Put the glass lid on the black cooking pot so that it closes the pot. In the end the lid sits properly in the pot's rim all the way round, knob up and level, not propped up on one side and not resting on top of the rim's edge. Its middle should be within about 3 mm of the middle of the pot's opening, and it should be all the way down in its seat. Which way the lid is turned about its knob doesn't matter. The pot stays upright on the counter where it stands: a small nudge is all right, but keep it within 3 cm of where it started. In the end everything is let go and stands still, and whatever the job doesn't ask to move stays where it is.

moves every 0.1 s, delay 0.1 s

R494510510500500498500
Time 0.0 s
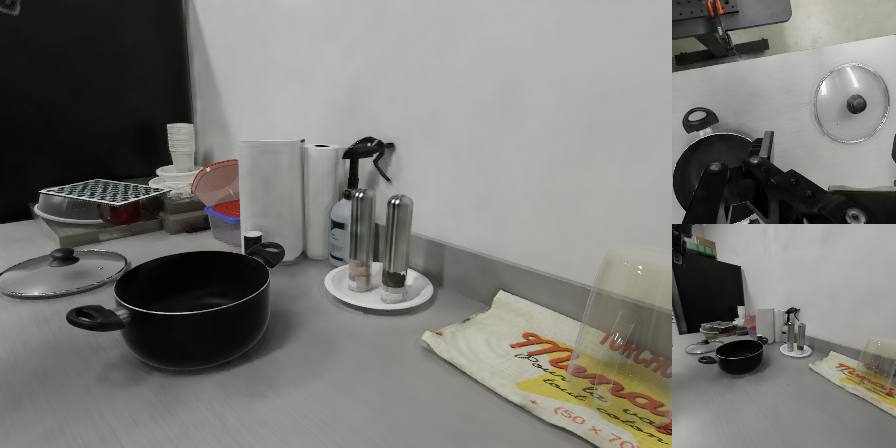C517 R388481413472596501447484583089e345414310

R489519520500500496500
R489518519500500497500
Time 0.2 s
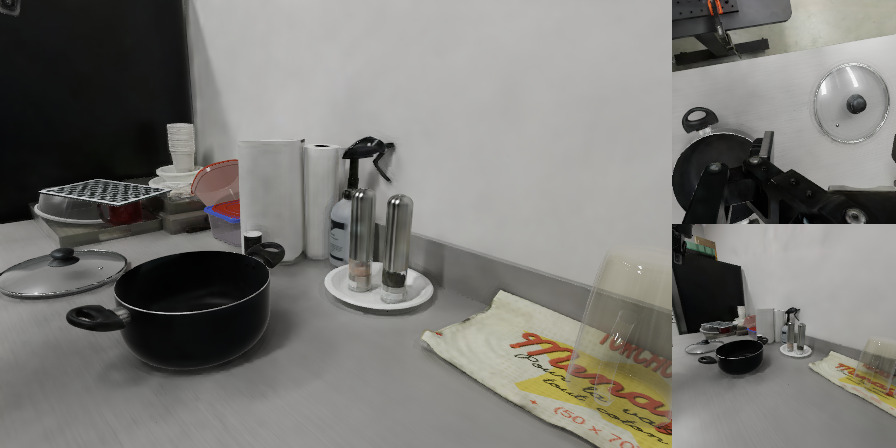C517 R387482415473596501447484583089e345414310

R487524523499501496500
R487526526499501496500
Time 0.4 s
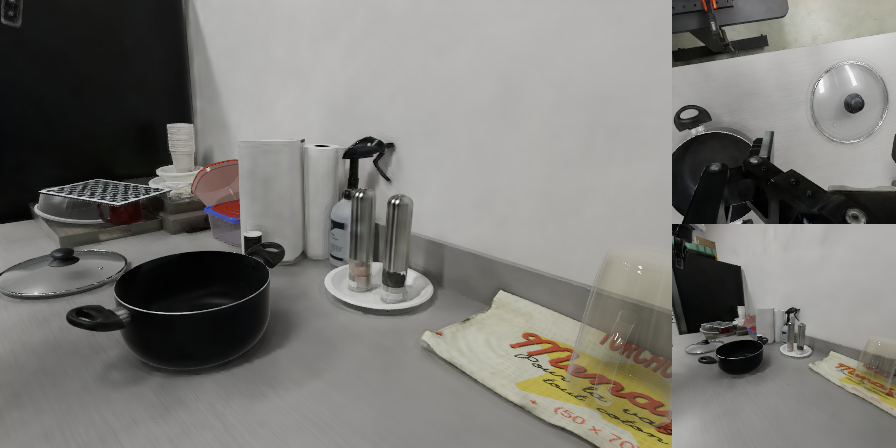C517 R385486418474597501446485583089e346414312

R486530530499502495500
R489524523499501496500
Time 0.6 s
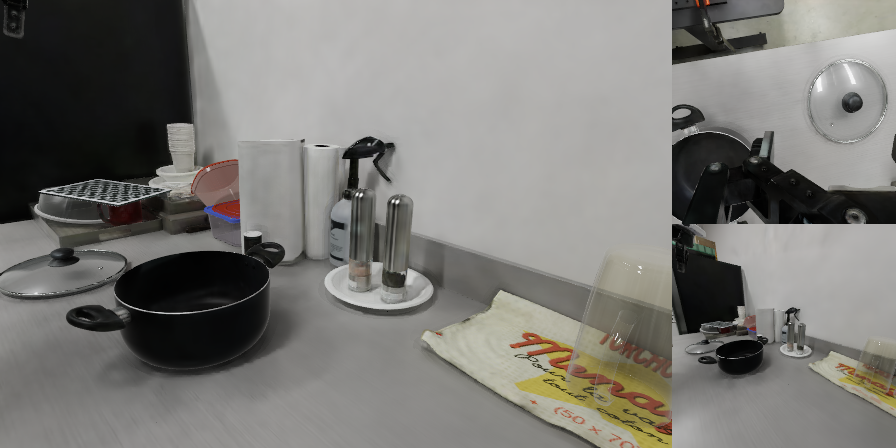C517 R382490422475597501446485583089e346414314

R489526524499501496500
R490528525500501495500
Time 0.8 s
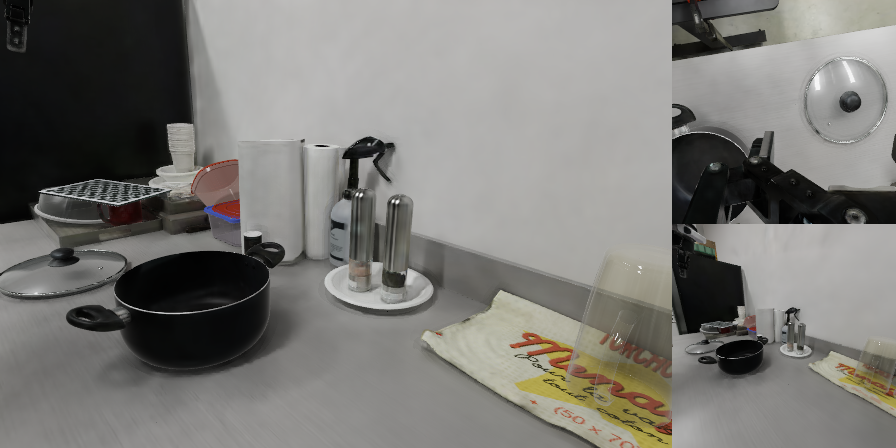C517 R380494426476597501446486583089e347414316

R488531529500502494500
R490525522499501495500
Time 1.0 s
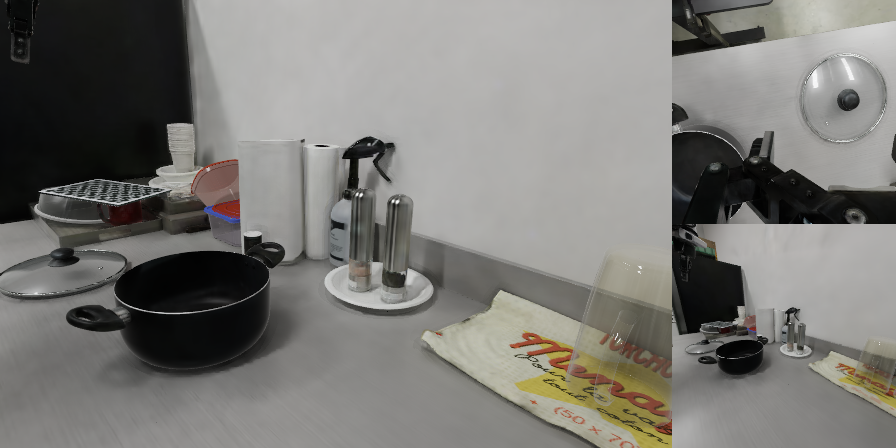C517 R378498430478598501446487583089e349414318

R489527523499501496500
R490528525500501496500
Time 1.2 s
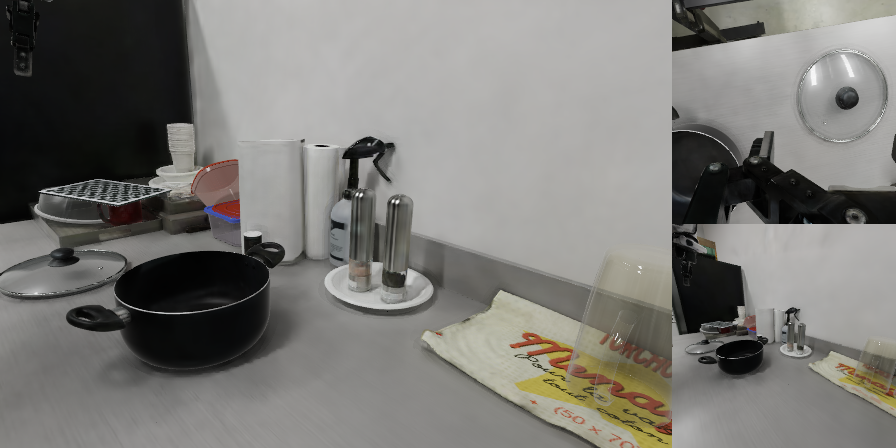C517 R376502433480598500446488583089e350414321

R489532528500502495500
R491526522500502496500
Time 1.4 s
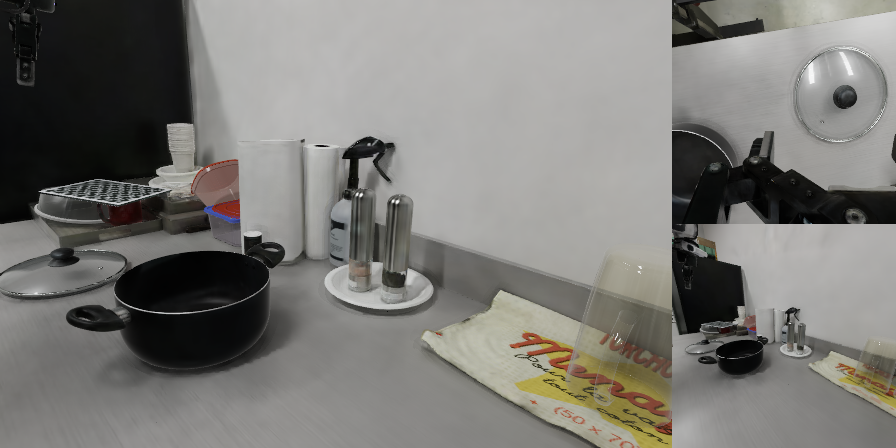C517 R375506436481598501446489583089e351415324

R490529523499501496500
R490530524500501495500
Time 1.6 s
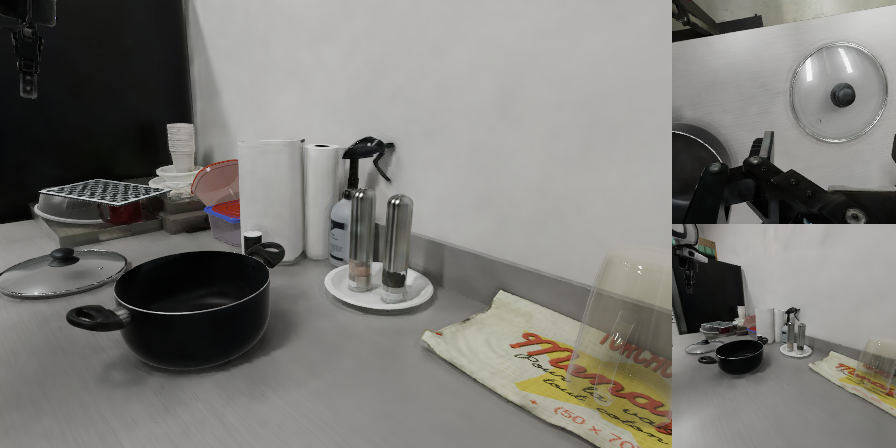C517 R372511439483598500446490583089e353415327

R488534527500501495500
R490527522500501496500
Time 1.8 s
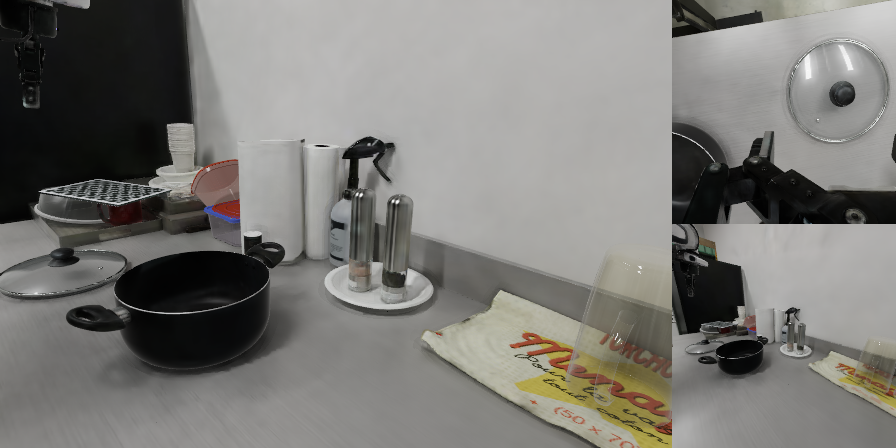C517 R371515443485599501446491583089e354416330

R490529523500501496500
R491530525500501496500
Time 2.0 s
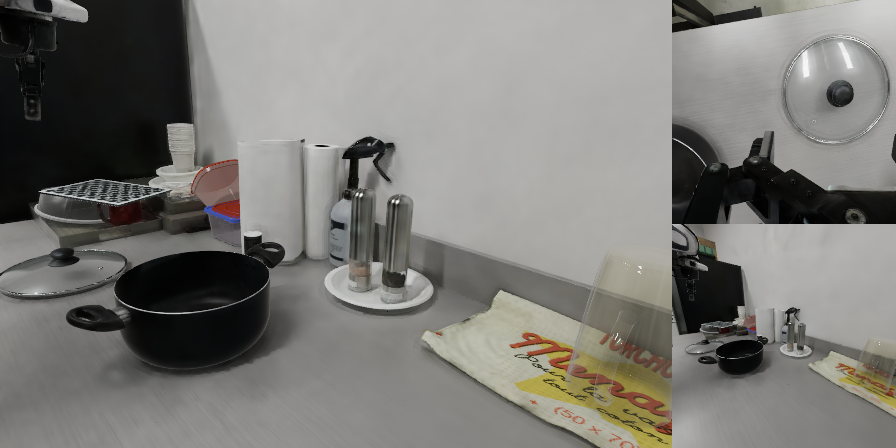C517 R369520445486599500445492583089e355417333

R490534528500501495500
R491527524500501496500
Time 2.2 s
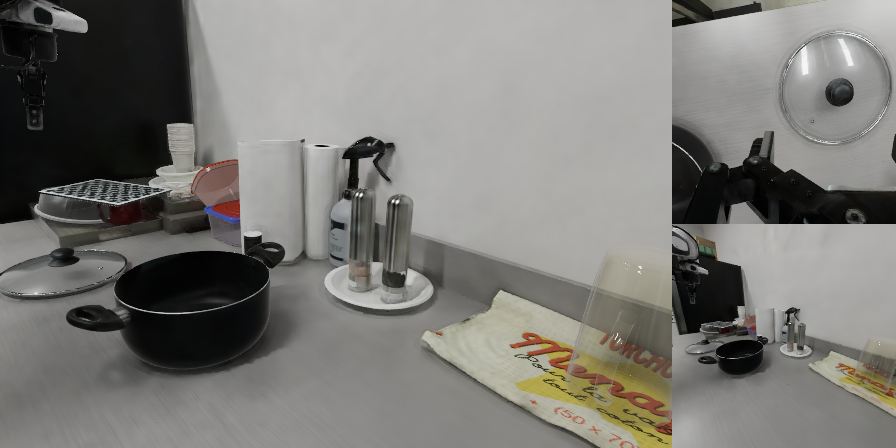C517 R368525448489599500445493584089e357418336

R491529525500501497500
R491531526500502497500
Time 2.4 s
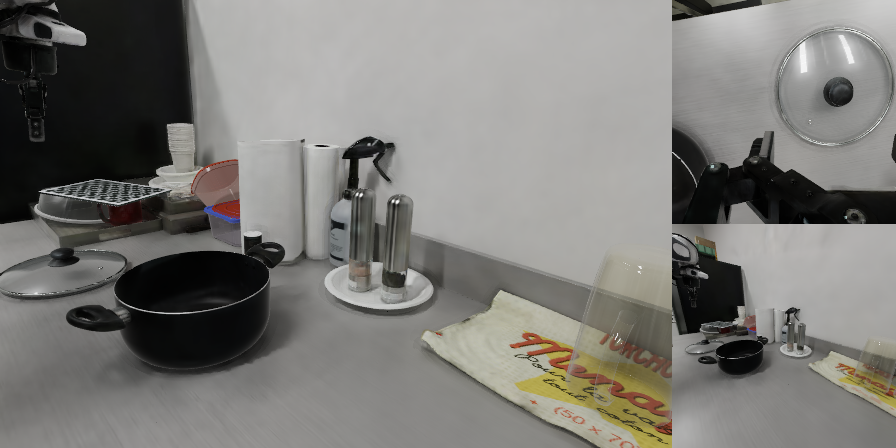C517 R366530450490599500445495584089e358419340

R491535528500502496500
R492528523500501497500
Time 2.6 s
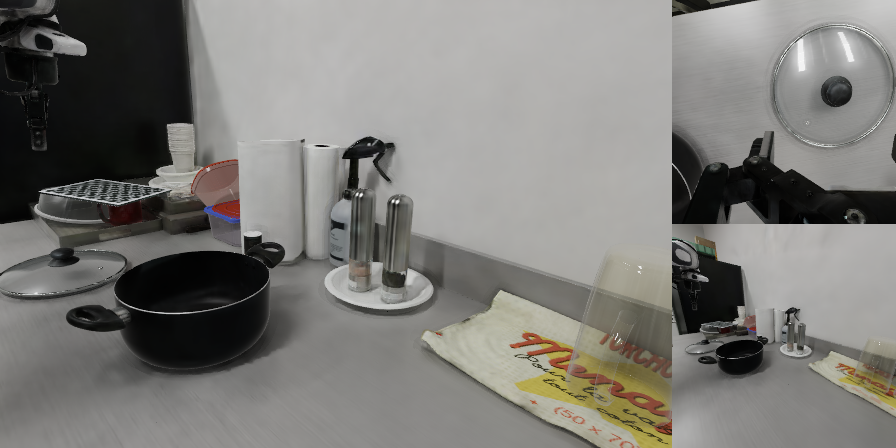C517 R364535453492600500446496584089e360421344

R492531523500501497500
R493534524500501496500
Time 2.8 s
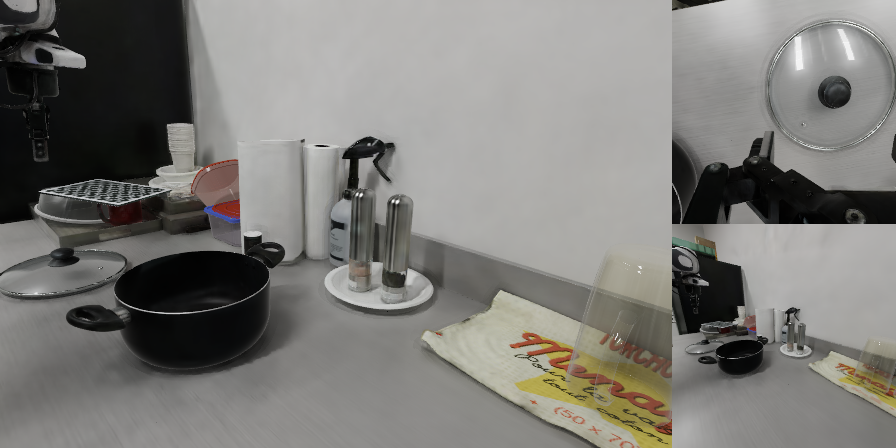C517 R363540455493600499446497584089e361423348

R493538525501501496500
R495531522501501497500
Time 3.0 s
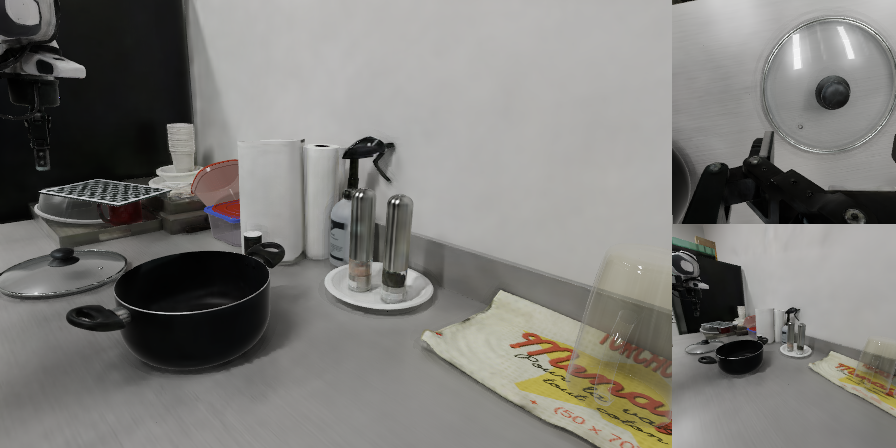C517 R361545458495600499445497584089e362425351

R496534521500501497500
R498536520500502496500
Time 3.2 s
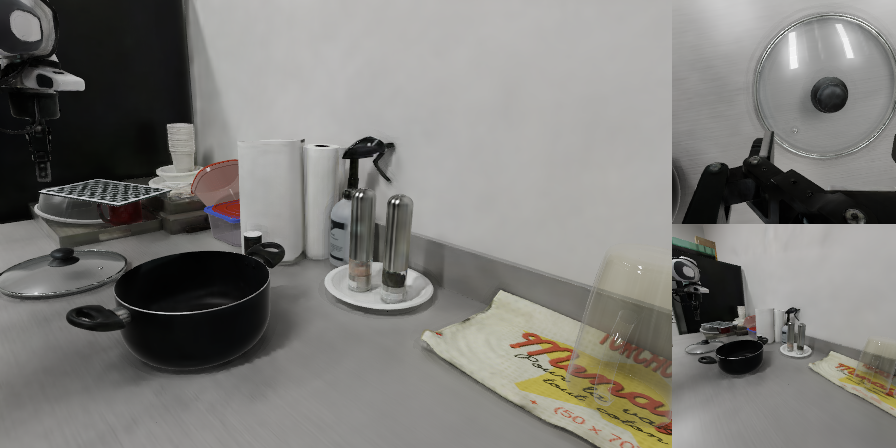C517 R360550459495600499445498584089e363428355

R497540522501502495500
R497532518501501496500
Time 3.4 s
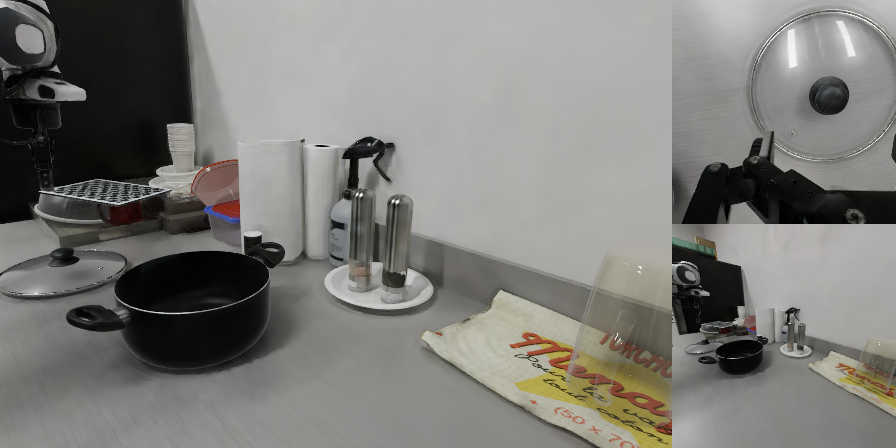C517 R359556461497600499446499584089e364430359

R497535517501501497500
R499537517
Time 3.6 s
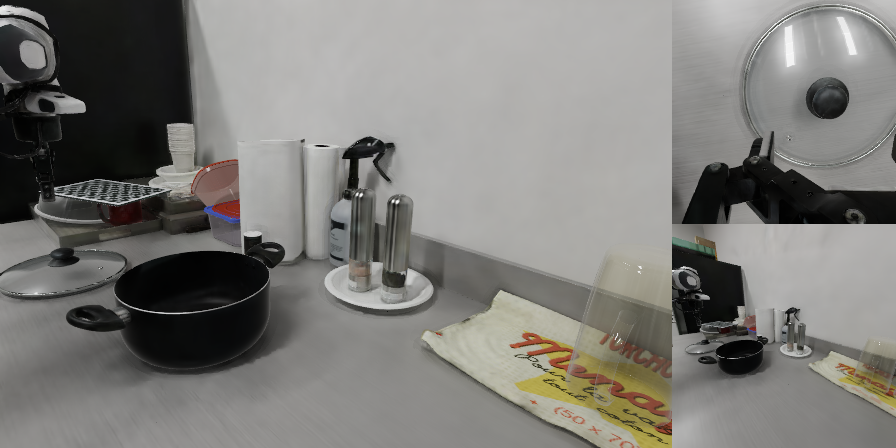C517 R358561463498600499446500584089e364433362

R500540517
R500534515
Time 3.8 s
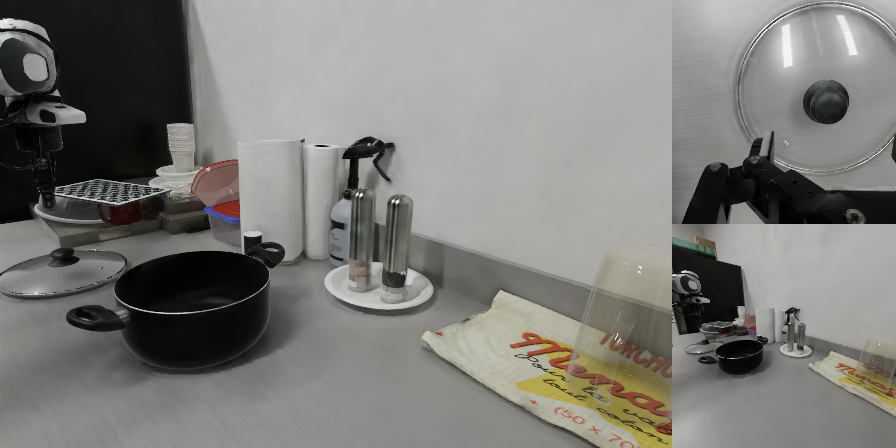C517 R358567464498600499446500584089e365436366

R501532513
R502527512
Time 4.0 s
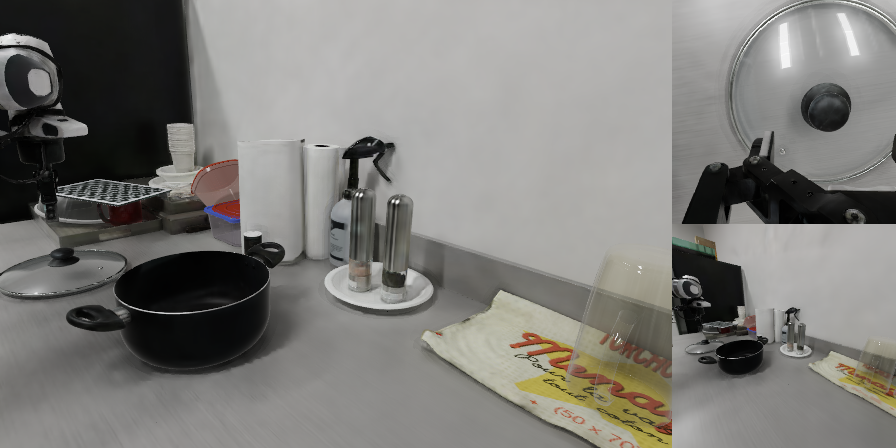C517 R357572465498600499446500584089e365439369

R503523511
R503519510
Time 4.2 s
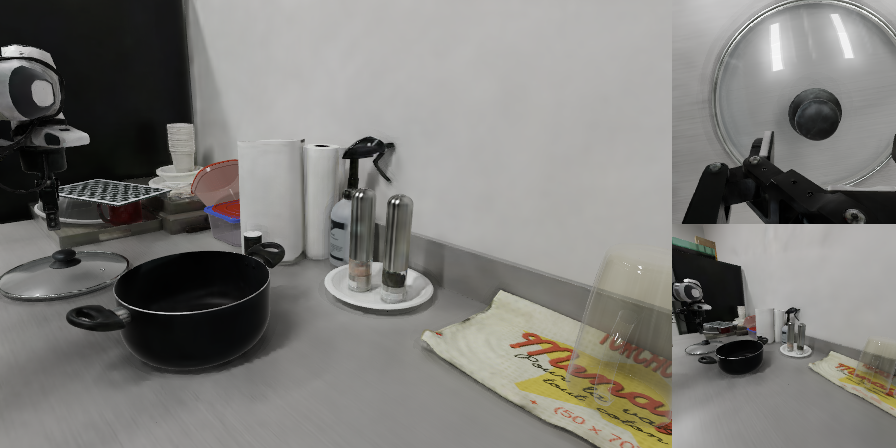C517 R357576465498600499446500584089e365441371

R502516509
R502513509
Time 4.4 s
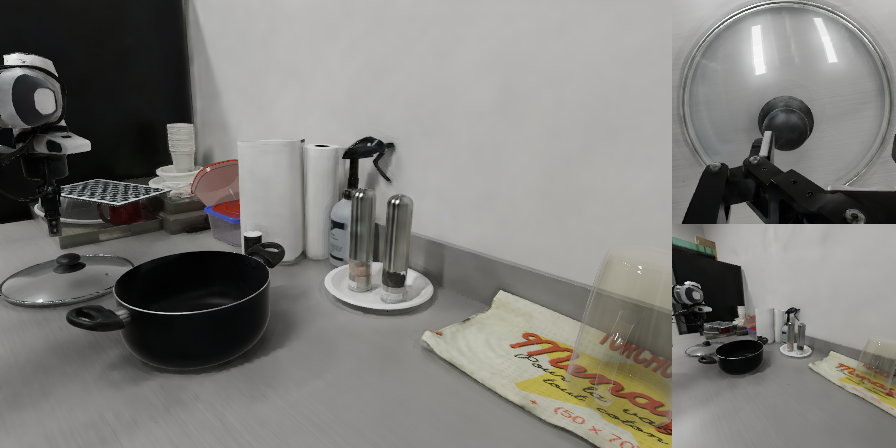C517 R357579465498600499446500584089e366443372

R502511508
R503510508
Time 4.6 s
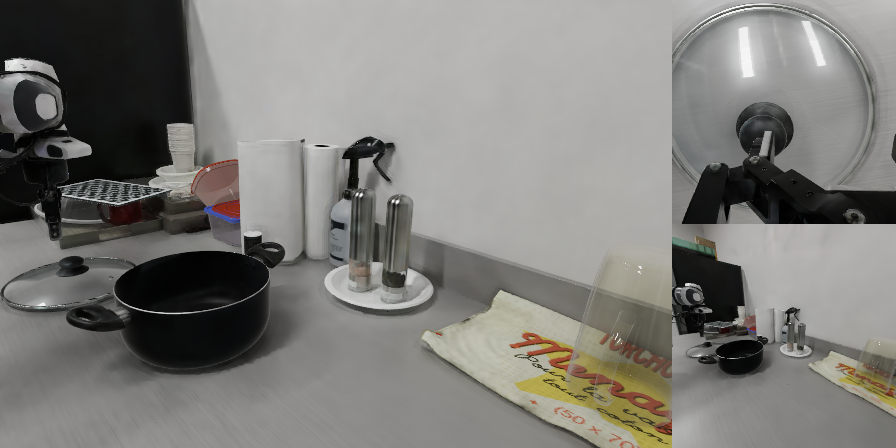C517 R357581466498600499446500584089e366444373

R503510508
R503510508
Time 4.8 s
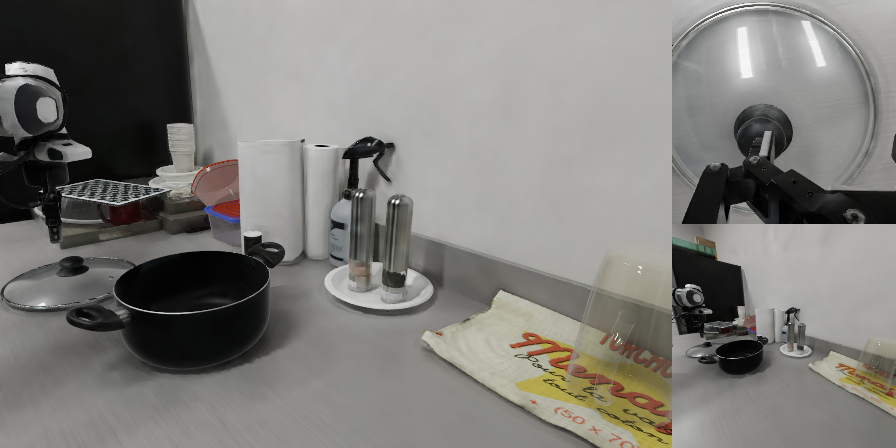C517 R357582466498600499446500584089e366445374

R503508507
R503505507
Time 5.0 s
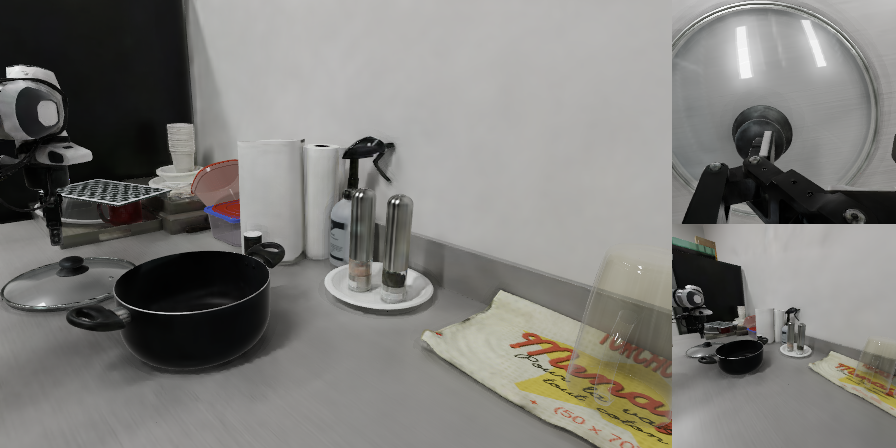C517 R357584466498600499446500584089e366445374

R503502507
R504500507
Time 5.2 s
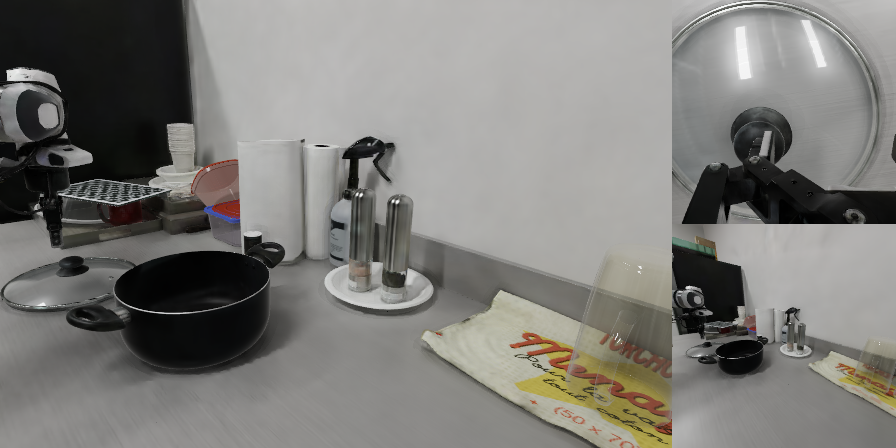C517 R356584466498600499446500584089e366446375

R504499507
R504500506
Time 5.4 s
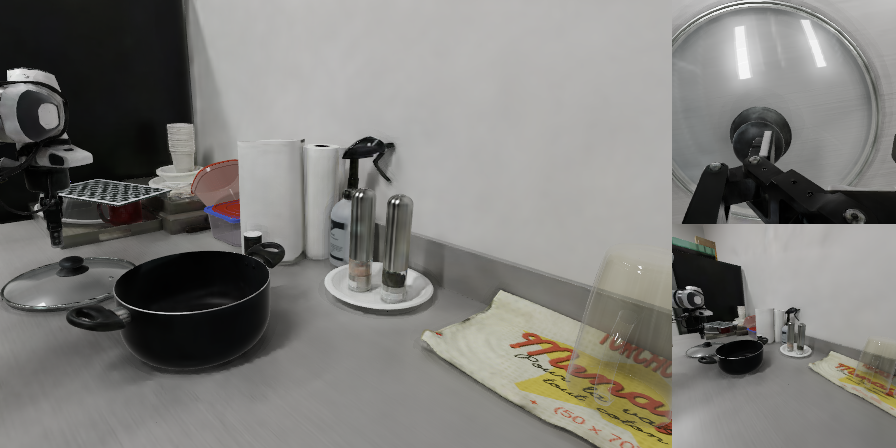C517 R357584466498600499446500584089e366446375

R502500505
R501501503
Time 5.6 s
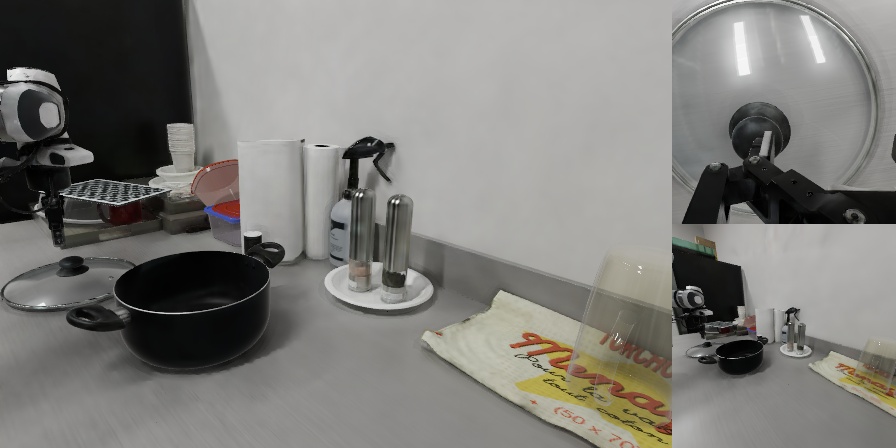C517 R357584467499600500446500584089e365446375

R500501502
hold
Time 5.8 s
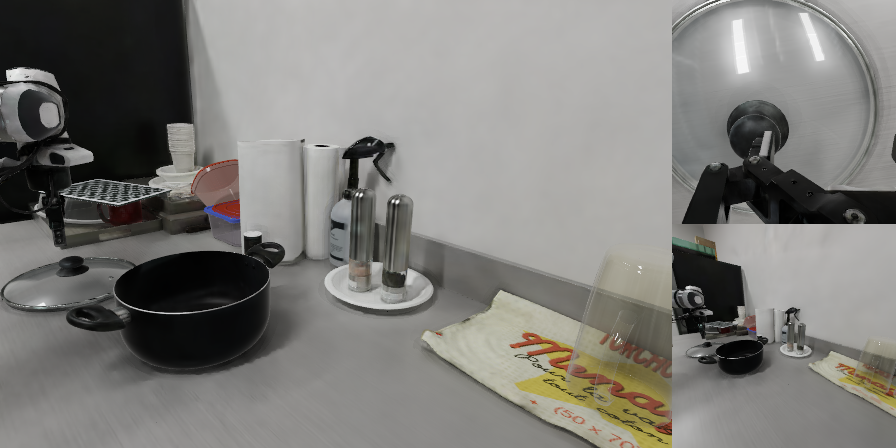C517 R357584468500600500447500585089e365446375

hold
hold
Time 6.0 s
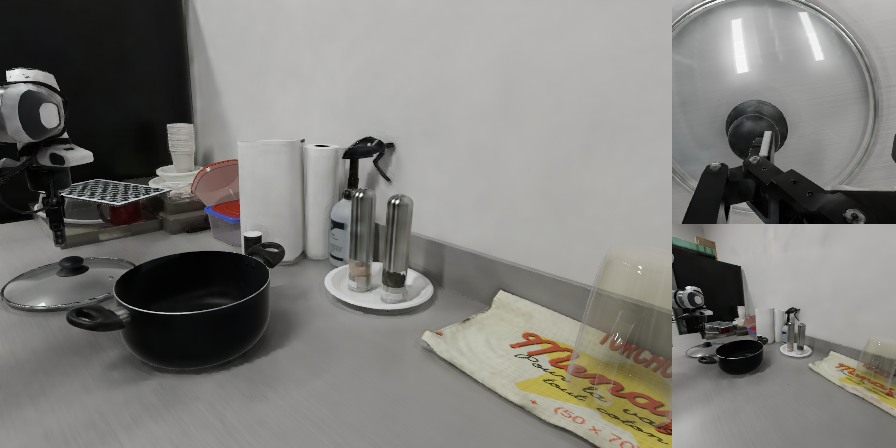C517 R358584468500600500447500585089e365446375

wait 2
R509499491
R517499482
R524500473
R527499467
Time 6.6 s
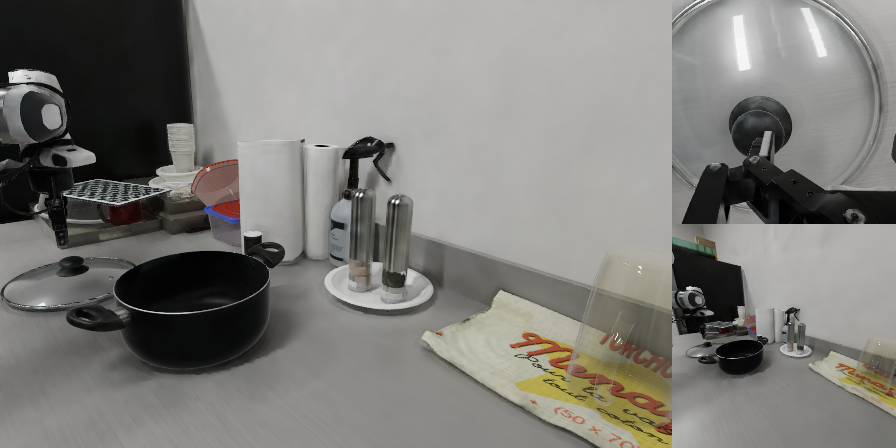C517 R360585466500600500448500585089e366446375

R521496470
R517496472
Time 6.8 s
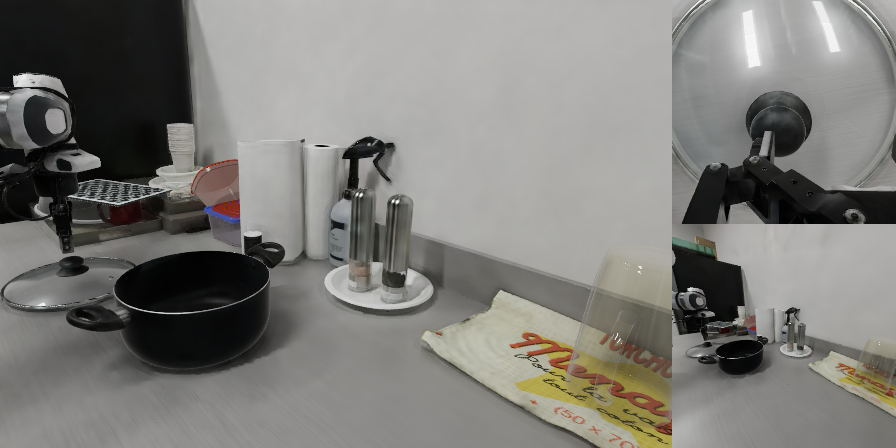C517 R365587463500600500448500586089e368446374

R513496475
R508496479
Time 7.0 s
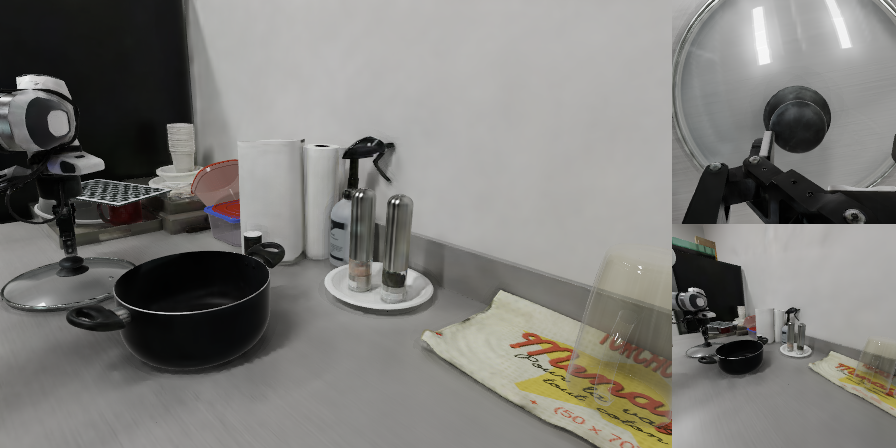C517 R367587461500600500448500586089e368445373

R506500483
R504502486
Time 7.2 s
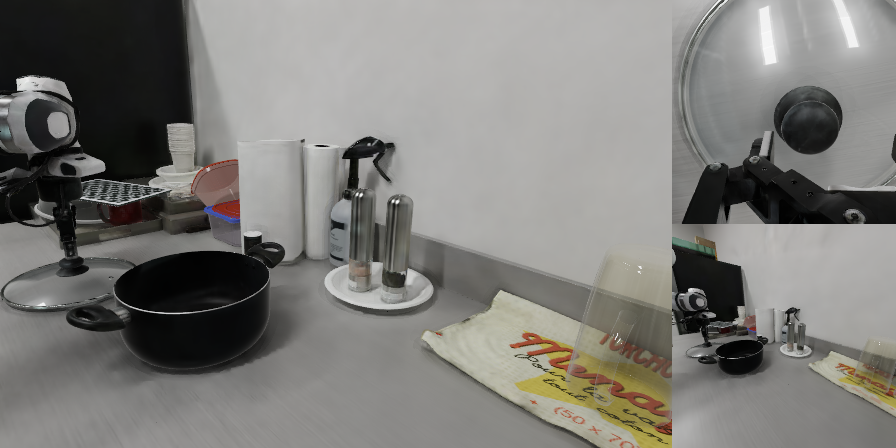C517 R367588459500600500448500586089e369444373

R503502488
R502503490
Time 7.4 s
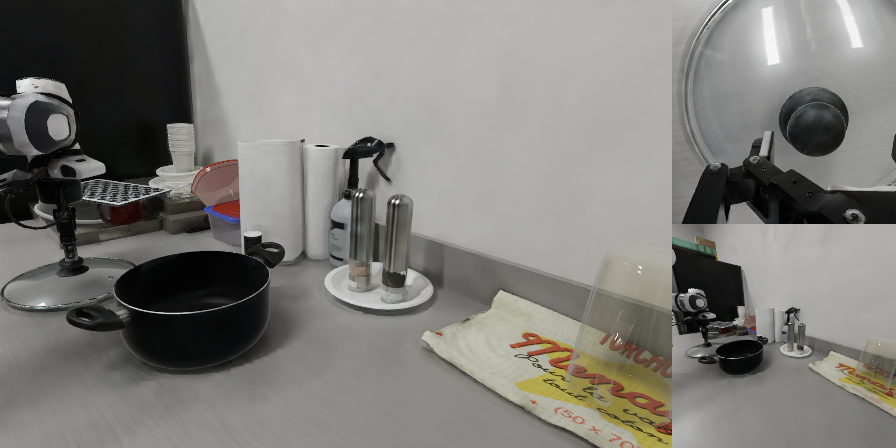C517 R368588459500600500448500586089e369444373

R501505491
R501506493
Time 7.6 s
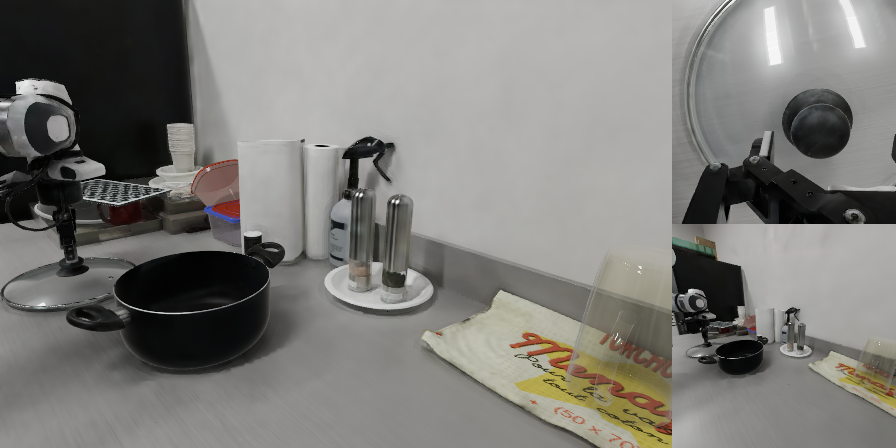C517 R368589458500600500448500585089e369444373

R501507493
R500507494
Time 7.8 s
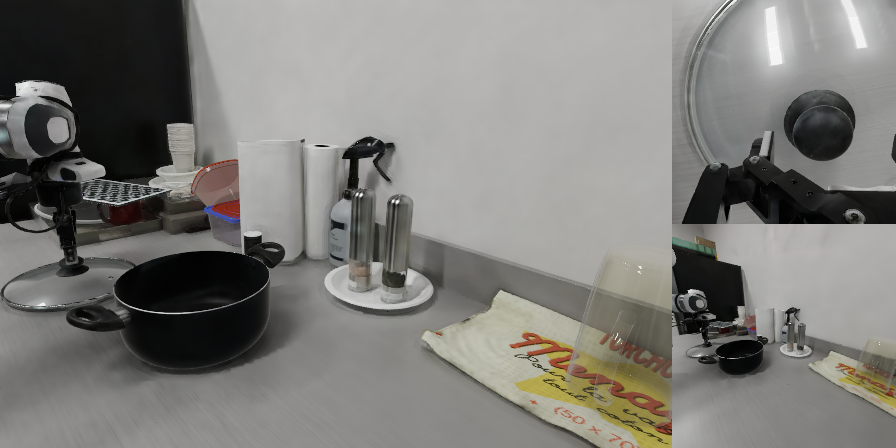C517 R368590458500600500448500585089e369445373

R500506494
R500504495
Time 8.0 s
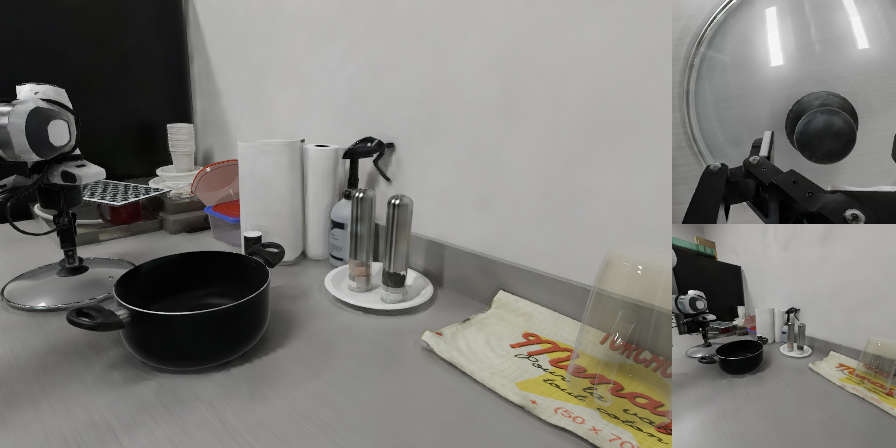C517 R368591458500600500448500585089e369445373

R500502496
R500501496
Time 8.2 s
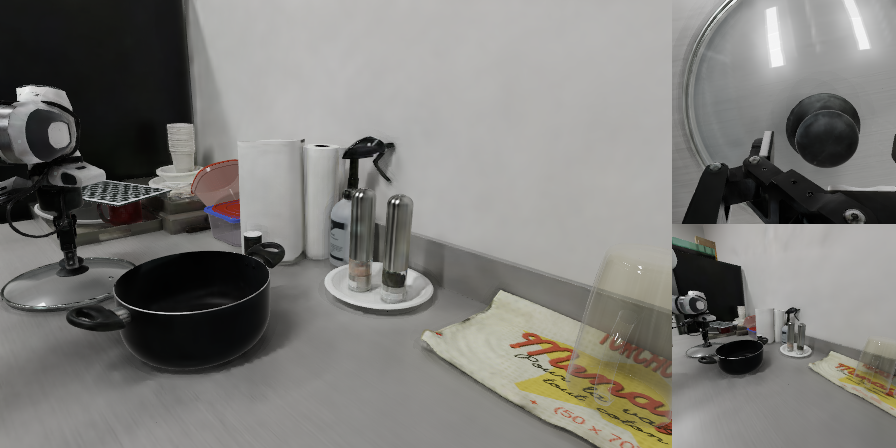C517 R368592457500600500448500585089e369446374

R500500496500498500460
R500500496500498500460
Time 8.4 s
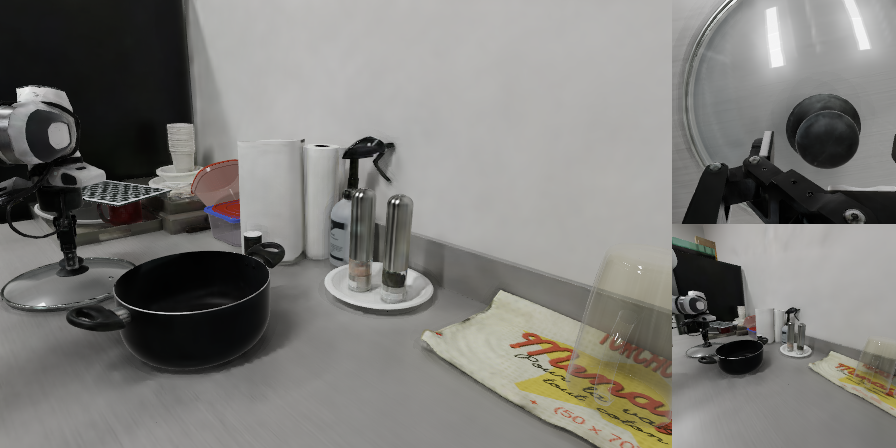C517 R368592457500600500448500585086e369446374

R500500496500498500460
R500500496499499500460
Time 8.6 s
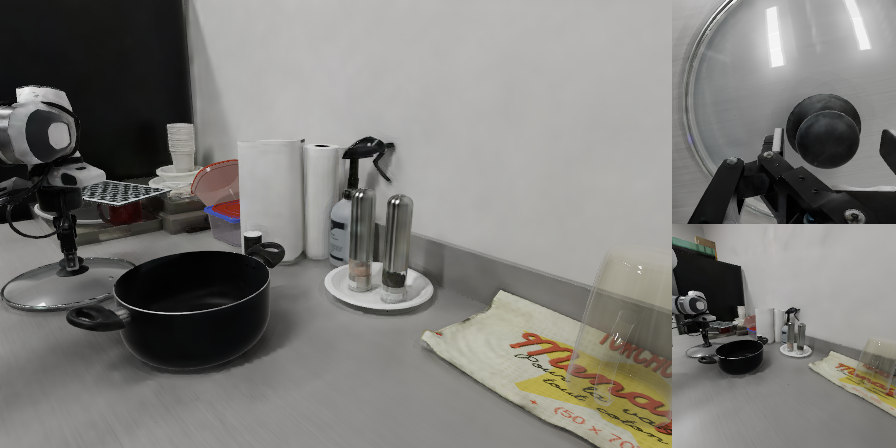C517 R368592457500600500447500585065e369446374

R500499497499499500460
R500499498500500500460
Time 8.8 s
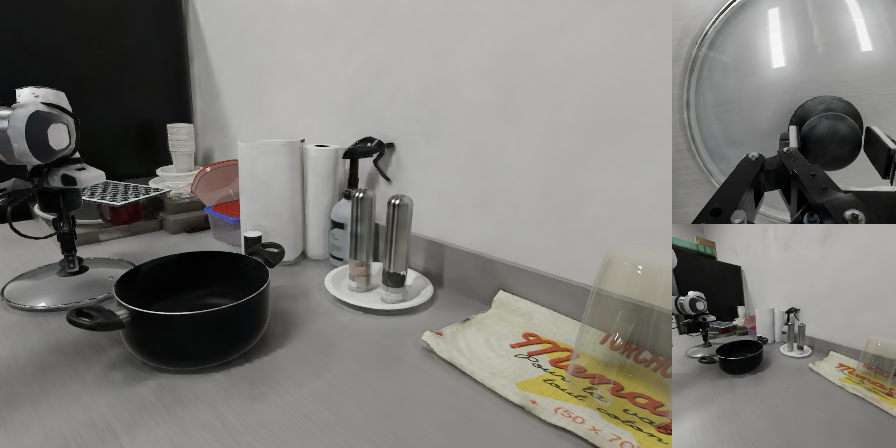C517 R368592457500600500447500585047e369446374

R500498499500500500460
R500498499500500500460
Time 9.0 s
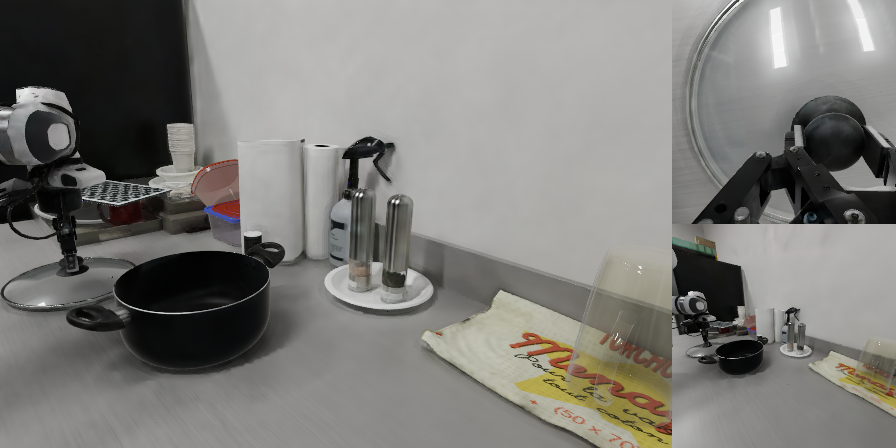C517 R368592457500600500447500585047e369446374

R500498499500500500460
R500498499
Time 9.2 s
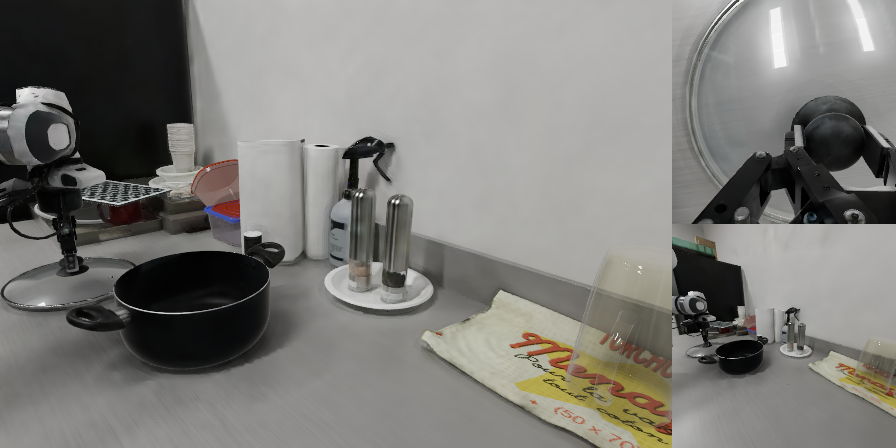C517 R368592457500600500446500584047e369446374

R500498499
R500498499
R500498499
R500498499
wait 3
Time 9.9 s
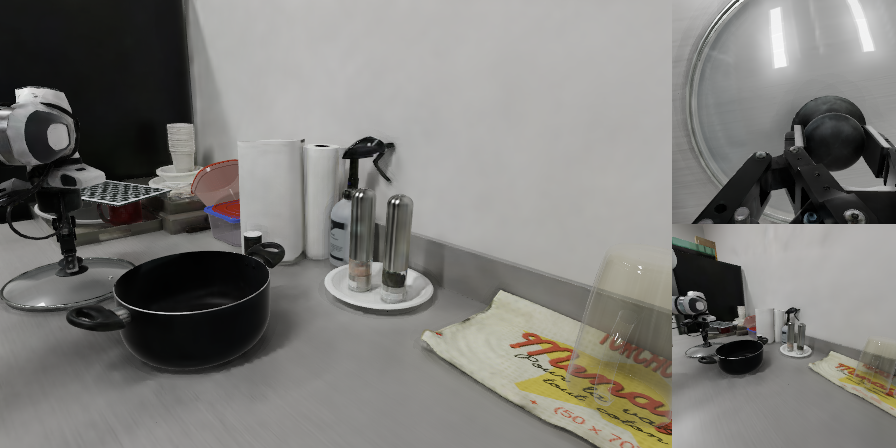C517 R368592456500600500446500584047e369445373

hold
hold
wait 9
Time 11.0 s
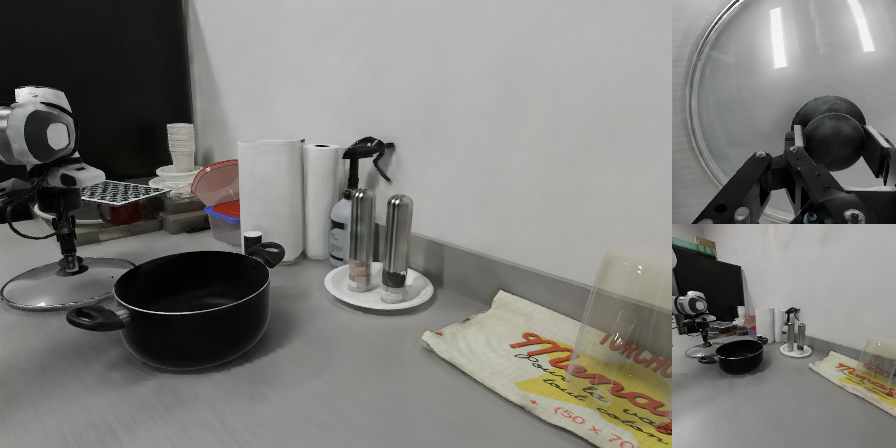C517 R368592456500600500446500584047e369445373

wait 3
R499488500
R499476500499500501490
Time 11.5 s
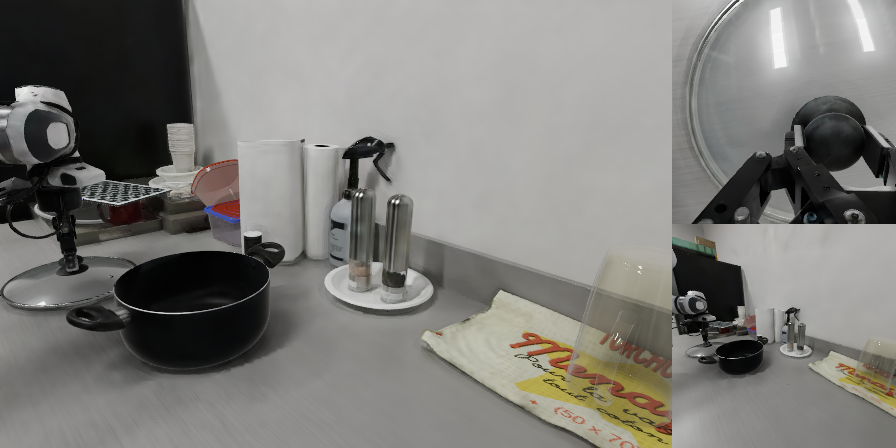C517 R368591457500600500447500585047e369445373

R501454498
R501436497
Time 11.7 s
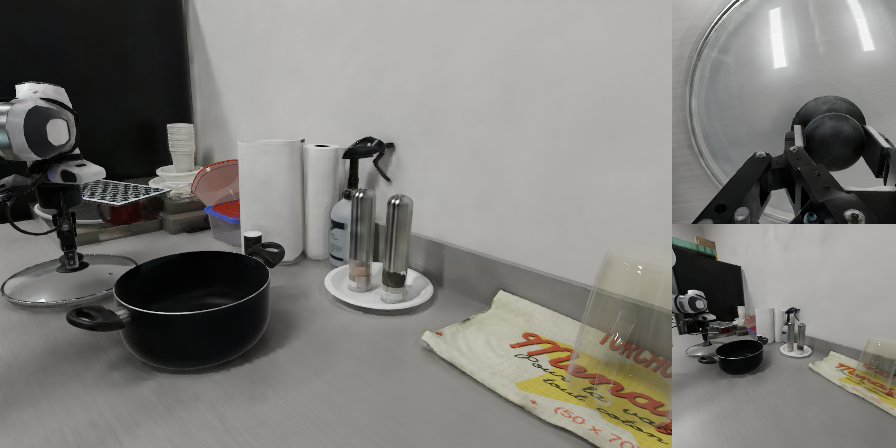C517 R368587457500600500447500585047e369443371

R510426491499499502490
R518424485
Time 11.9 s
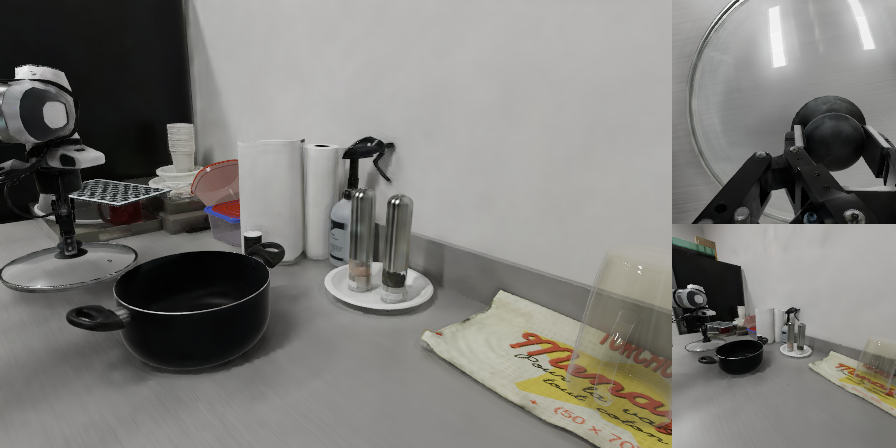C517 R369577458499600499447500585047e368438367

R532432476498499502490
R542442470
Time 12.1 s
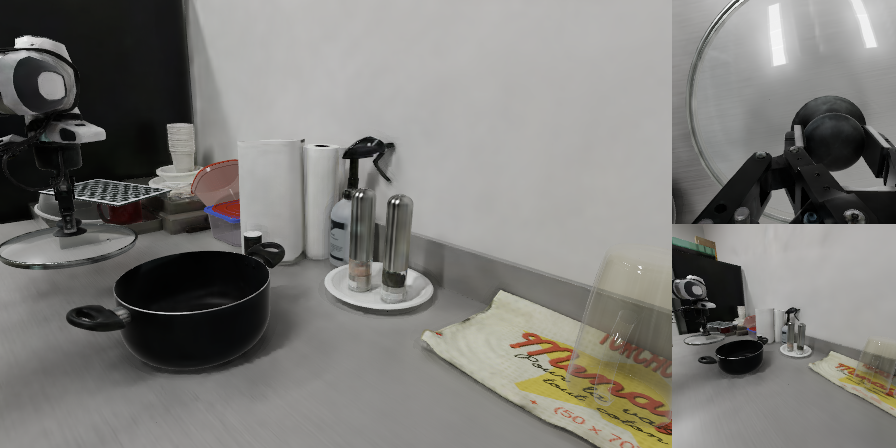C517 R372566456499600499447500585047e367432360

R545458469
R544471470
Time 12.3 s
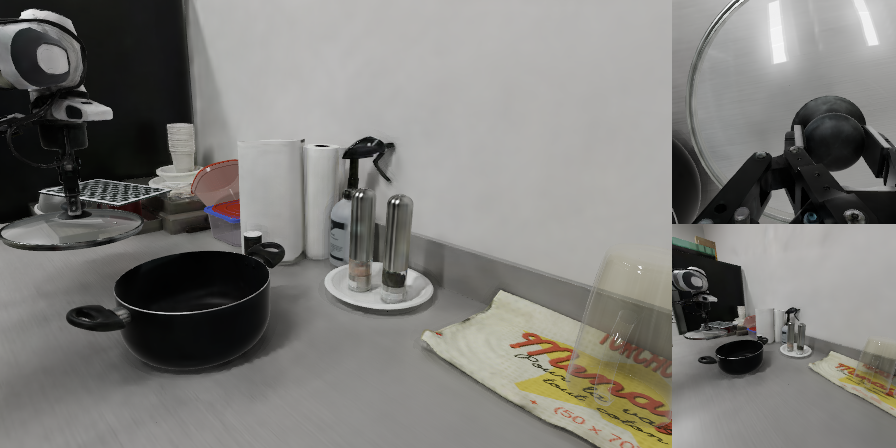C517 R380558451498600498447501585047e367428354

R540480473
R526489482
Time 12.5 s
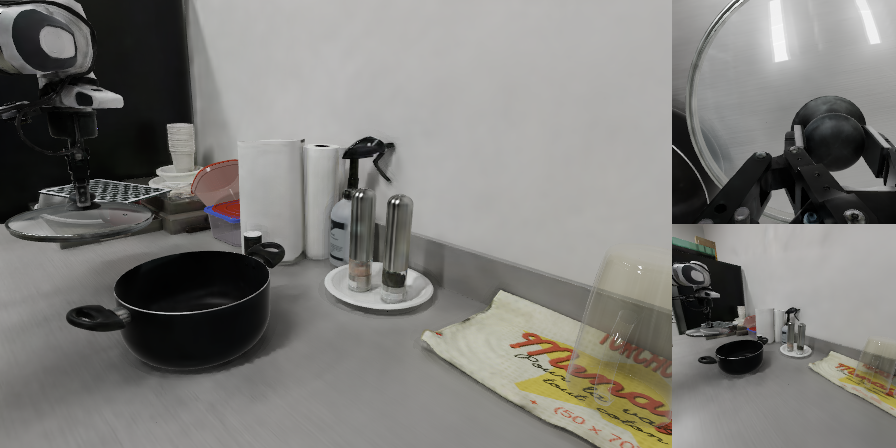C517 R386554447498600498447501585047e368425350

R526492483
R530493483499499501490
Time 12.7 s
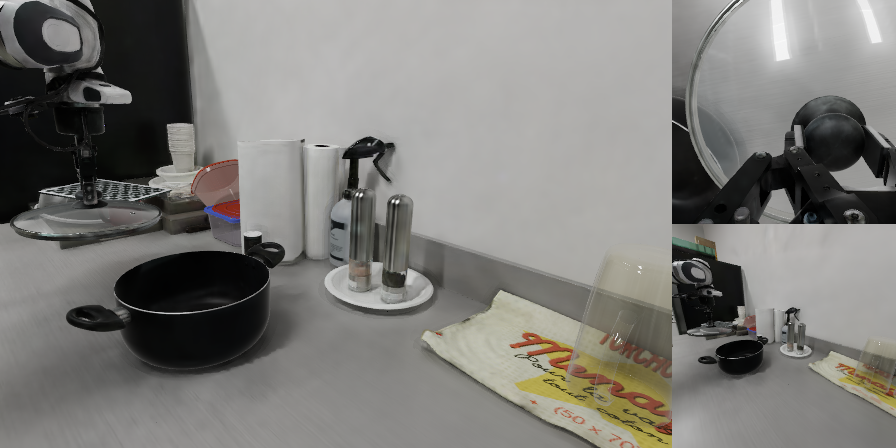C517 R390553444498600498447501585047e368424348

R537492480
R531493485
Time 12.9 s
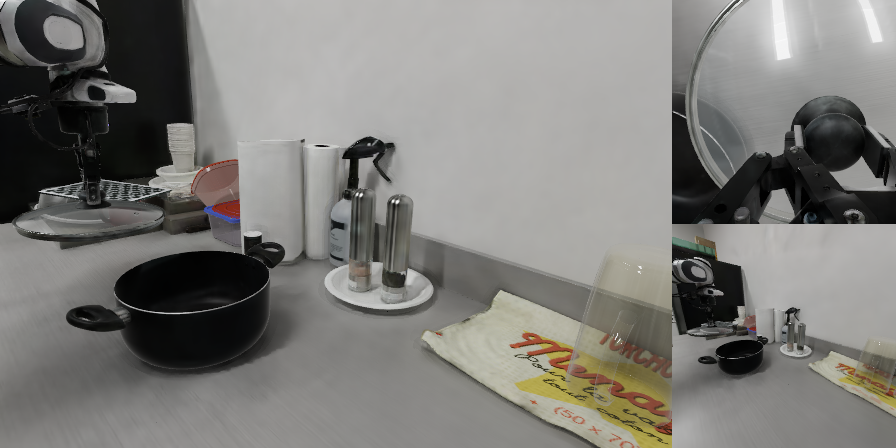C517 R394552441497600497447501585047e368424346

R534494484
R535495483
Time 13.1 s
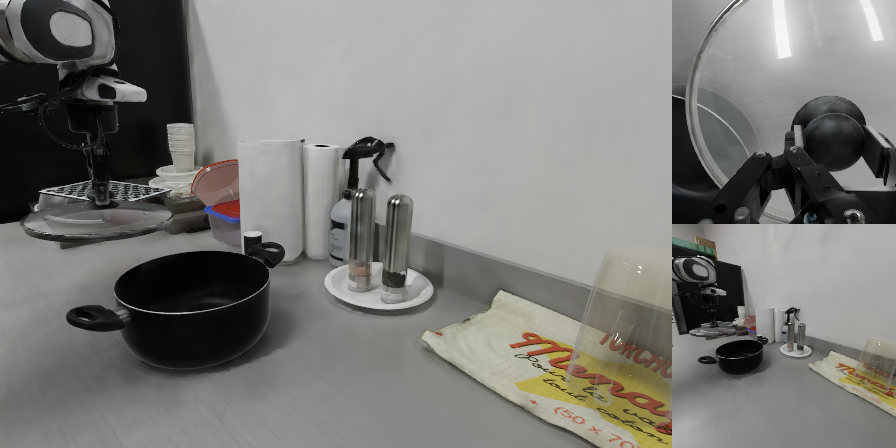C517 R399552439497600497447501585047e369423345

R540496480500499501490
R532497485
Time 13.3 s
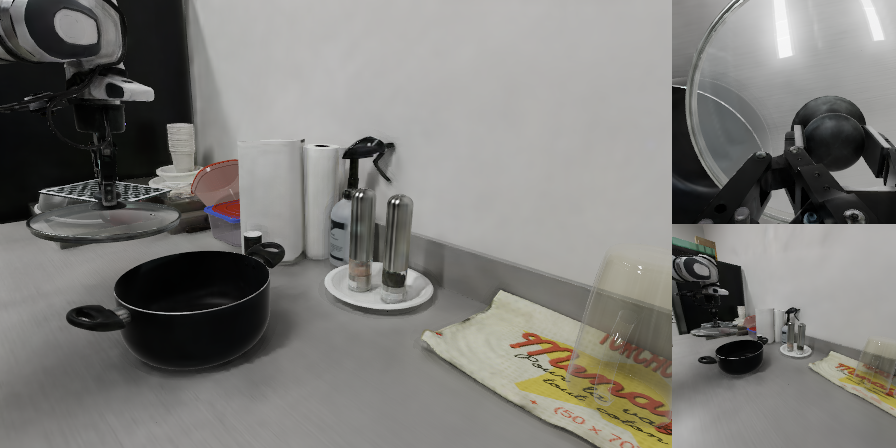C517 R404551436497600497447501585047e370423344

R534497484
R536498483499499501490
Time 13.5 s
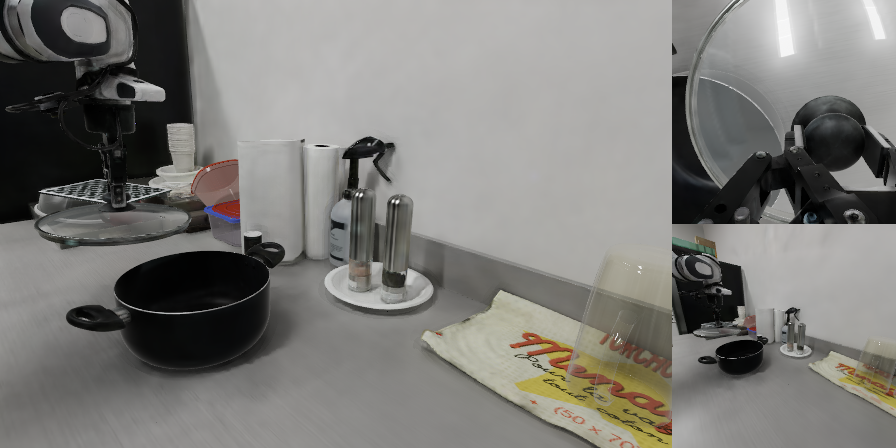C517 R409551433497600497447501585047e371423343

R540498481
R532498486
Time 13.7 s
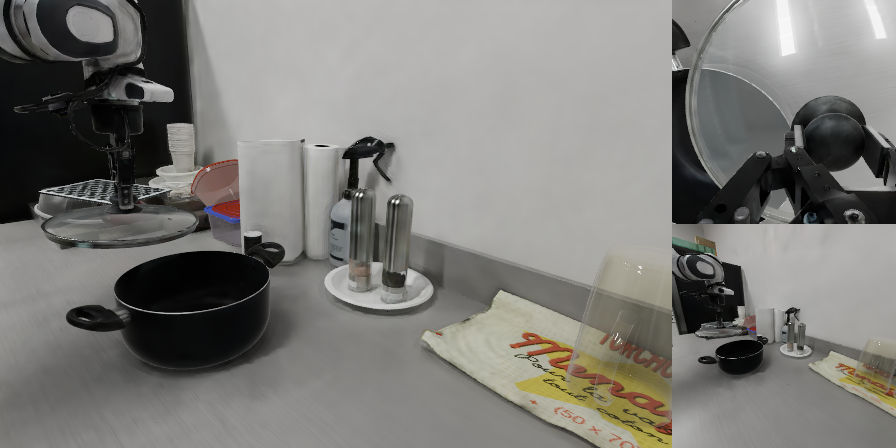C517 R414551430496600496447502585047e372423342

R535497486
R536497485
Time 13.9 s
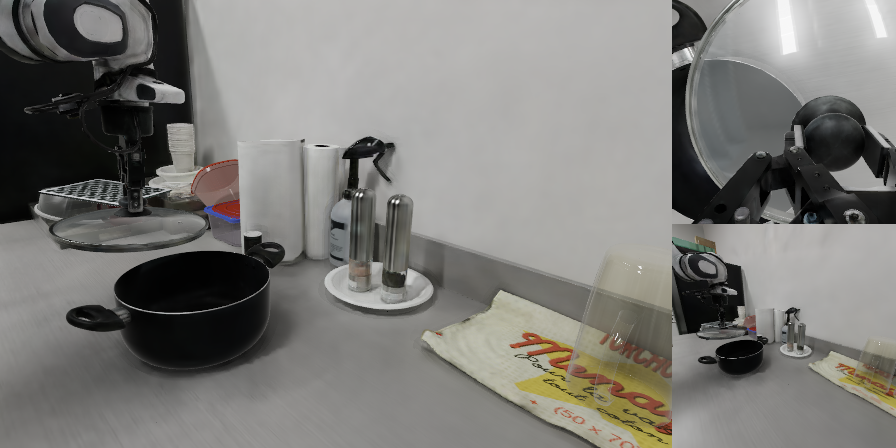C517 R419551427496600496447502585047e373423341

R542497483
R534497488
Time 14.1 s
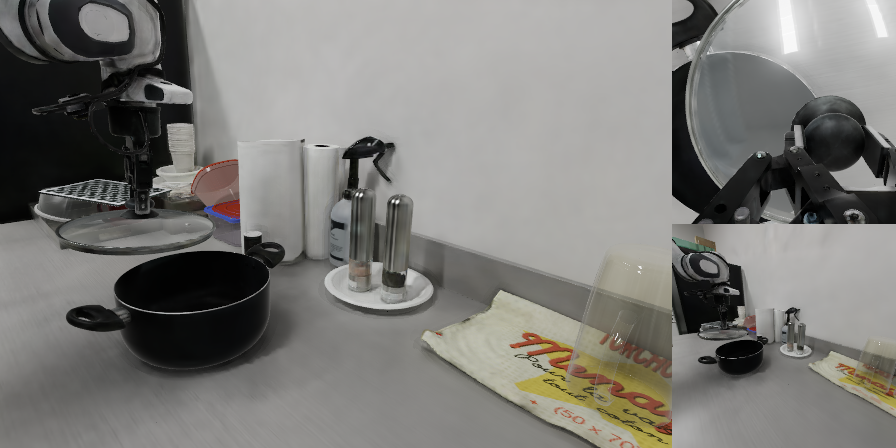C517 R424551424496600496447502585047e374423340

R536499487500500501490
R538501487
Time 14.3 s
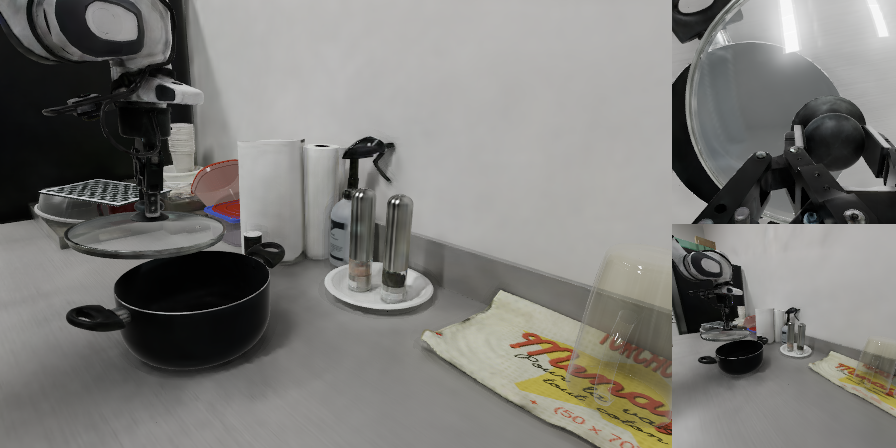C517 R428551421496600496447502585047e375423339

R541503487499499502490
R536504491
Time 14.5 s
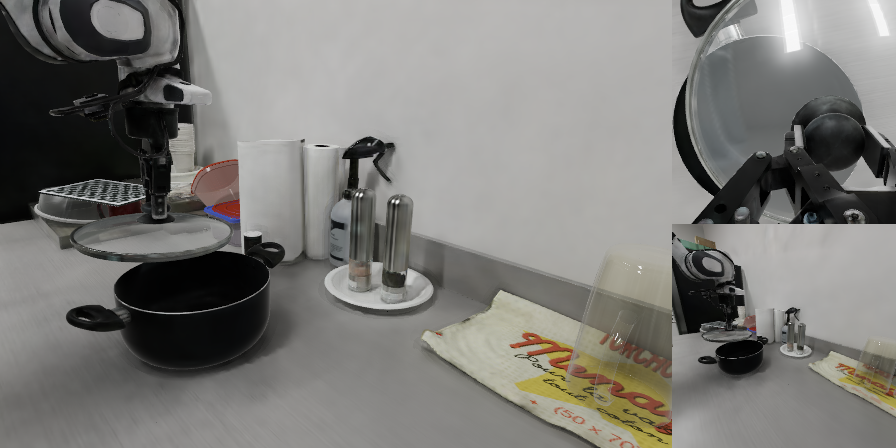C517 R433551418496600495447502585047e376423339

R533509494
R528513498
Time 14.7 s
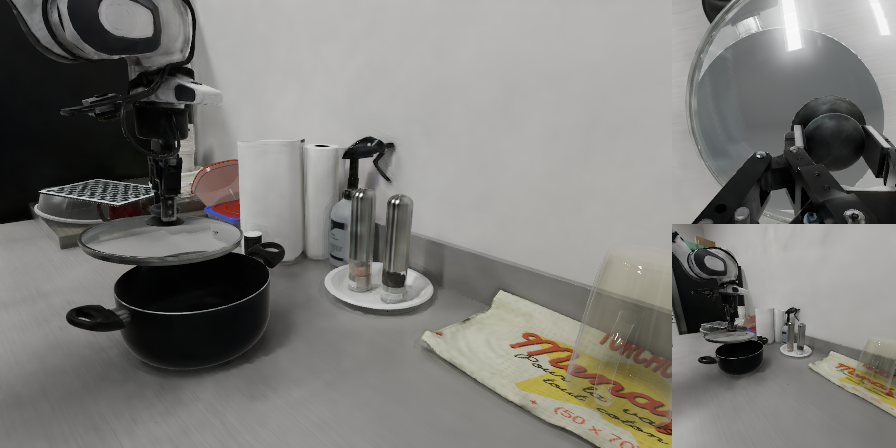C517 R437551415495600495447502585047e377423339

R525515500
R524515501
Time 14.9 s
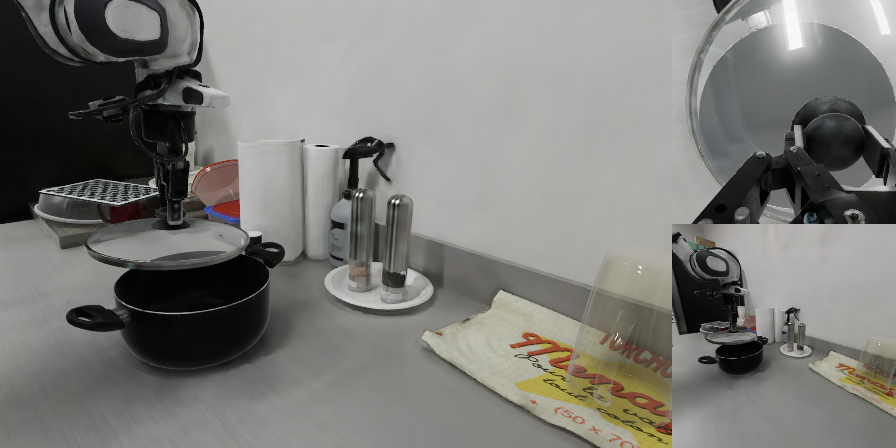C517 R439553413495600494447502585047e378424339

R523514502
R522512503
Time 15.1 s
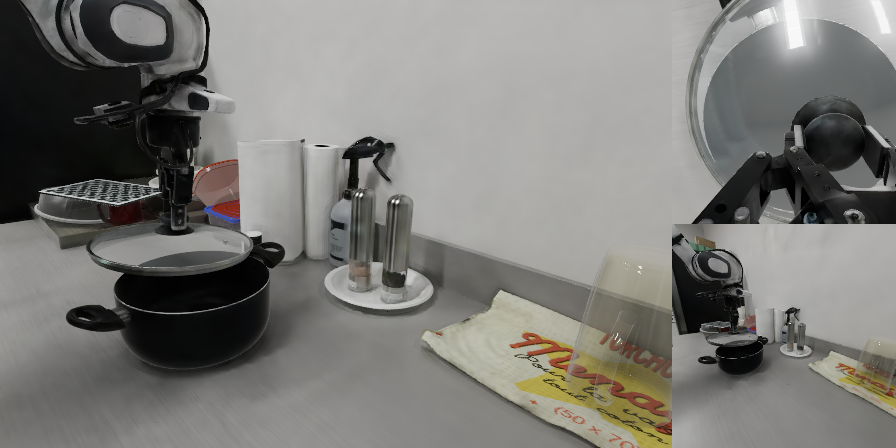C517 R441554412494600494447502585047e380425339

R521511504
R521510505
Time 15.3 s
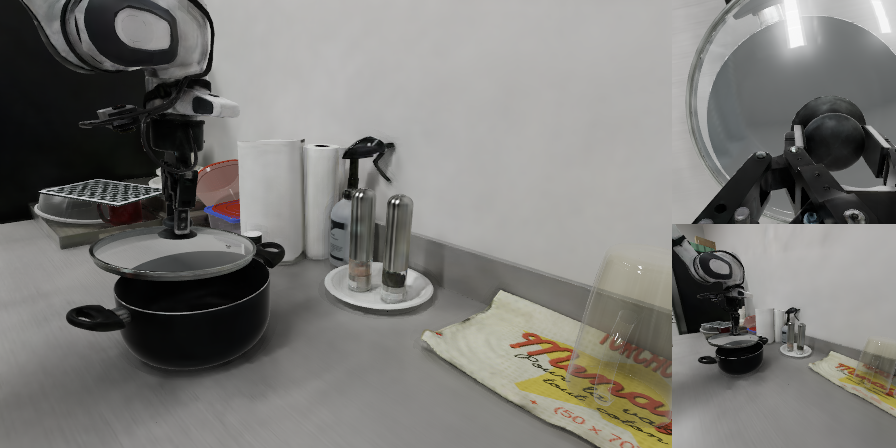C517 R442555412494600494447502585047e380425340

R521510505
R521510505
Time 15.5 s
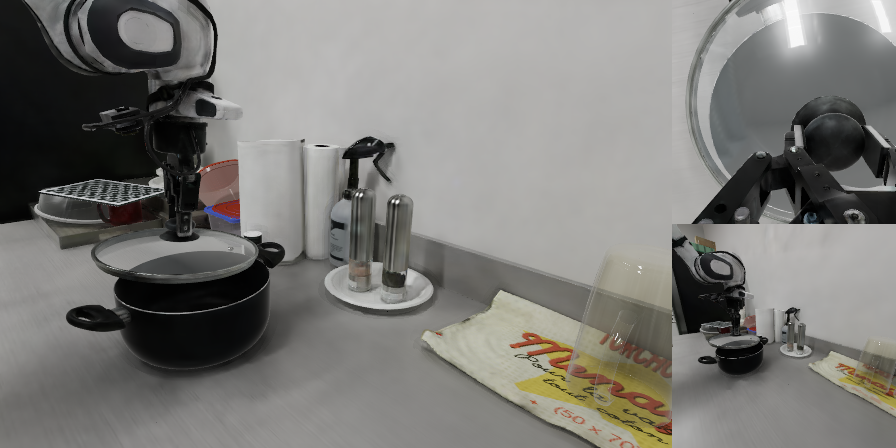C517 R443556411494600494447502585047e381425340

R519509506
R516508507
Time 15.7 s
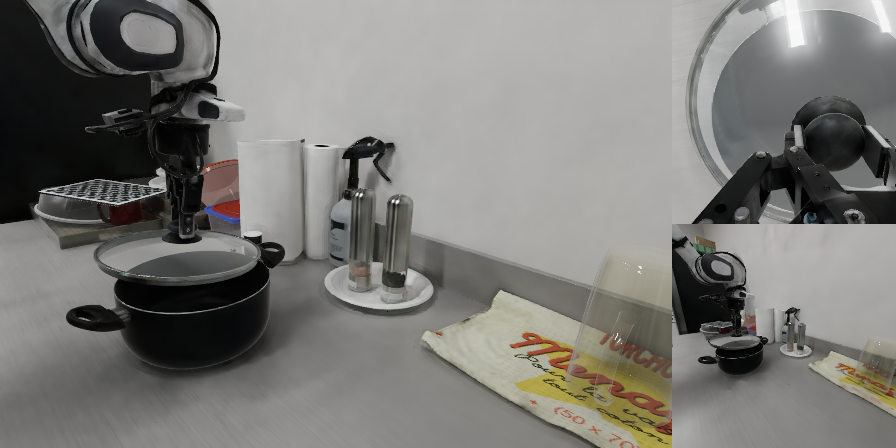C517 R444556411493600494447502585047e382426340

R515507508
R514506508
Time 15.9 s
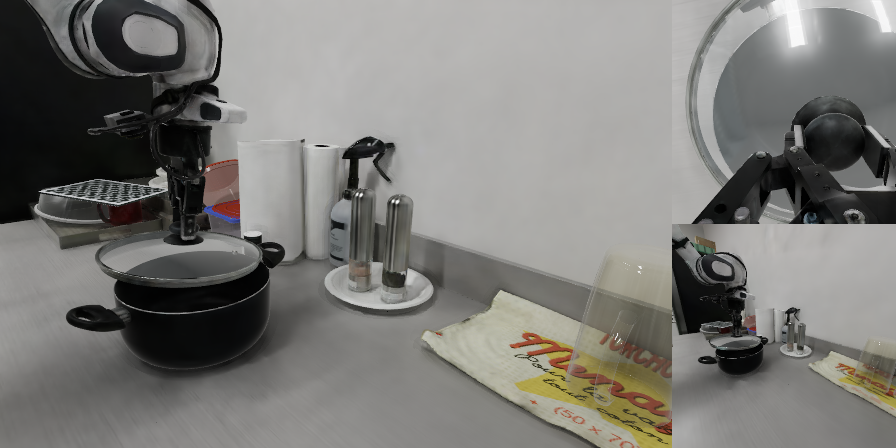C517 R444557411493600494447502585047e382426340

R514505508
R513505508
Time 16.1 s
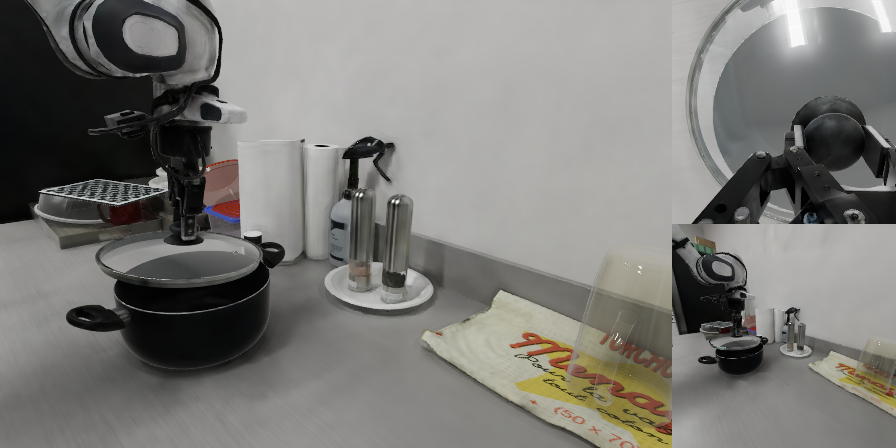C517 R444557411494600494447502585047e382426340

R512505506
R509505504
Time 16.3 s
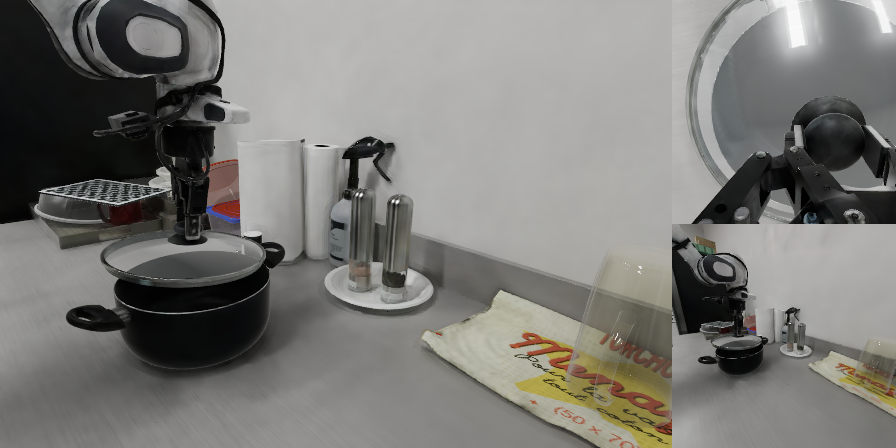C517 R446557412494600495447501585047e383427341

R505503502
R502501501
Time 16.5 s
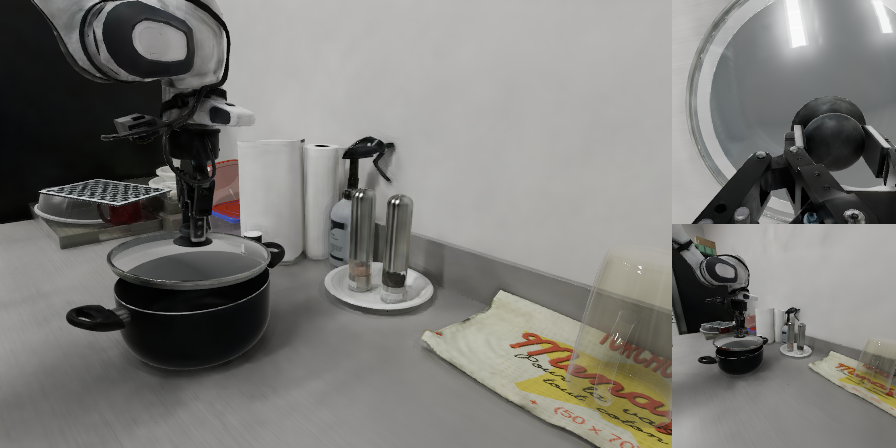C517 R448558413494600495447501585047e384428342

hold
R498498499
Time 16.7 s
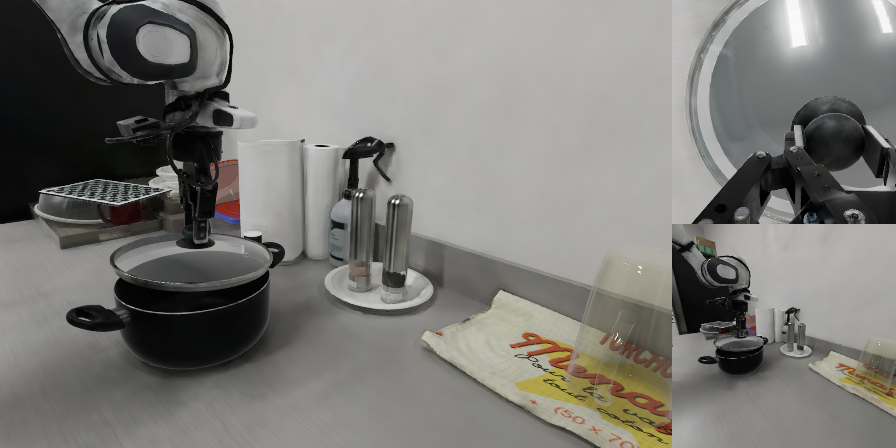C517 R448559413494600495446501584047e385428342

R498498499
R498498498
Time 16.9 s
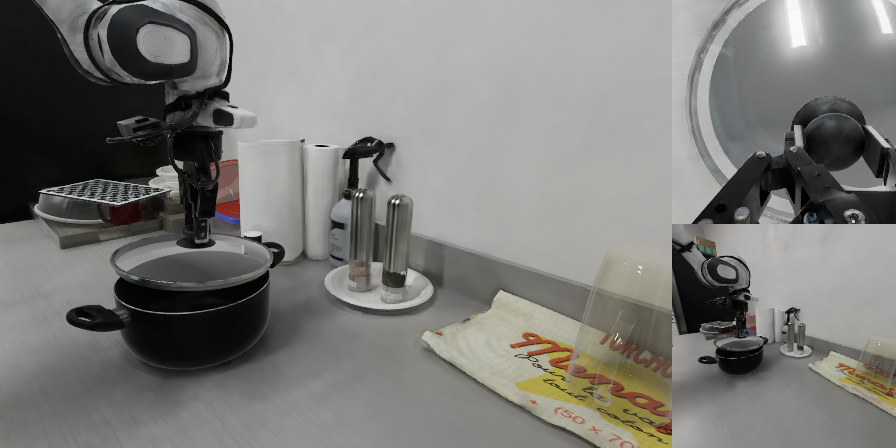C517 R448559413494600495446501584047e385428342

R498498498
R498498498
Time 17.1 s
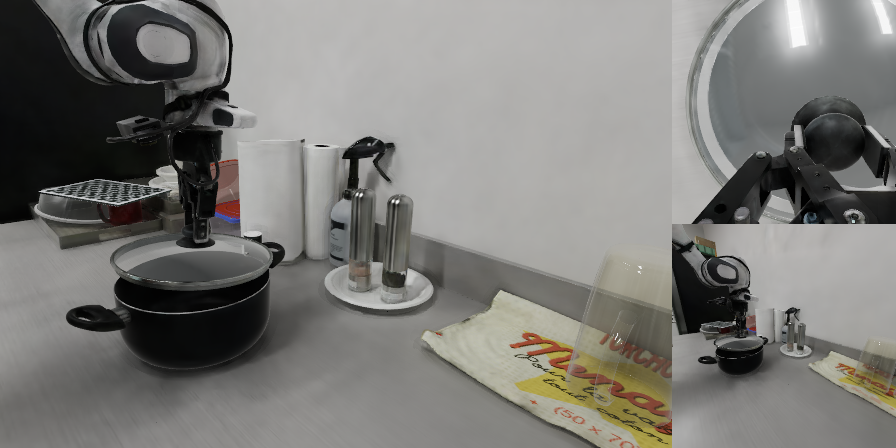C517 R448558413494600495446501584047e385428342

R498498498
R498498498
R498498498
R497505498
R495512499500501499490
R496516499
R497519501
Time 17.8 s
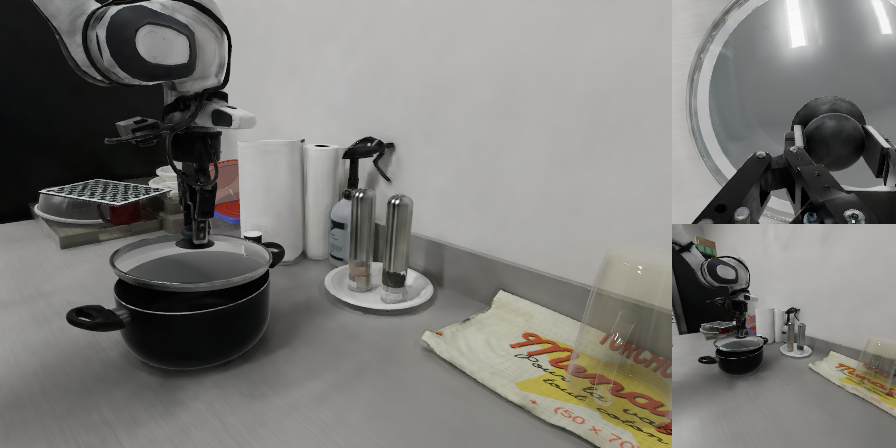C517 R447560413495600495446502584047e385428342

R500518503
R502516505
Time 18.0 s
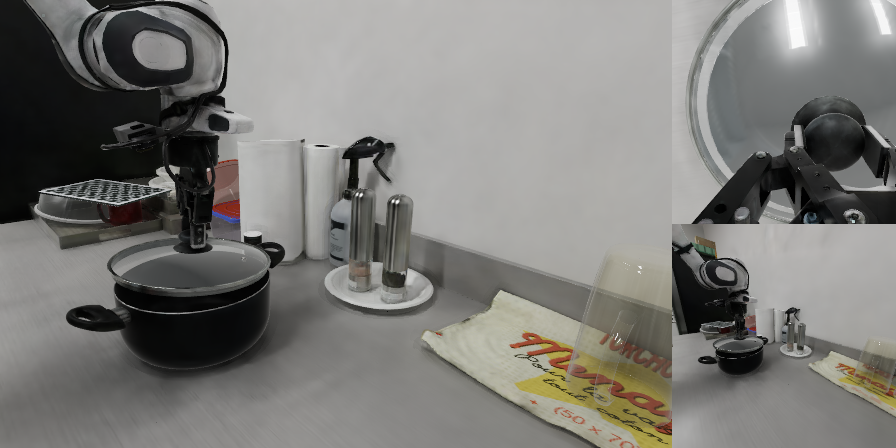C517 R447561412495600495446502584047e385428342

R504514506
R505512507
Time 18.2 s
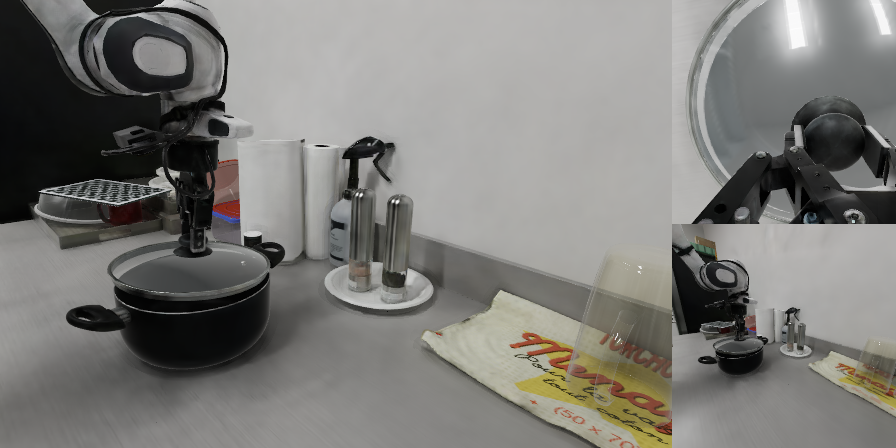C517 R447563412495600495446502584047e386429343

R505511507
R505509507
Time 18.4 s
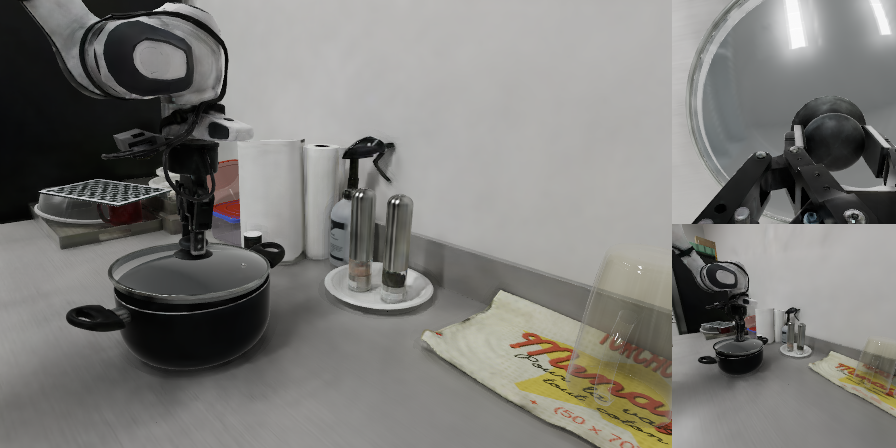C517 R447564412495600495446502584047e386429343

R505509506501500498490
R505509506
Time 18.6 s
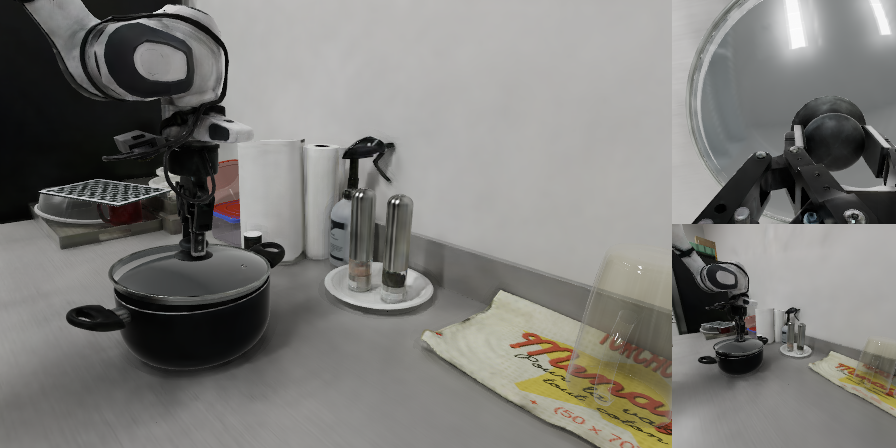C517 R447564413495600495446502584047e386429343

R503510505502500497490
R501511503502500497490
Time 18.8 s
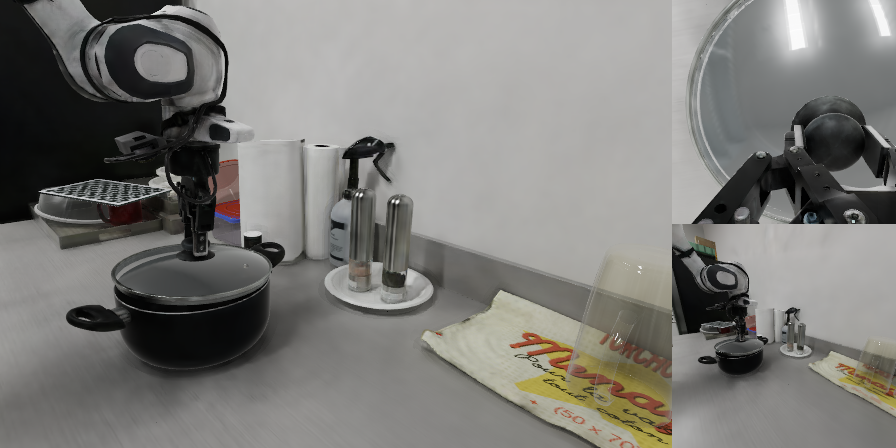C517 R448564413497600496446502584047e386430343

R500511501502500497490
R499511500502501498490
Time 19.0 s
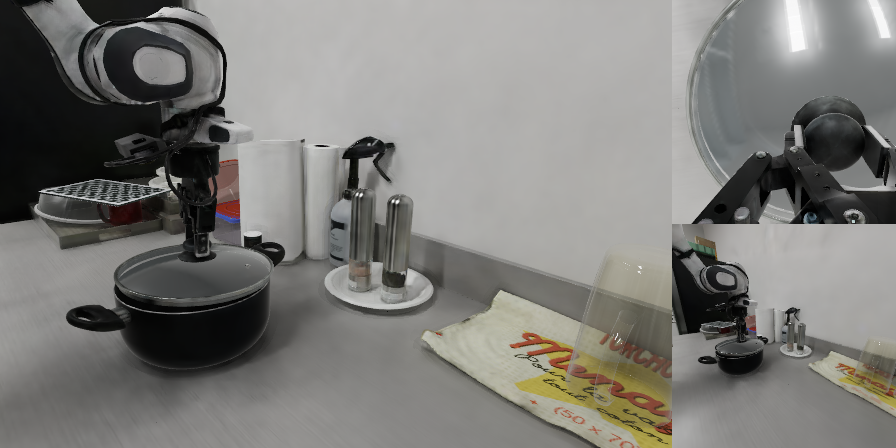C517 R448565414498600497446501584047e387430343

R498510499502501498490
R498510498
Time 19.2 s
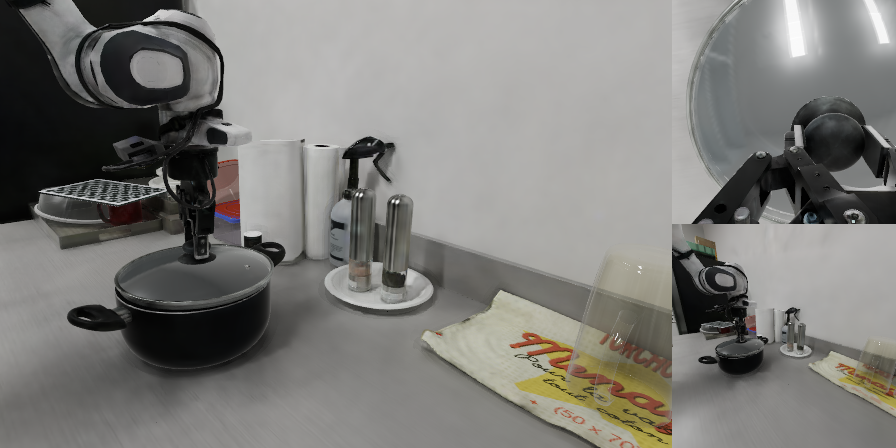C517 R448566414499600498446501584047e387430343

R499509498
R499507498
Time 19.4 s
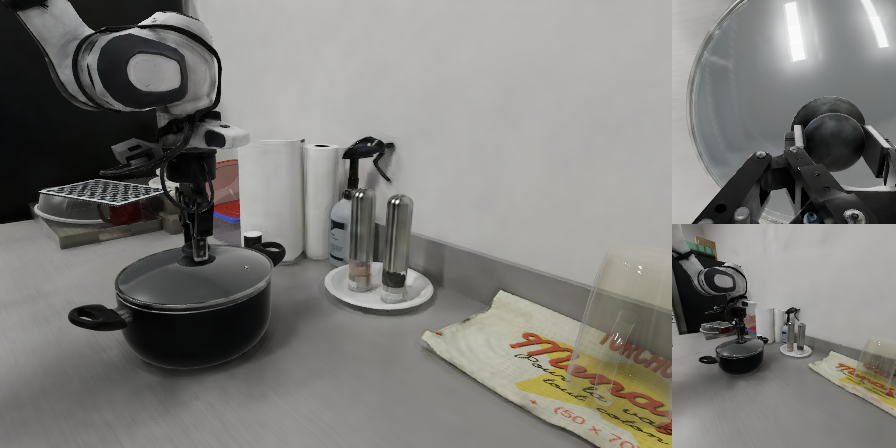C517 R447567413499600499446501584047e387430343

R500506499
R501505499
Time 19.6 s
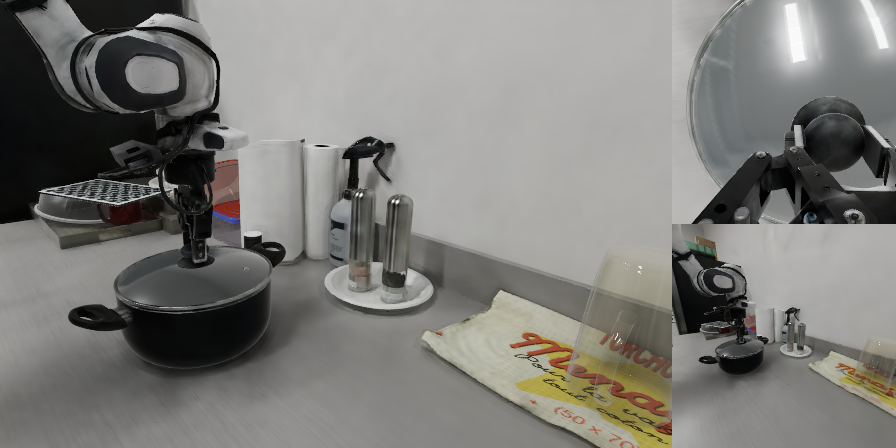C517 R447567413499600499446501584047e387430343

R501504500
R501504500
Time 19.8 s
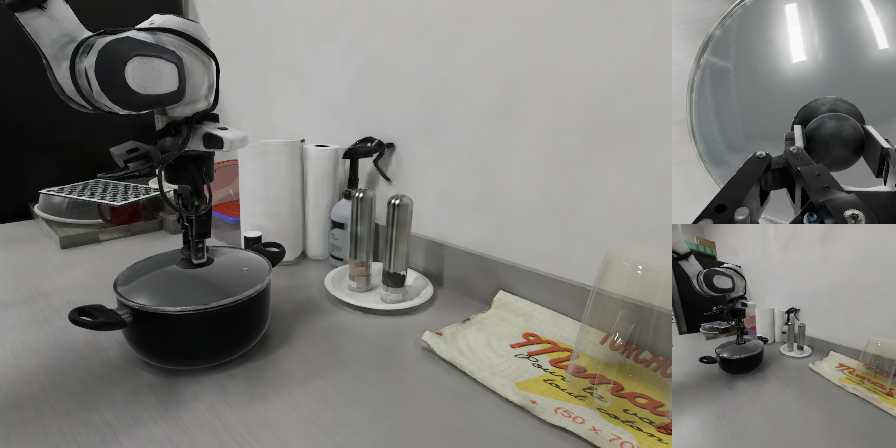C517 R447567413499600499446500584047e387430343

R501504500
R501504500
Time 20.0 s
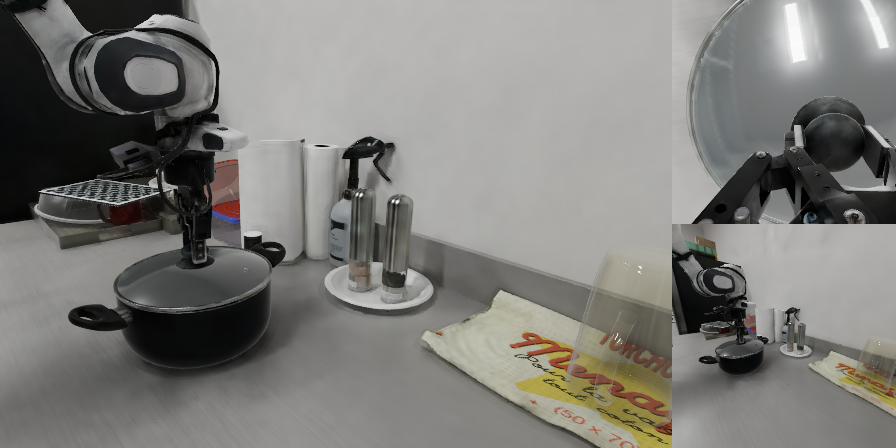C517 R447567413499600499447500585047e386430343

R501503500
R500503500
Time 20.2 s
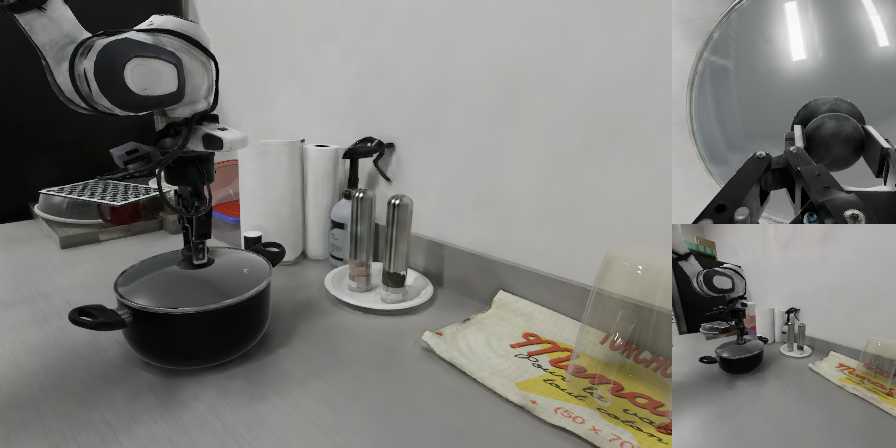C517 R447567413500600499447501585047e386430343

R500503500
R500502500
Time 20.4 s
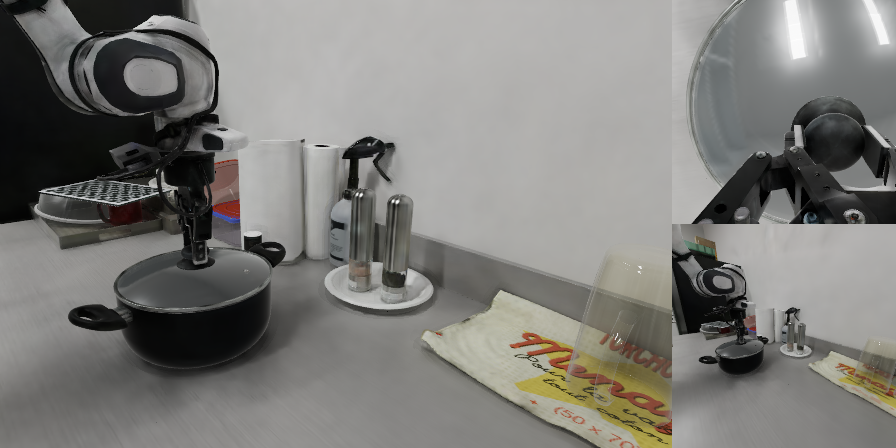C517 R447567413500600499447501585047e386430344

R500502500
hold
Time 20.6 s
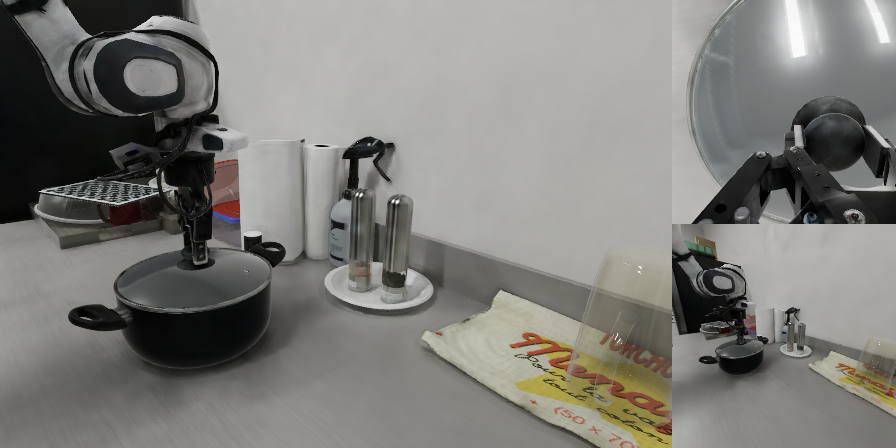C517 R447568413500600499447501585047e386430344

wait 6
R499502500500500500540
R499502500500500500540
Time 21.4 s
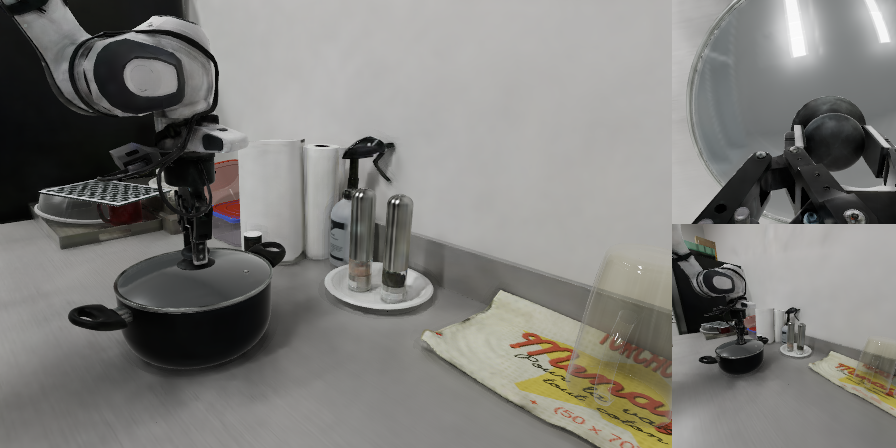C517 R447568413500600499447501585047e386430344

R499502500500500500540
R500501500500500500533
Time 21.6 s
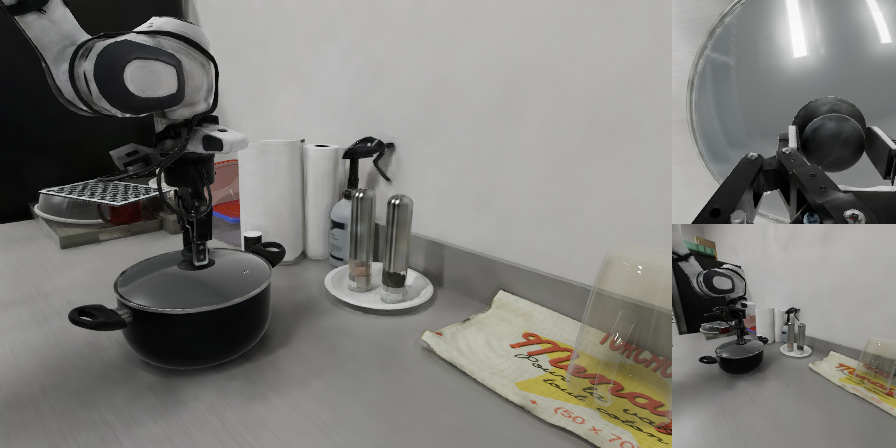C517 R447568413500600499447501585065e387430344

R500499500501500500524
R501498500501500500514
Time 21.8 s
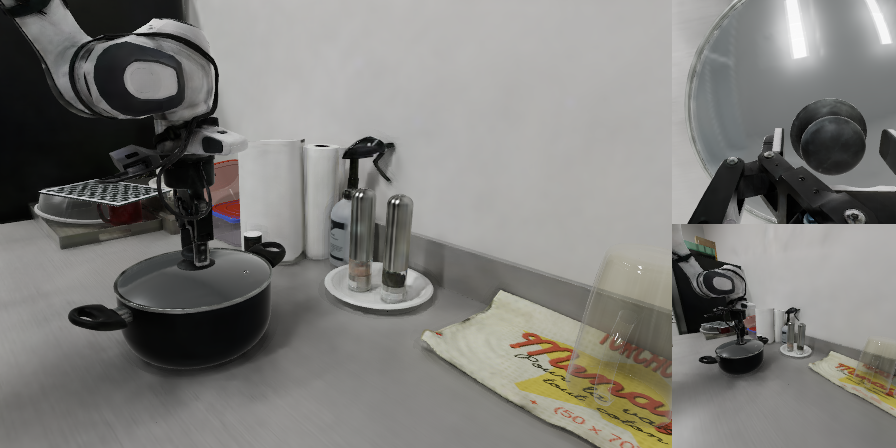C517 R447568413500600499447501585084e387430344

hold
hold
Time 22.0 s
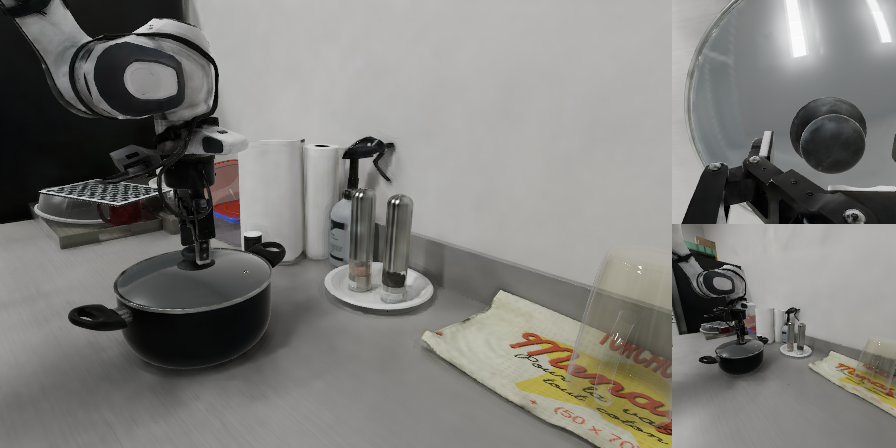C517 R447568413500600499447501585089e387430344

hold
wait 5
R499486500
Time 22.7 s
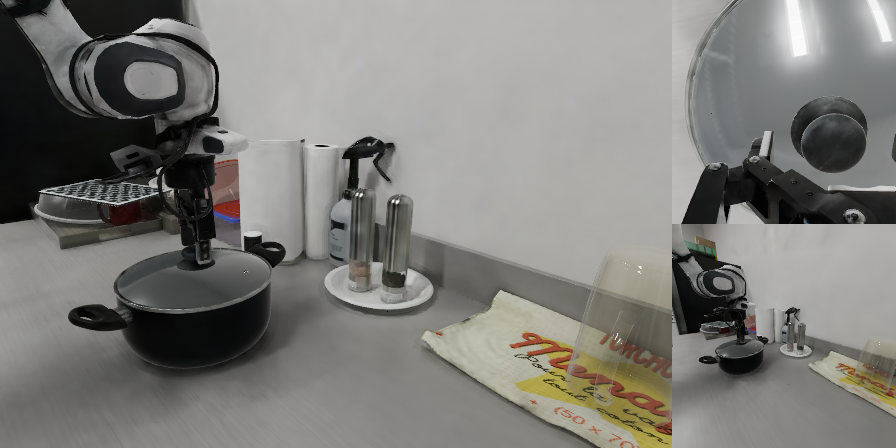C517 R448568413500600499447501585089e387430344

R498474500
R498454500
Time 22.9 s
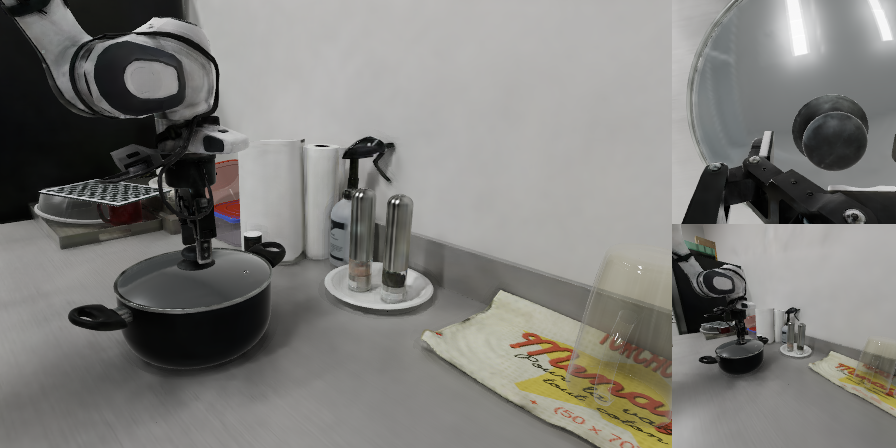C517 R448567413501600500447500585089e386429343

R496438499
R494428498
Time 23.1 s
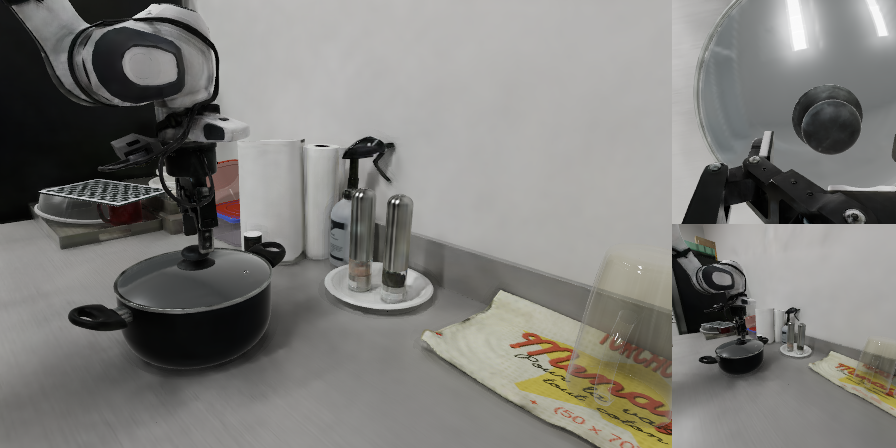C517 R449560413501600500447500585089e383427341

R494424498
R493446498
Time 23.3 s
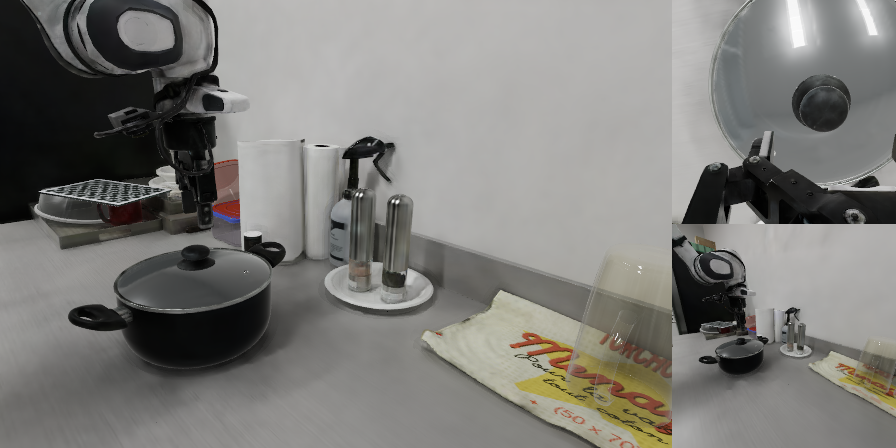C517 R449548414501600500447500585089e378423337

R494469498
R494490499
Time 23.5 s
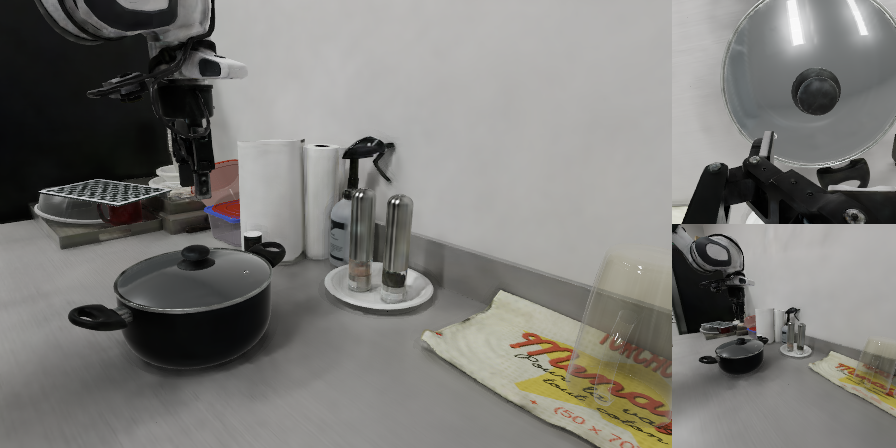C517 R449540413502600501447500585089e375421335

R495502500498499502500
R495505500498499502500
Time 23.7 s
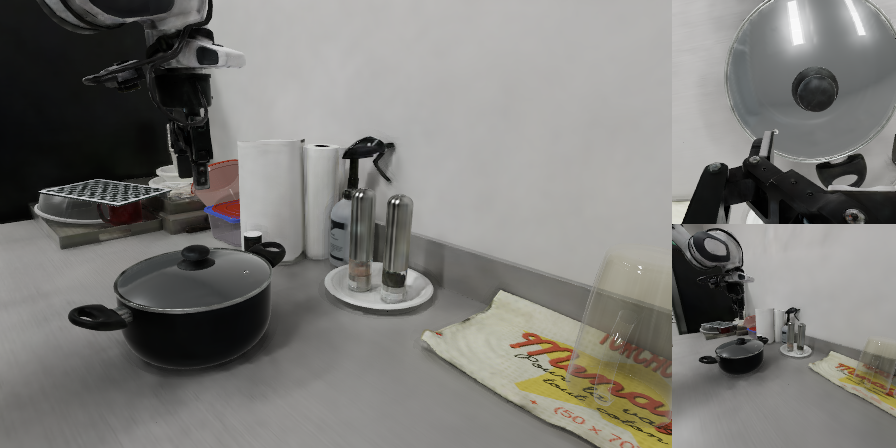C517 R448539413502600501447501585089e374421334

R495504500
R497503500
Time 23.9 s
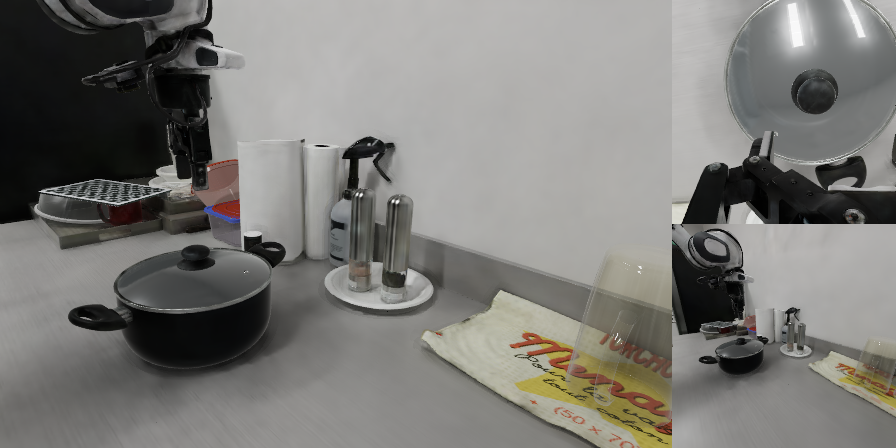C517 R447540413501600500447501585089e374421334

R499502501
hold
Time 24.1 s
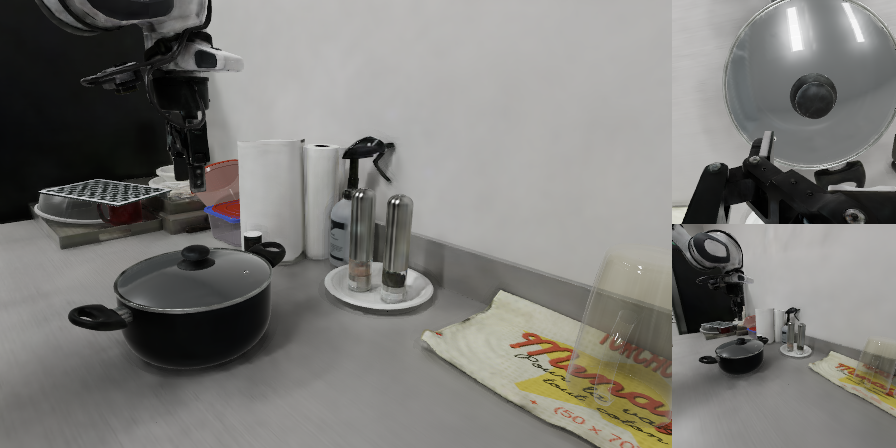C517 R447541413500600499446501584089e375421334

R502500501
R502499501
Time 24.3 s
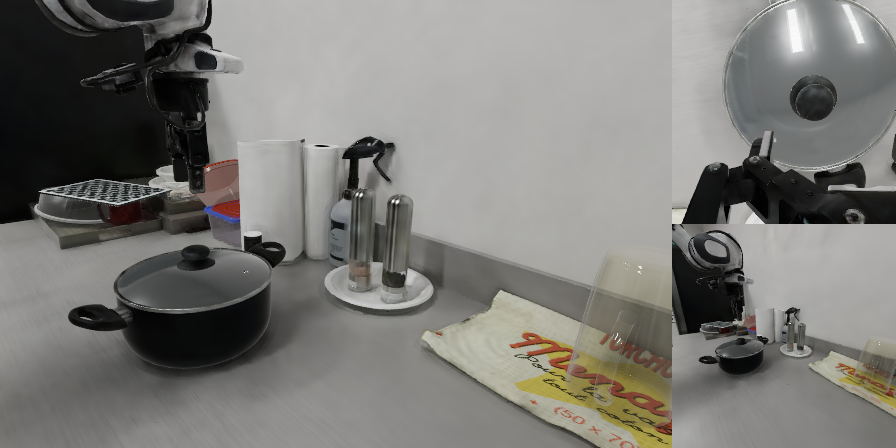C517 R447541413500600499446501584089e375421334

R502499501
R502499501
hold
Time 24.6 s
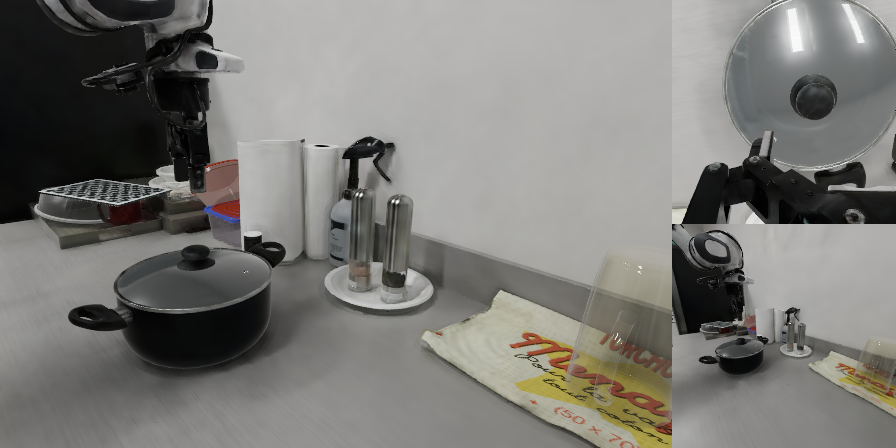C517 R447540413500600499446501584089e375421334

hold
hold
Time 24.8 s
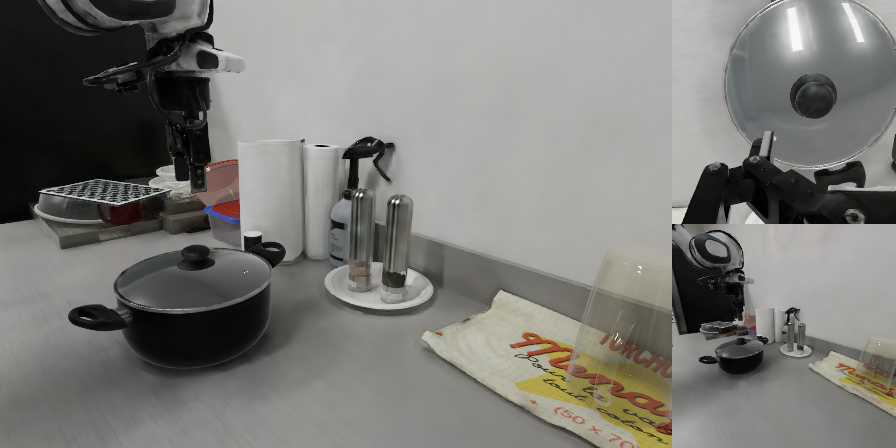C517 R447540413500600499446501584089e375421334

hold
hold
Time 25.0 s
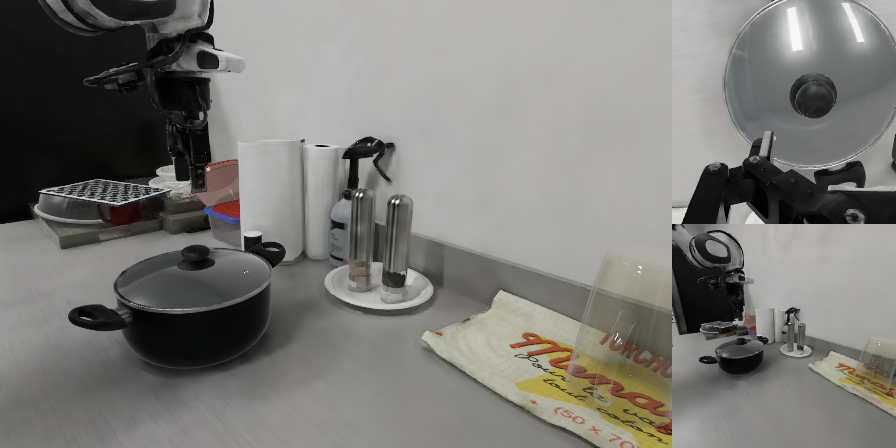C517 R447541413500600499446501584089e375421334

hold
hold
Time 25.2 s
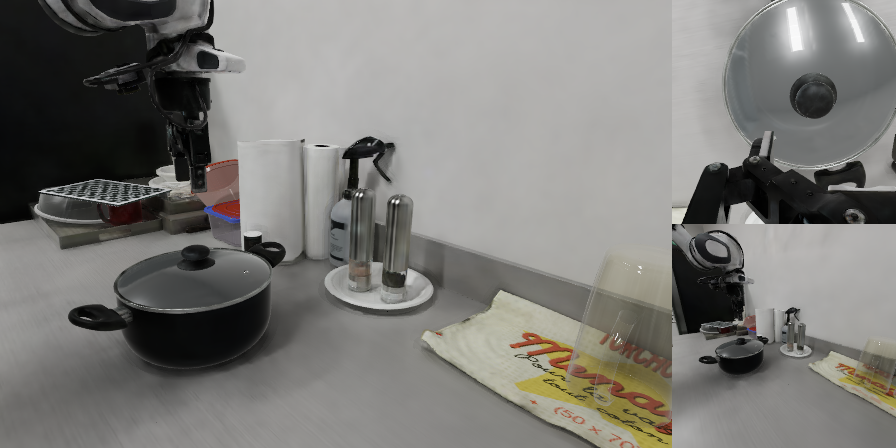C517 R447541413500600499446501584089e375421334

hold
hold
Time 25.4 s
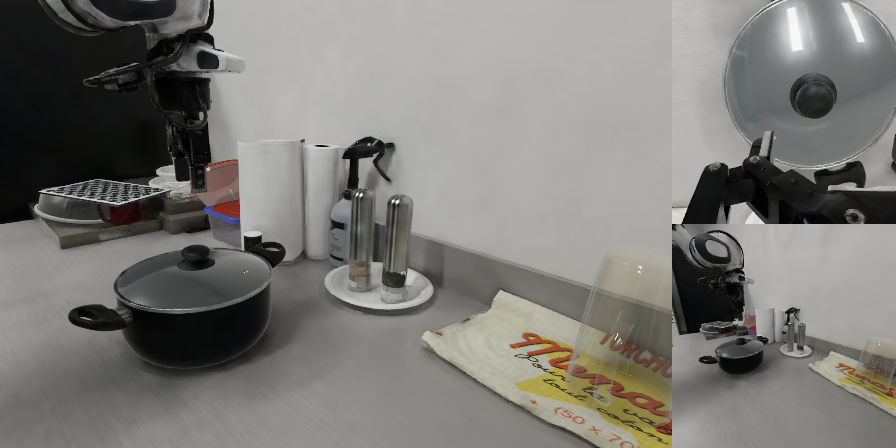C517 R447541413500600499446501584089e375421334

hold
hold
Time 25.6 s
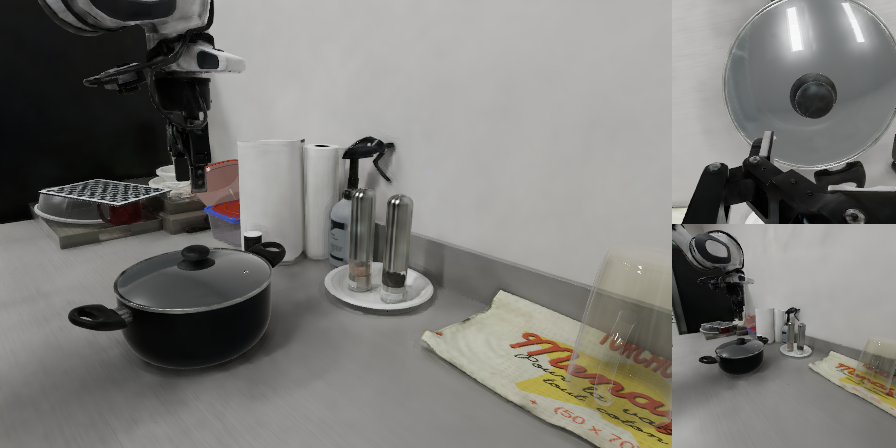C517 R447541413500600499446501584089e375421334

hold
hold
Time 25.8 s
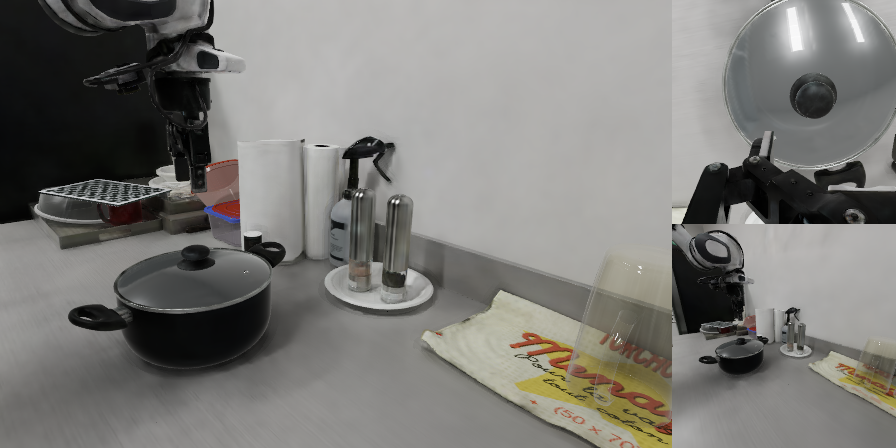C517 R447541413500600499446501584089e375421334

hold
hold
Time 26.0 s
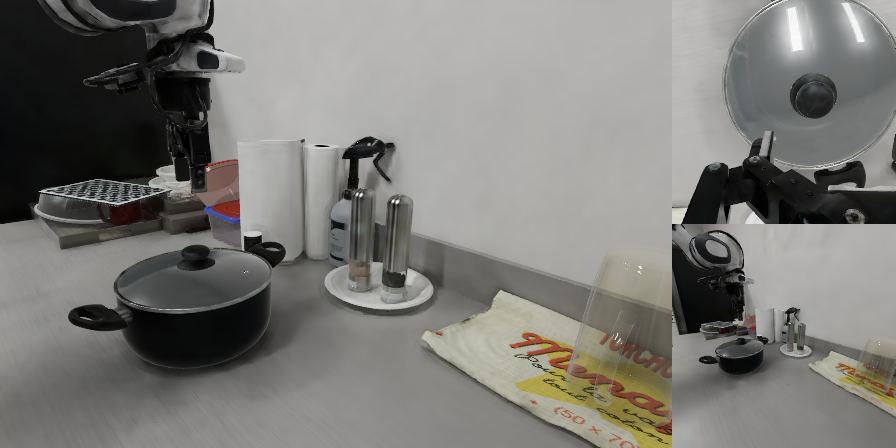C517 R447541413500600499446501584089e375421334

done
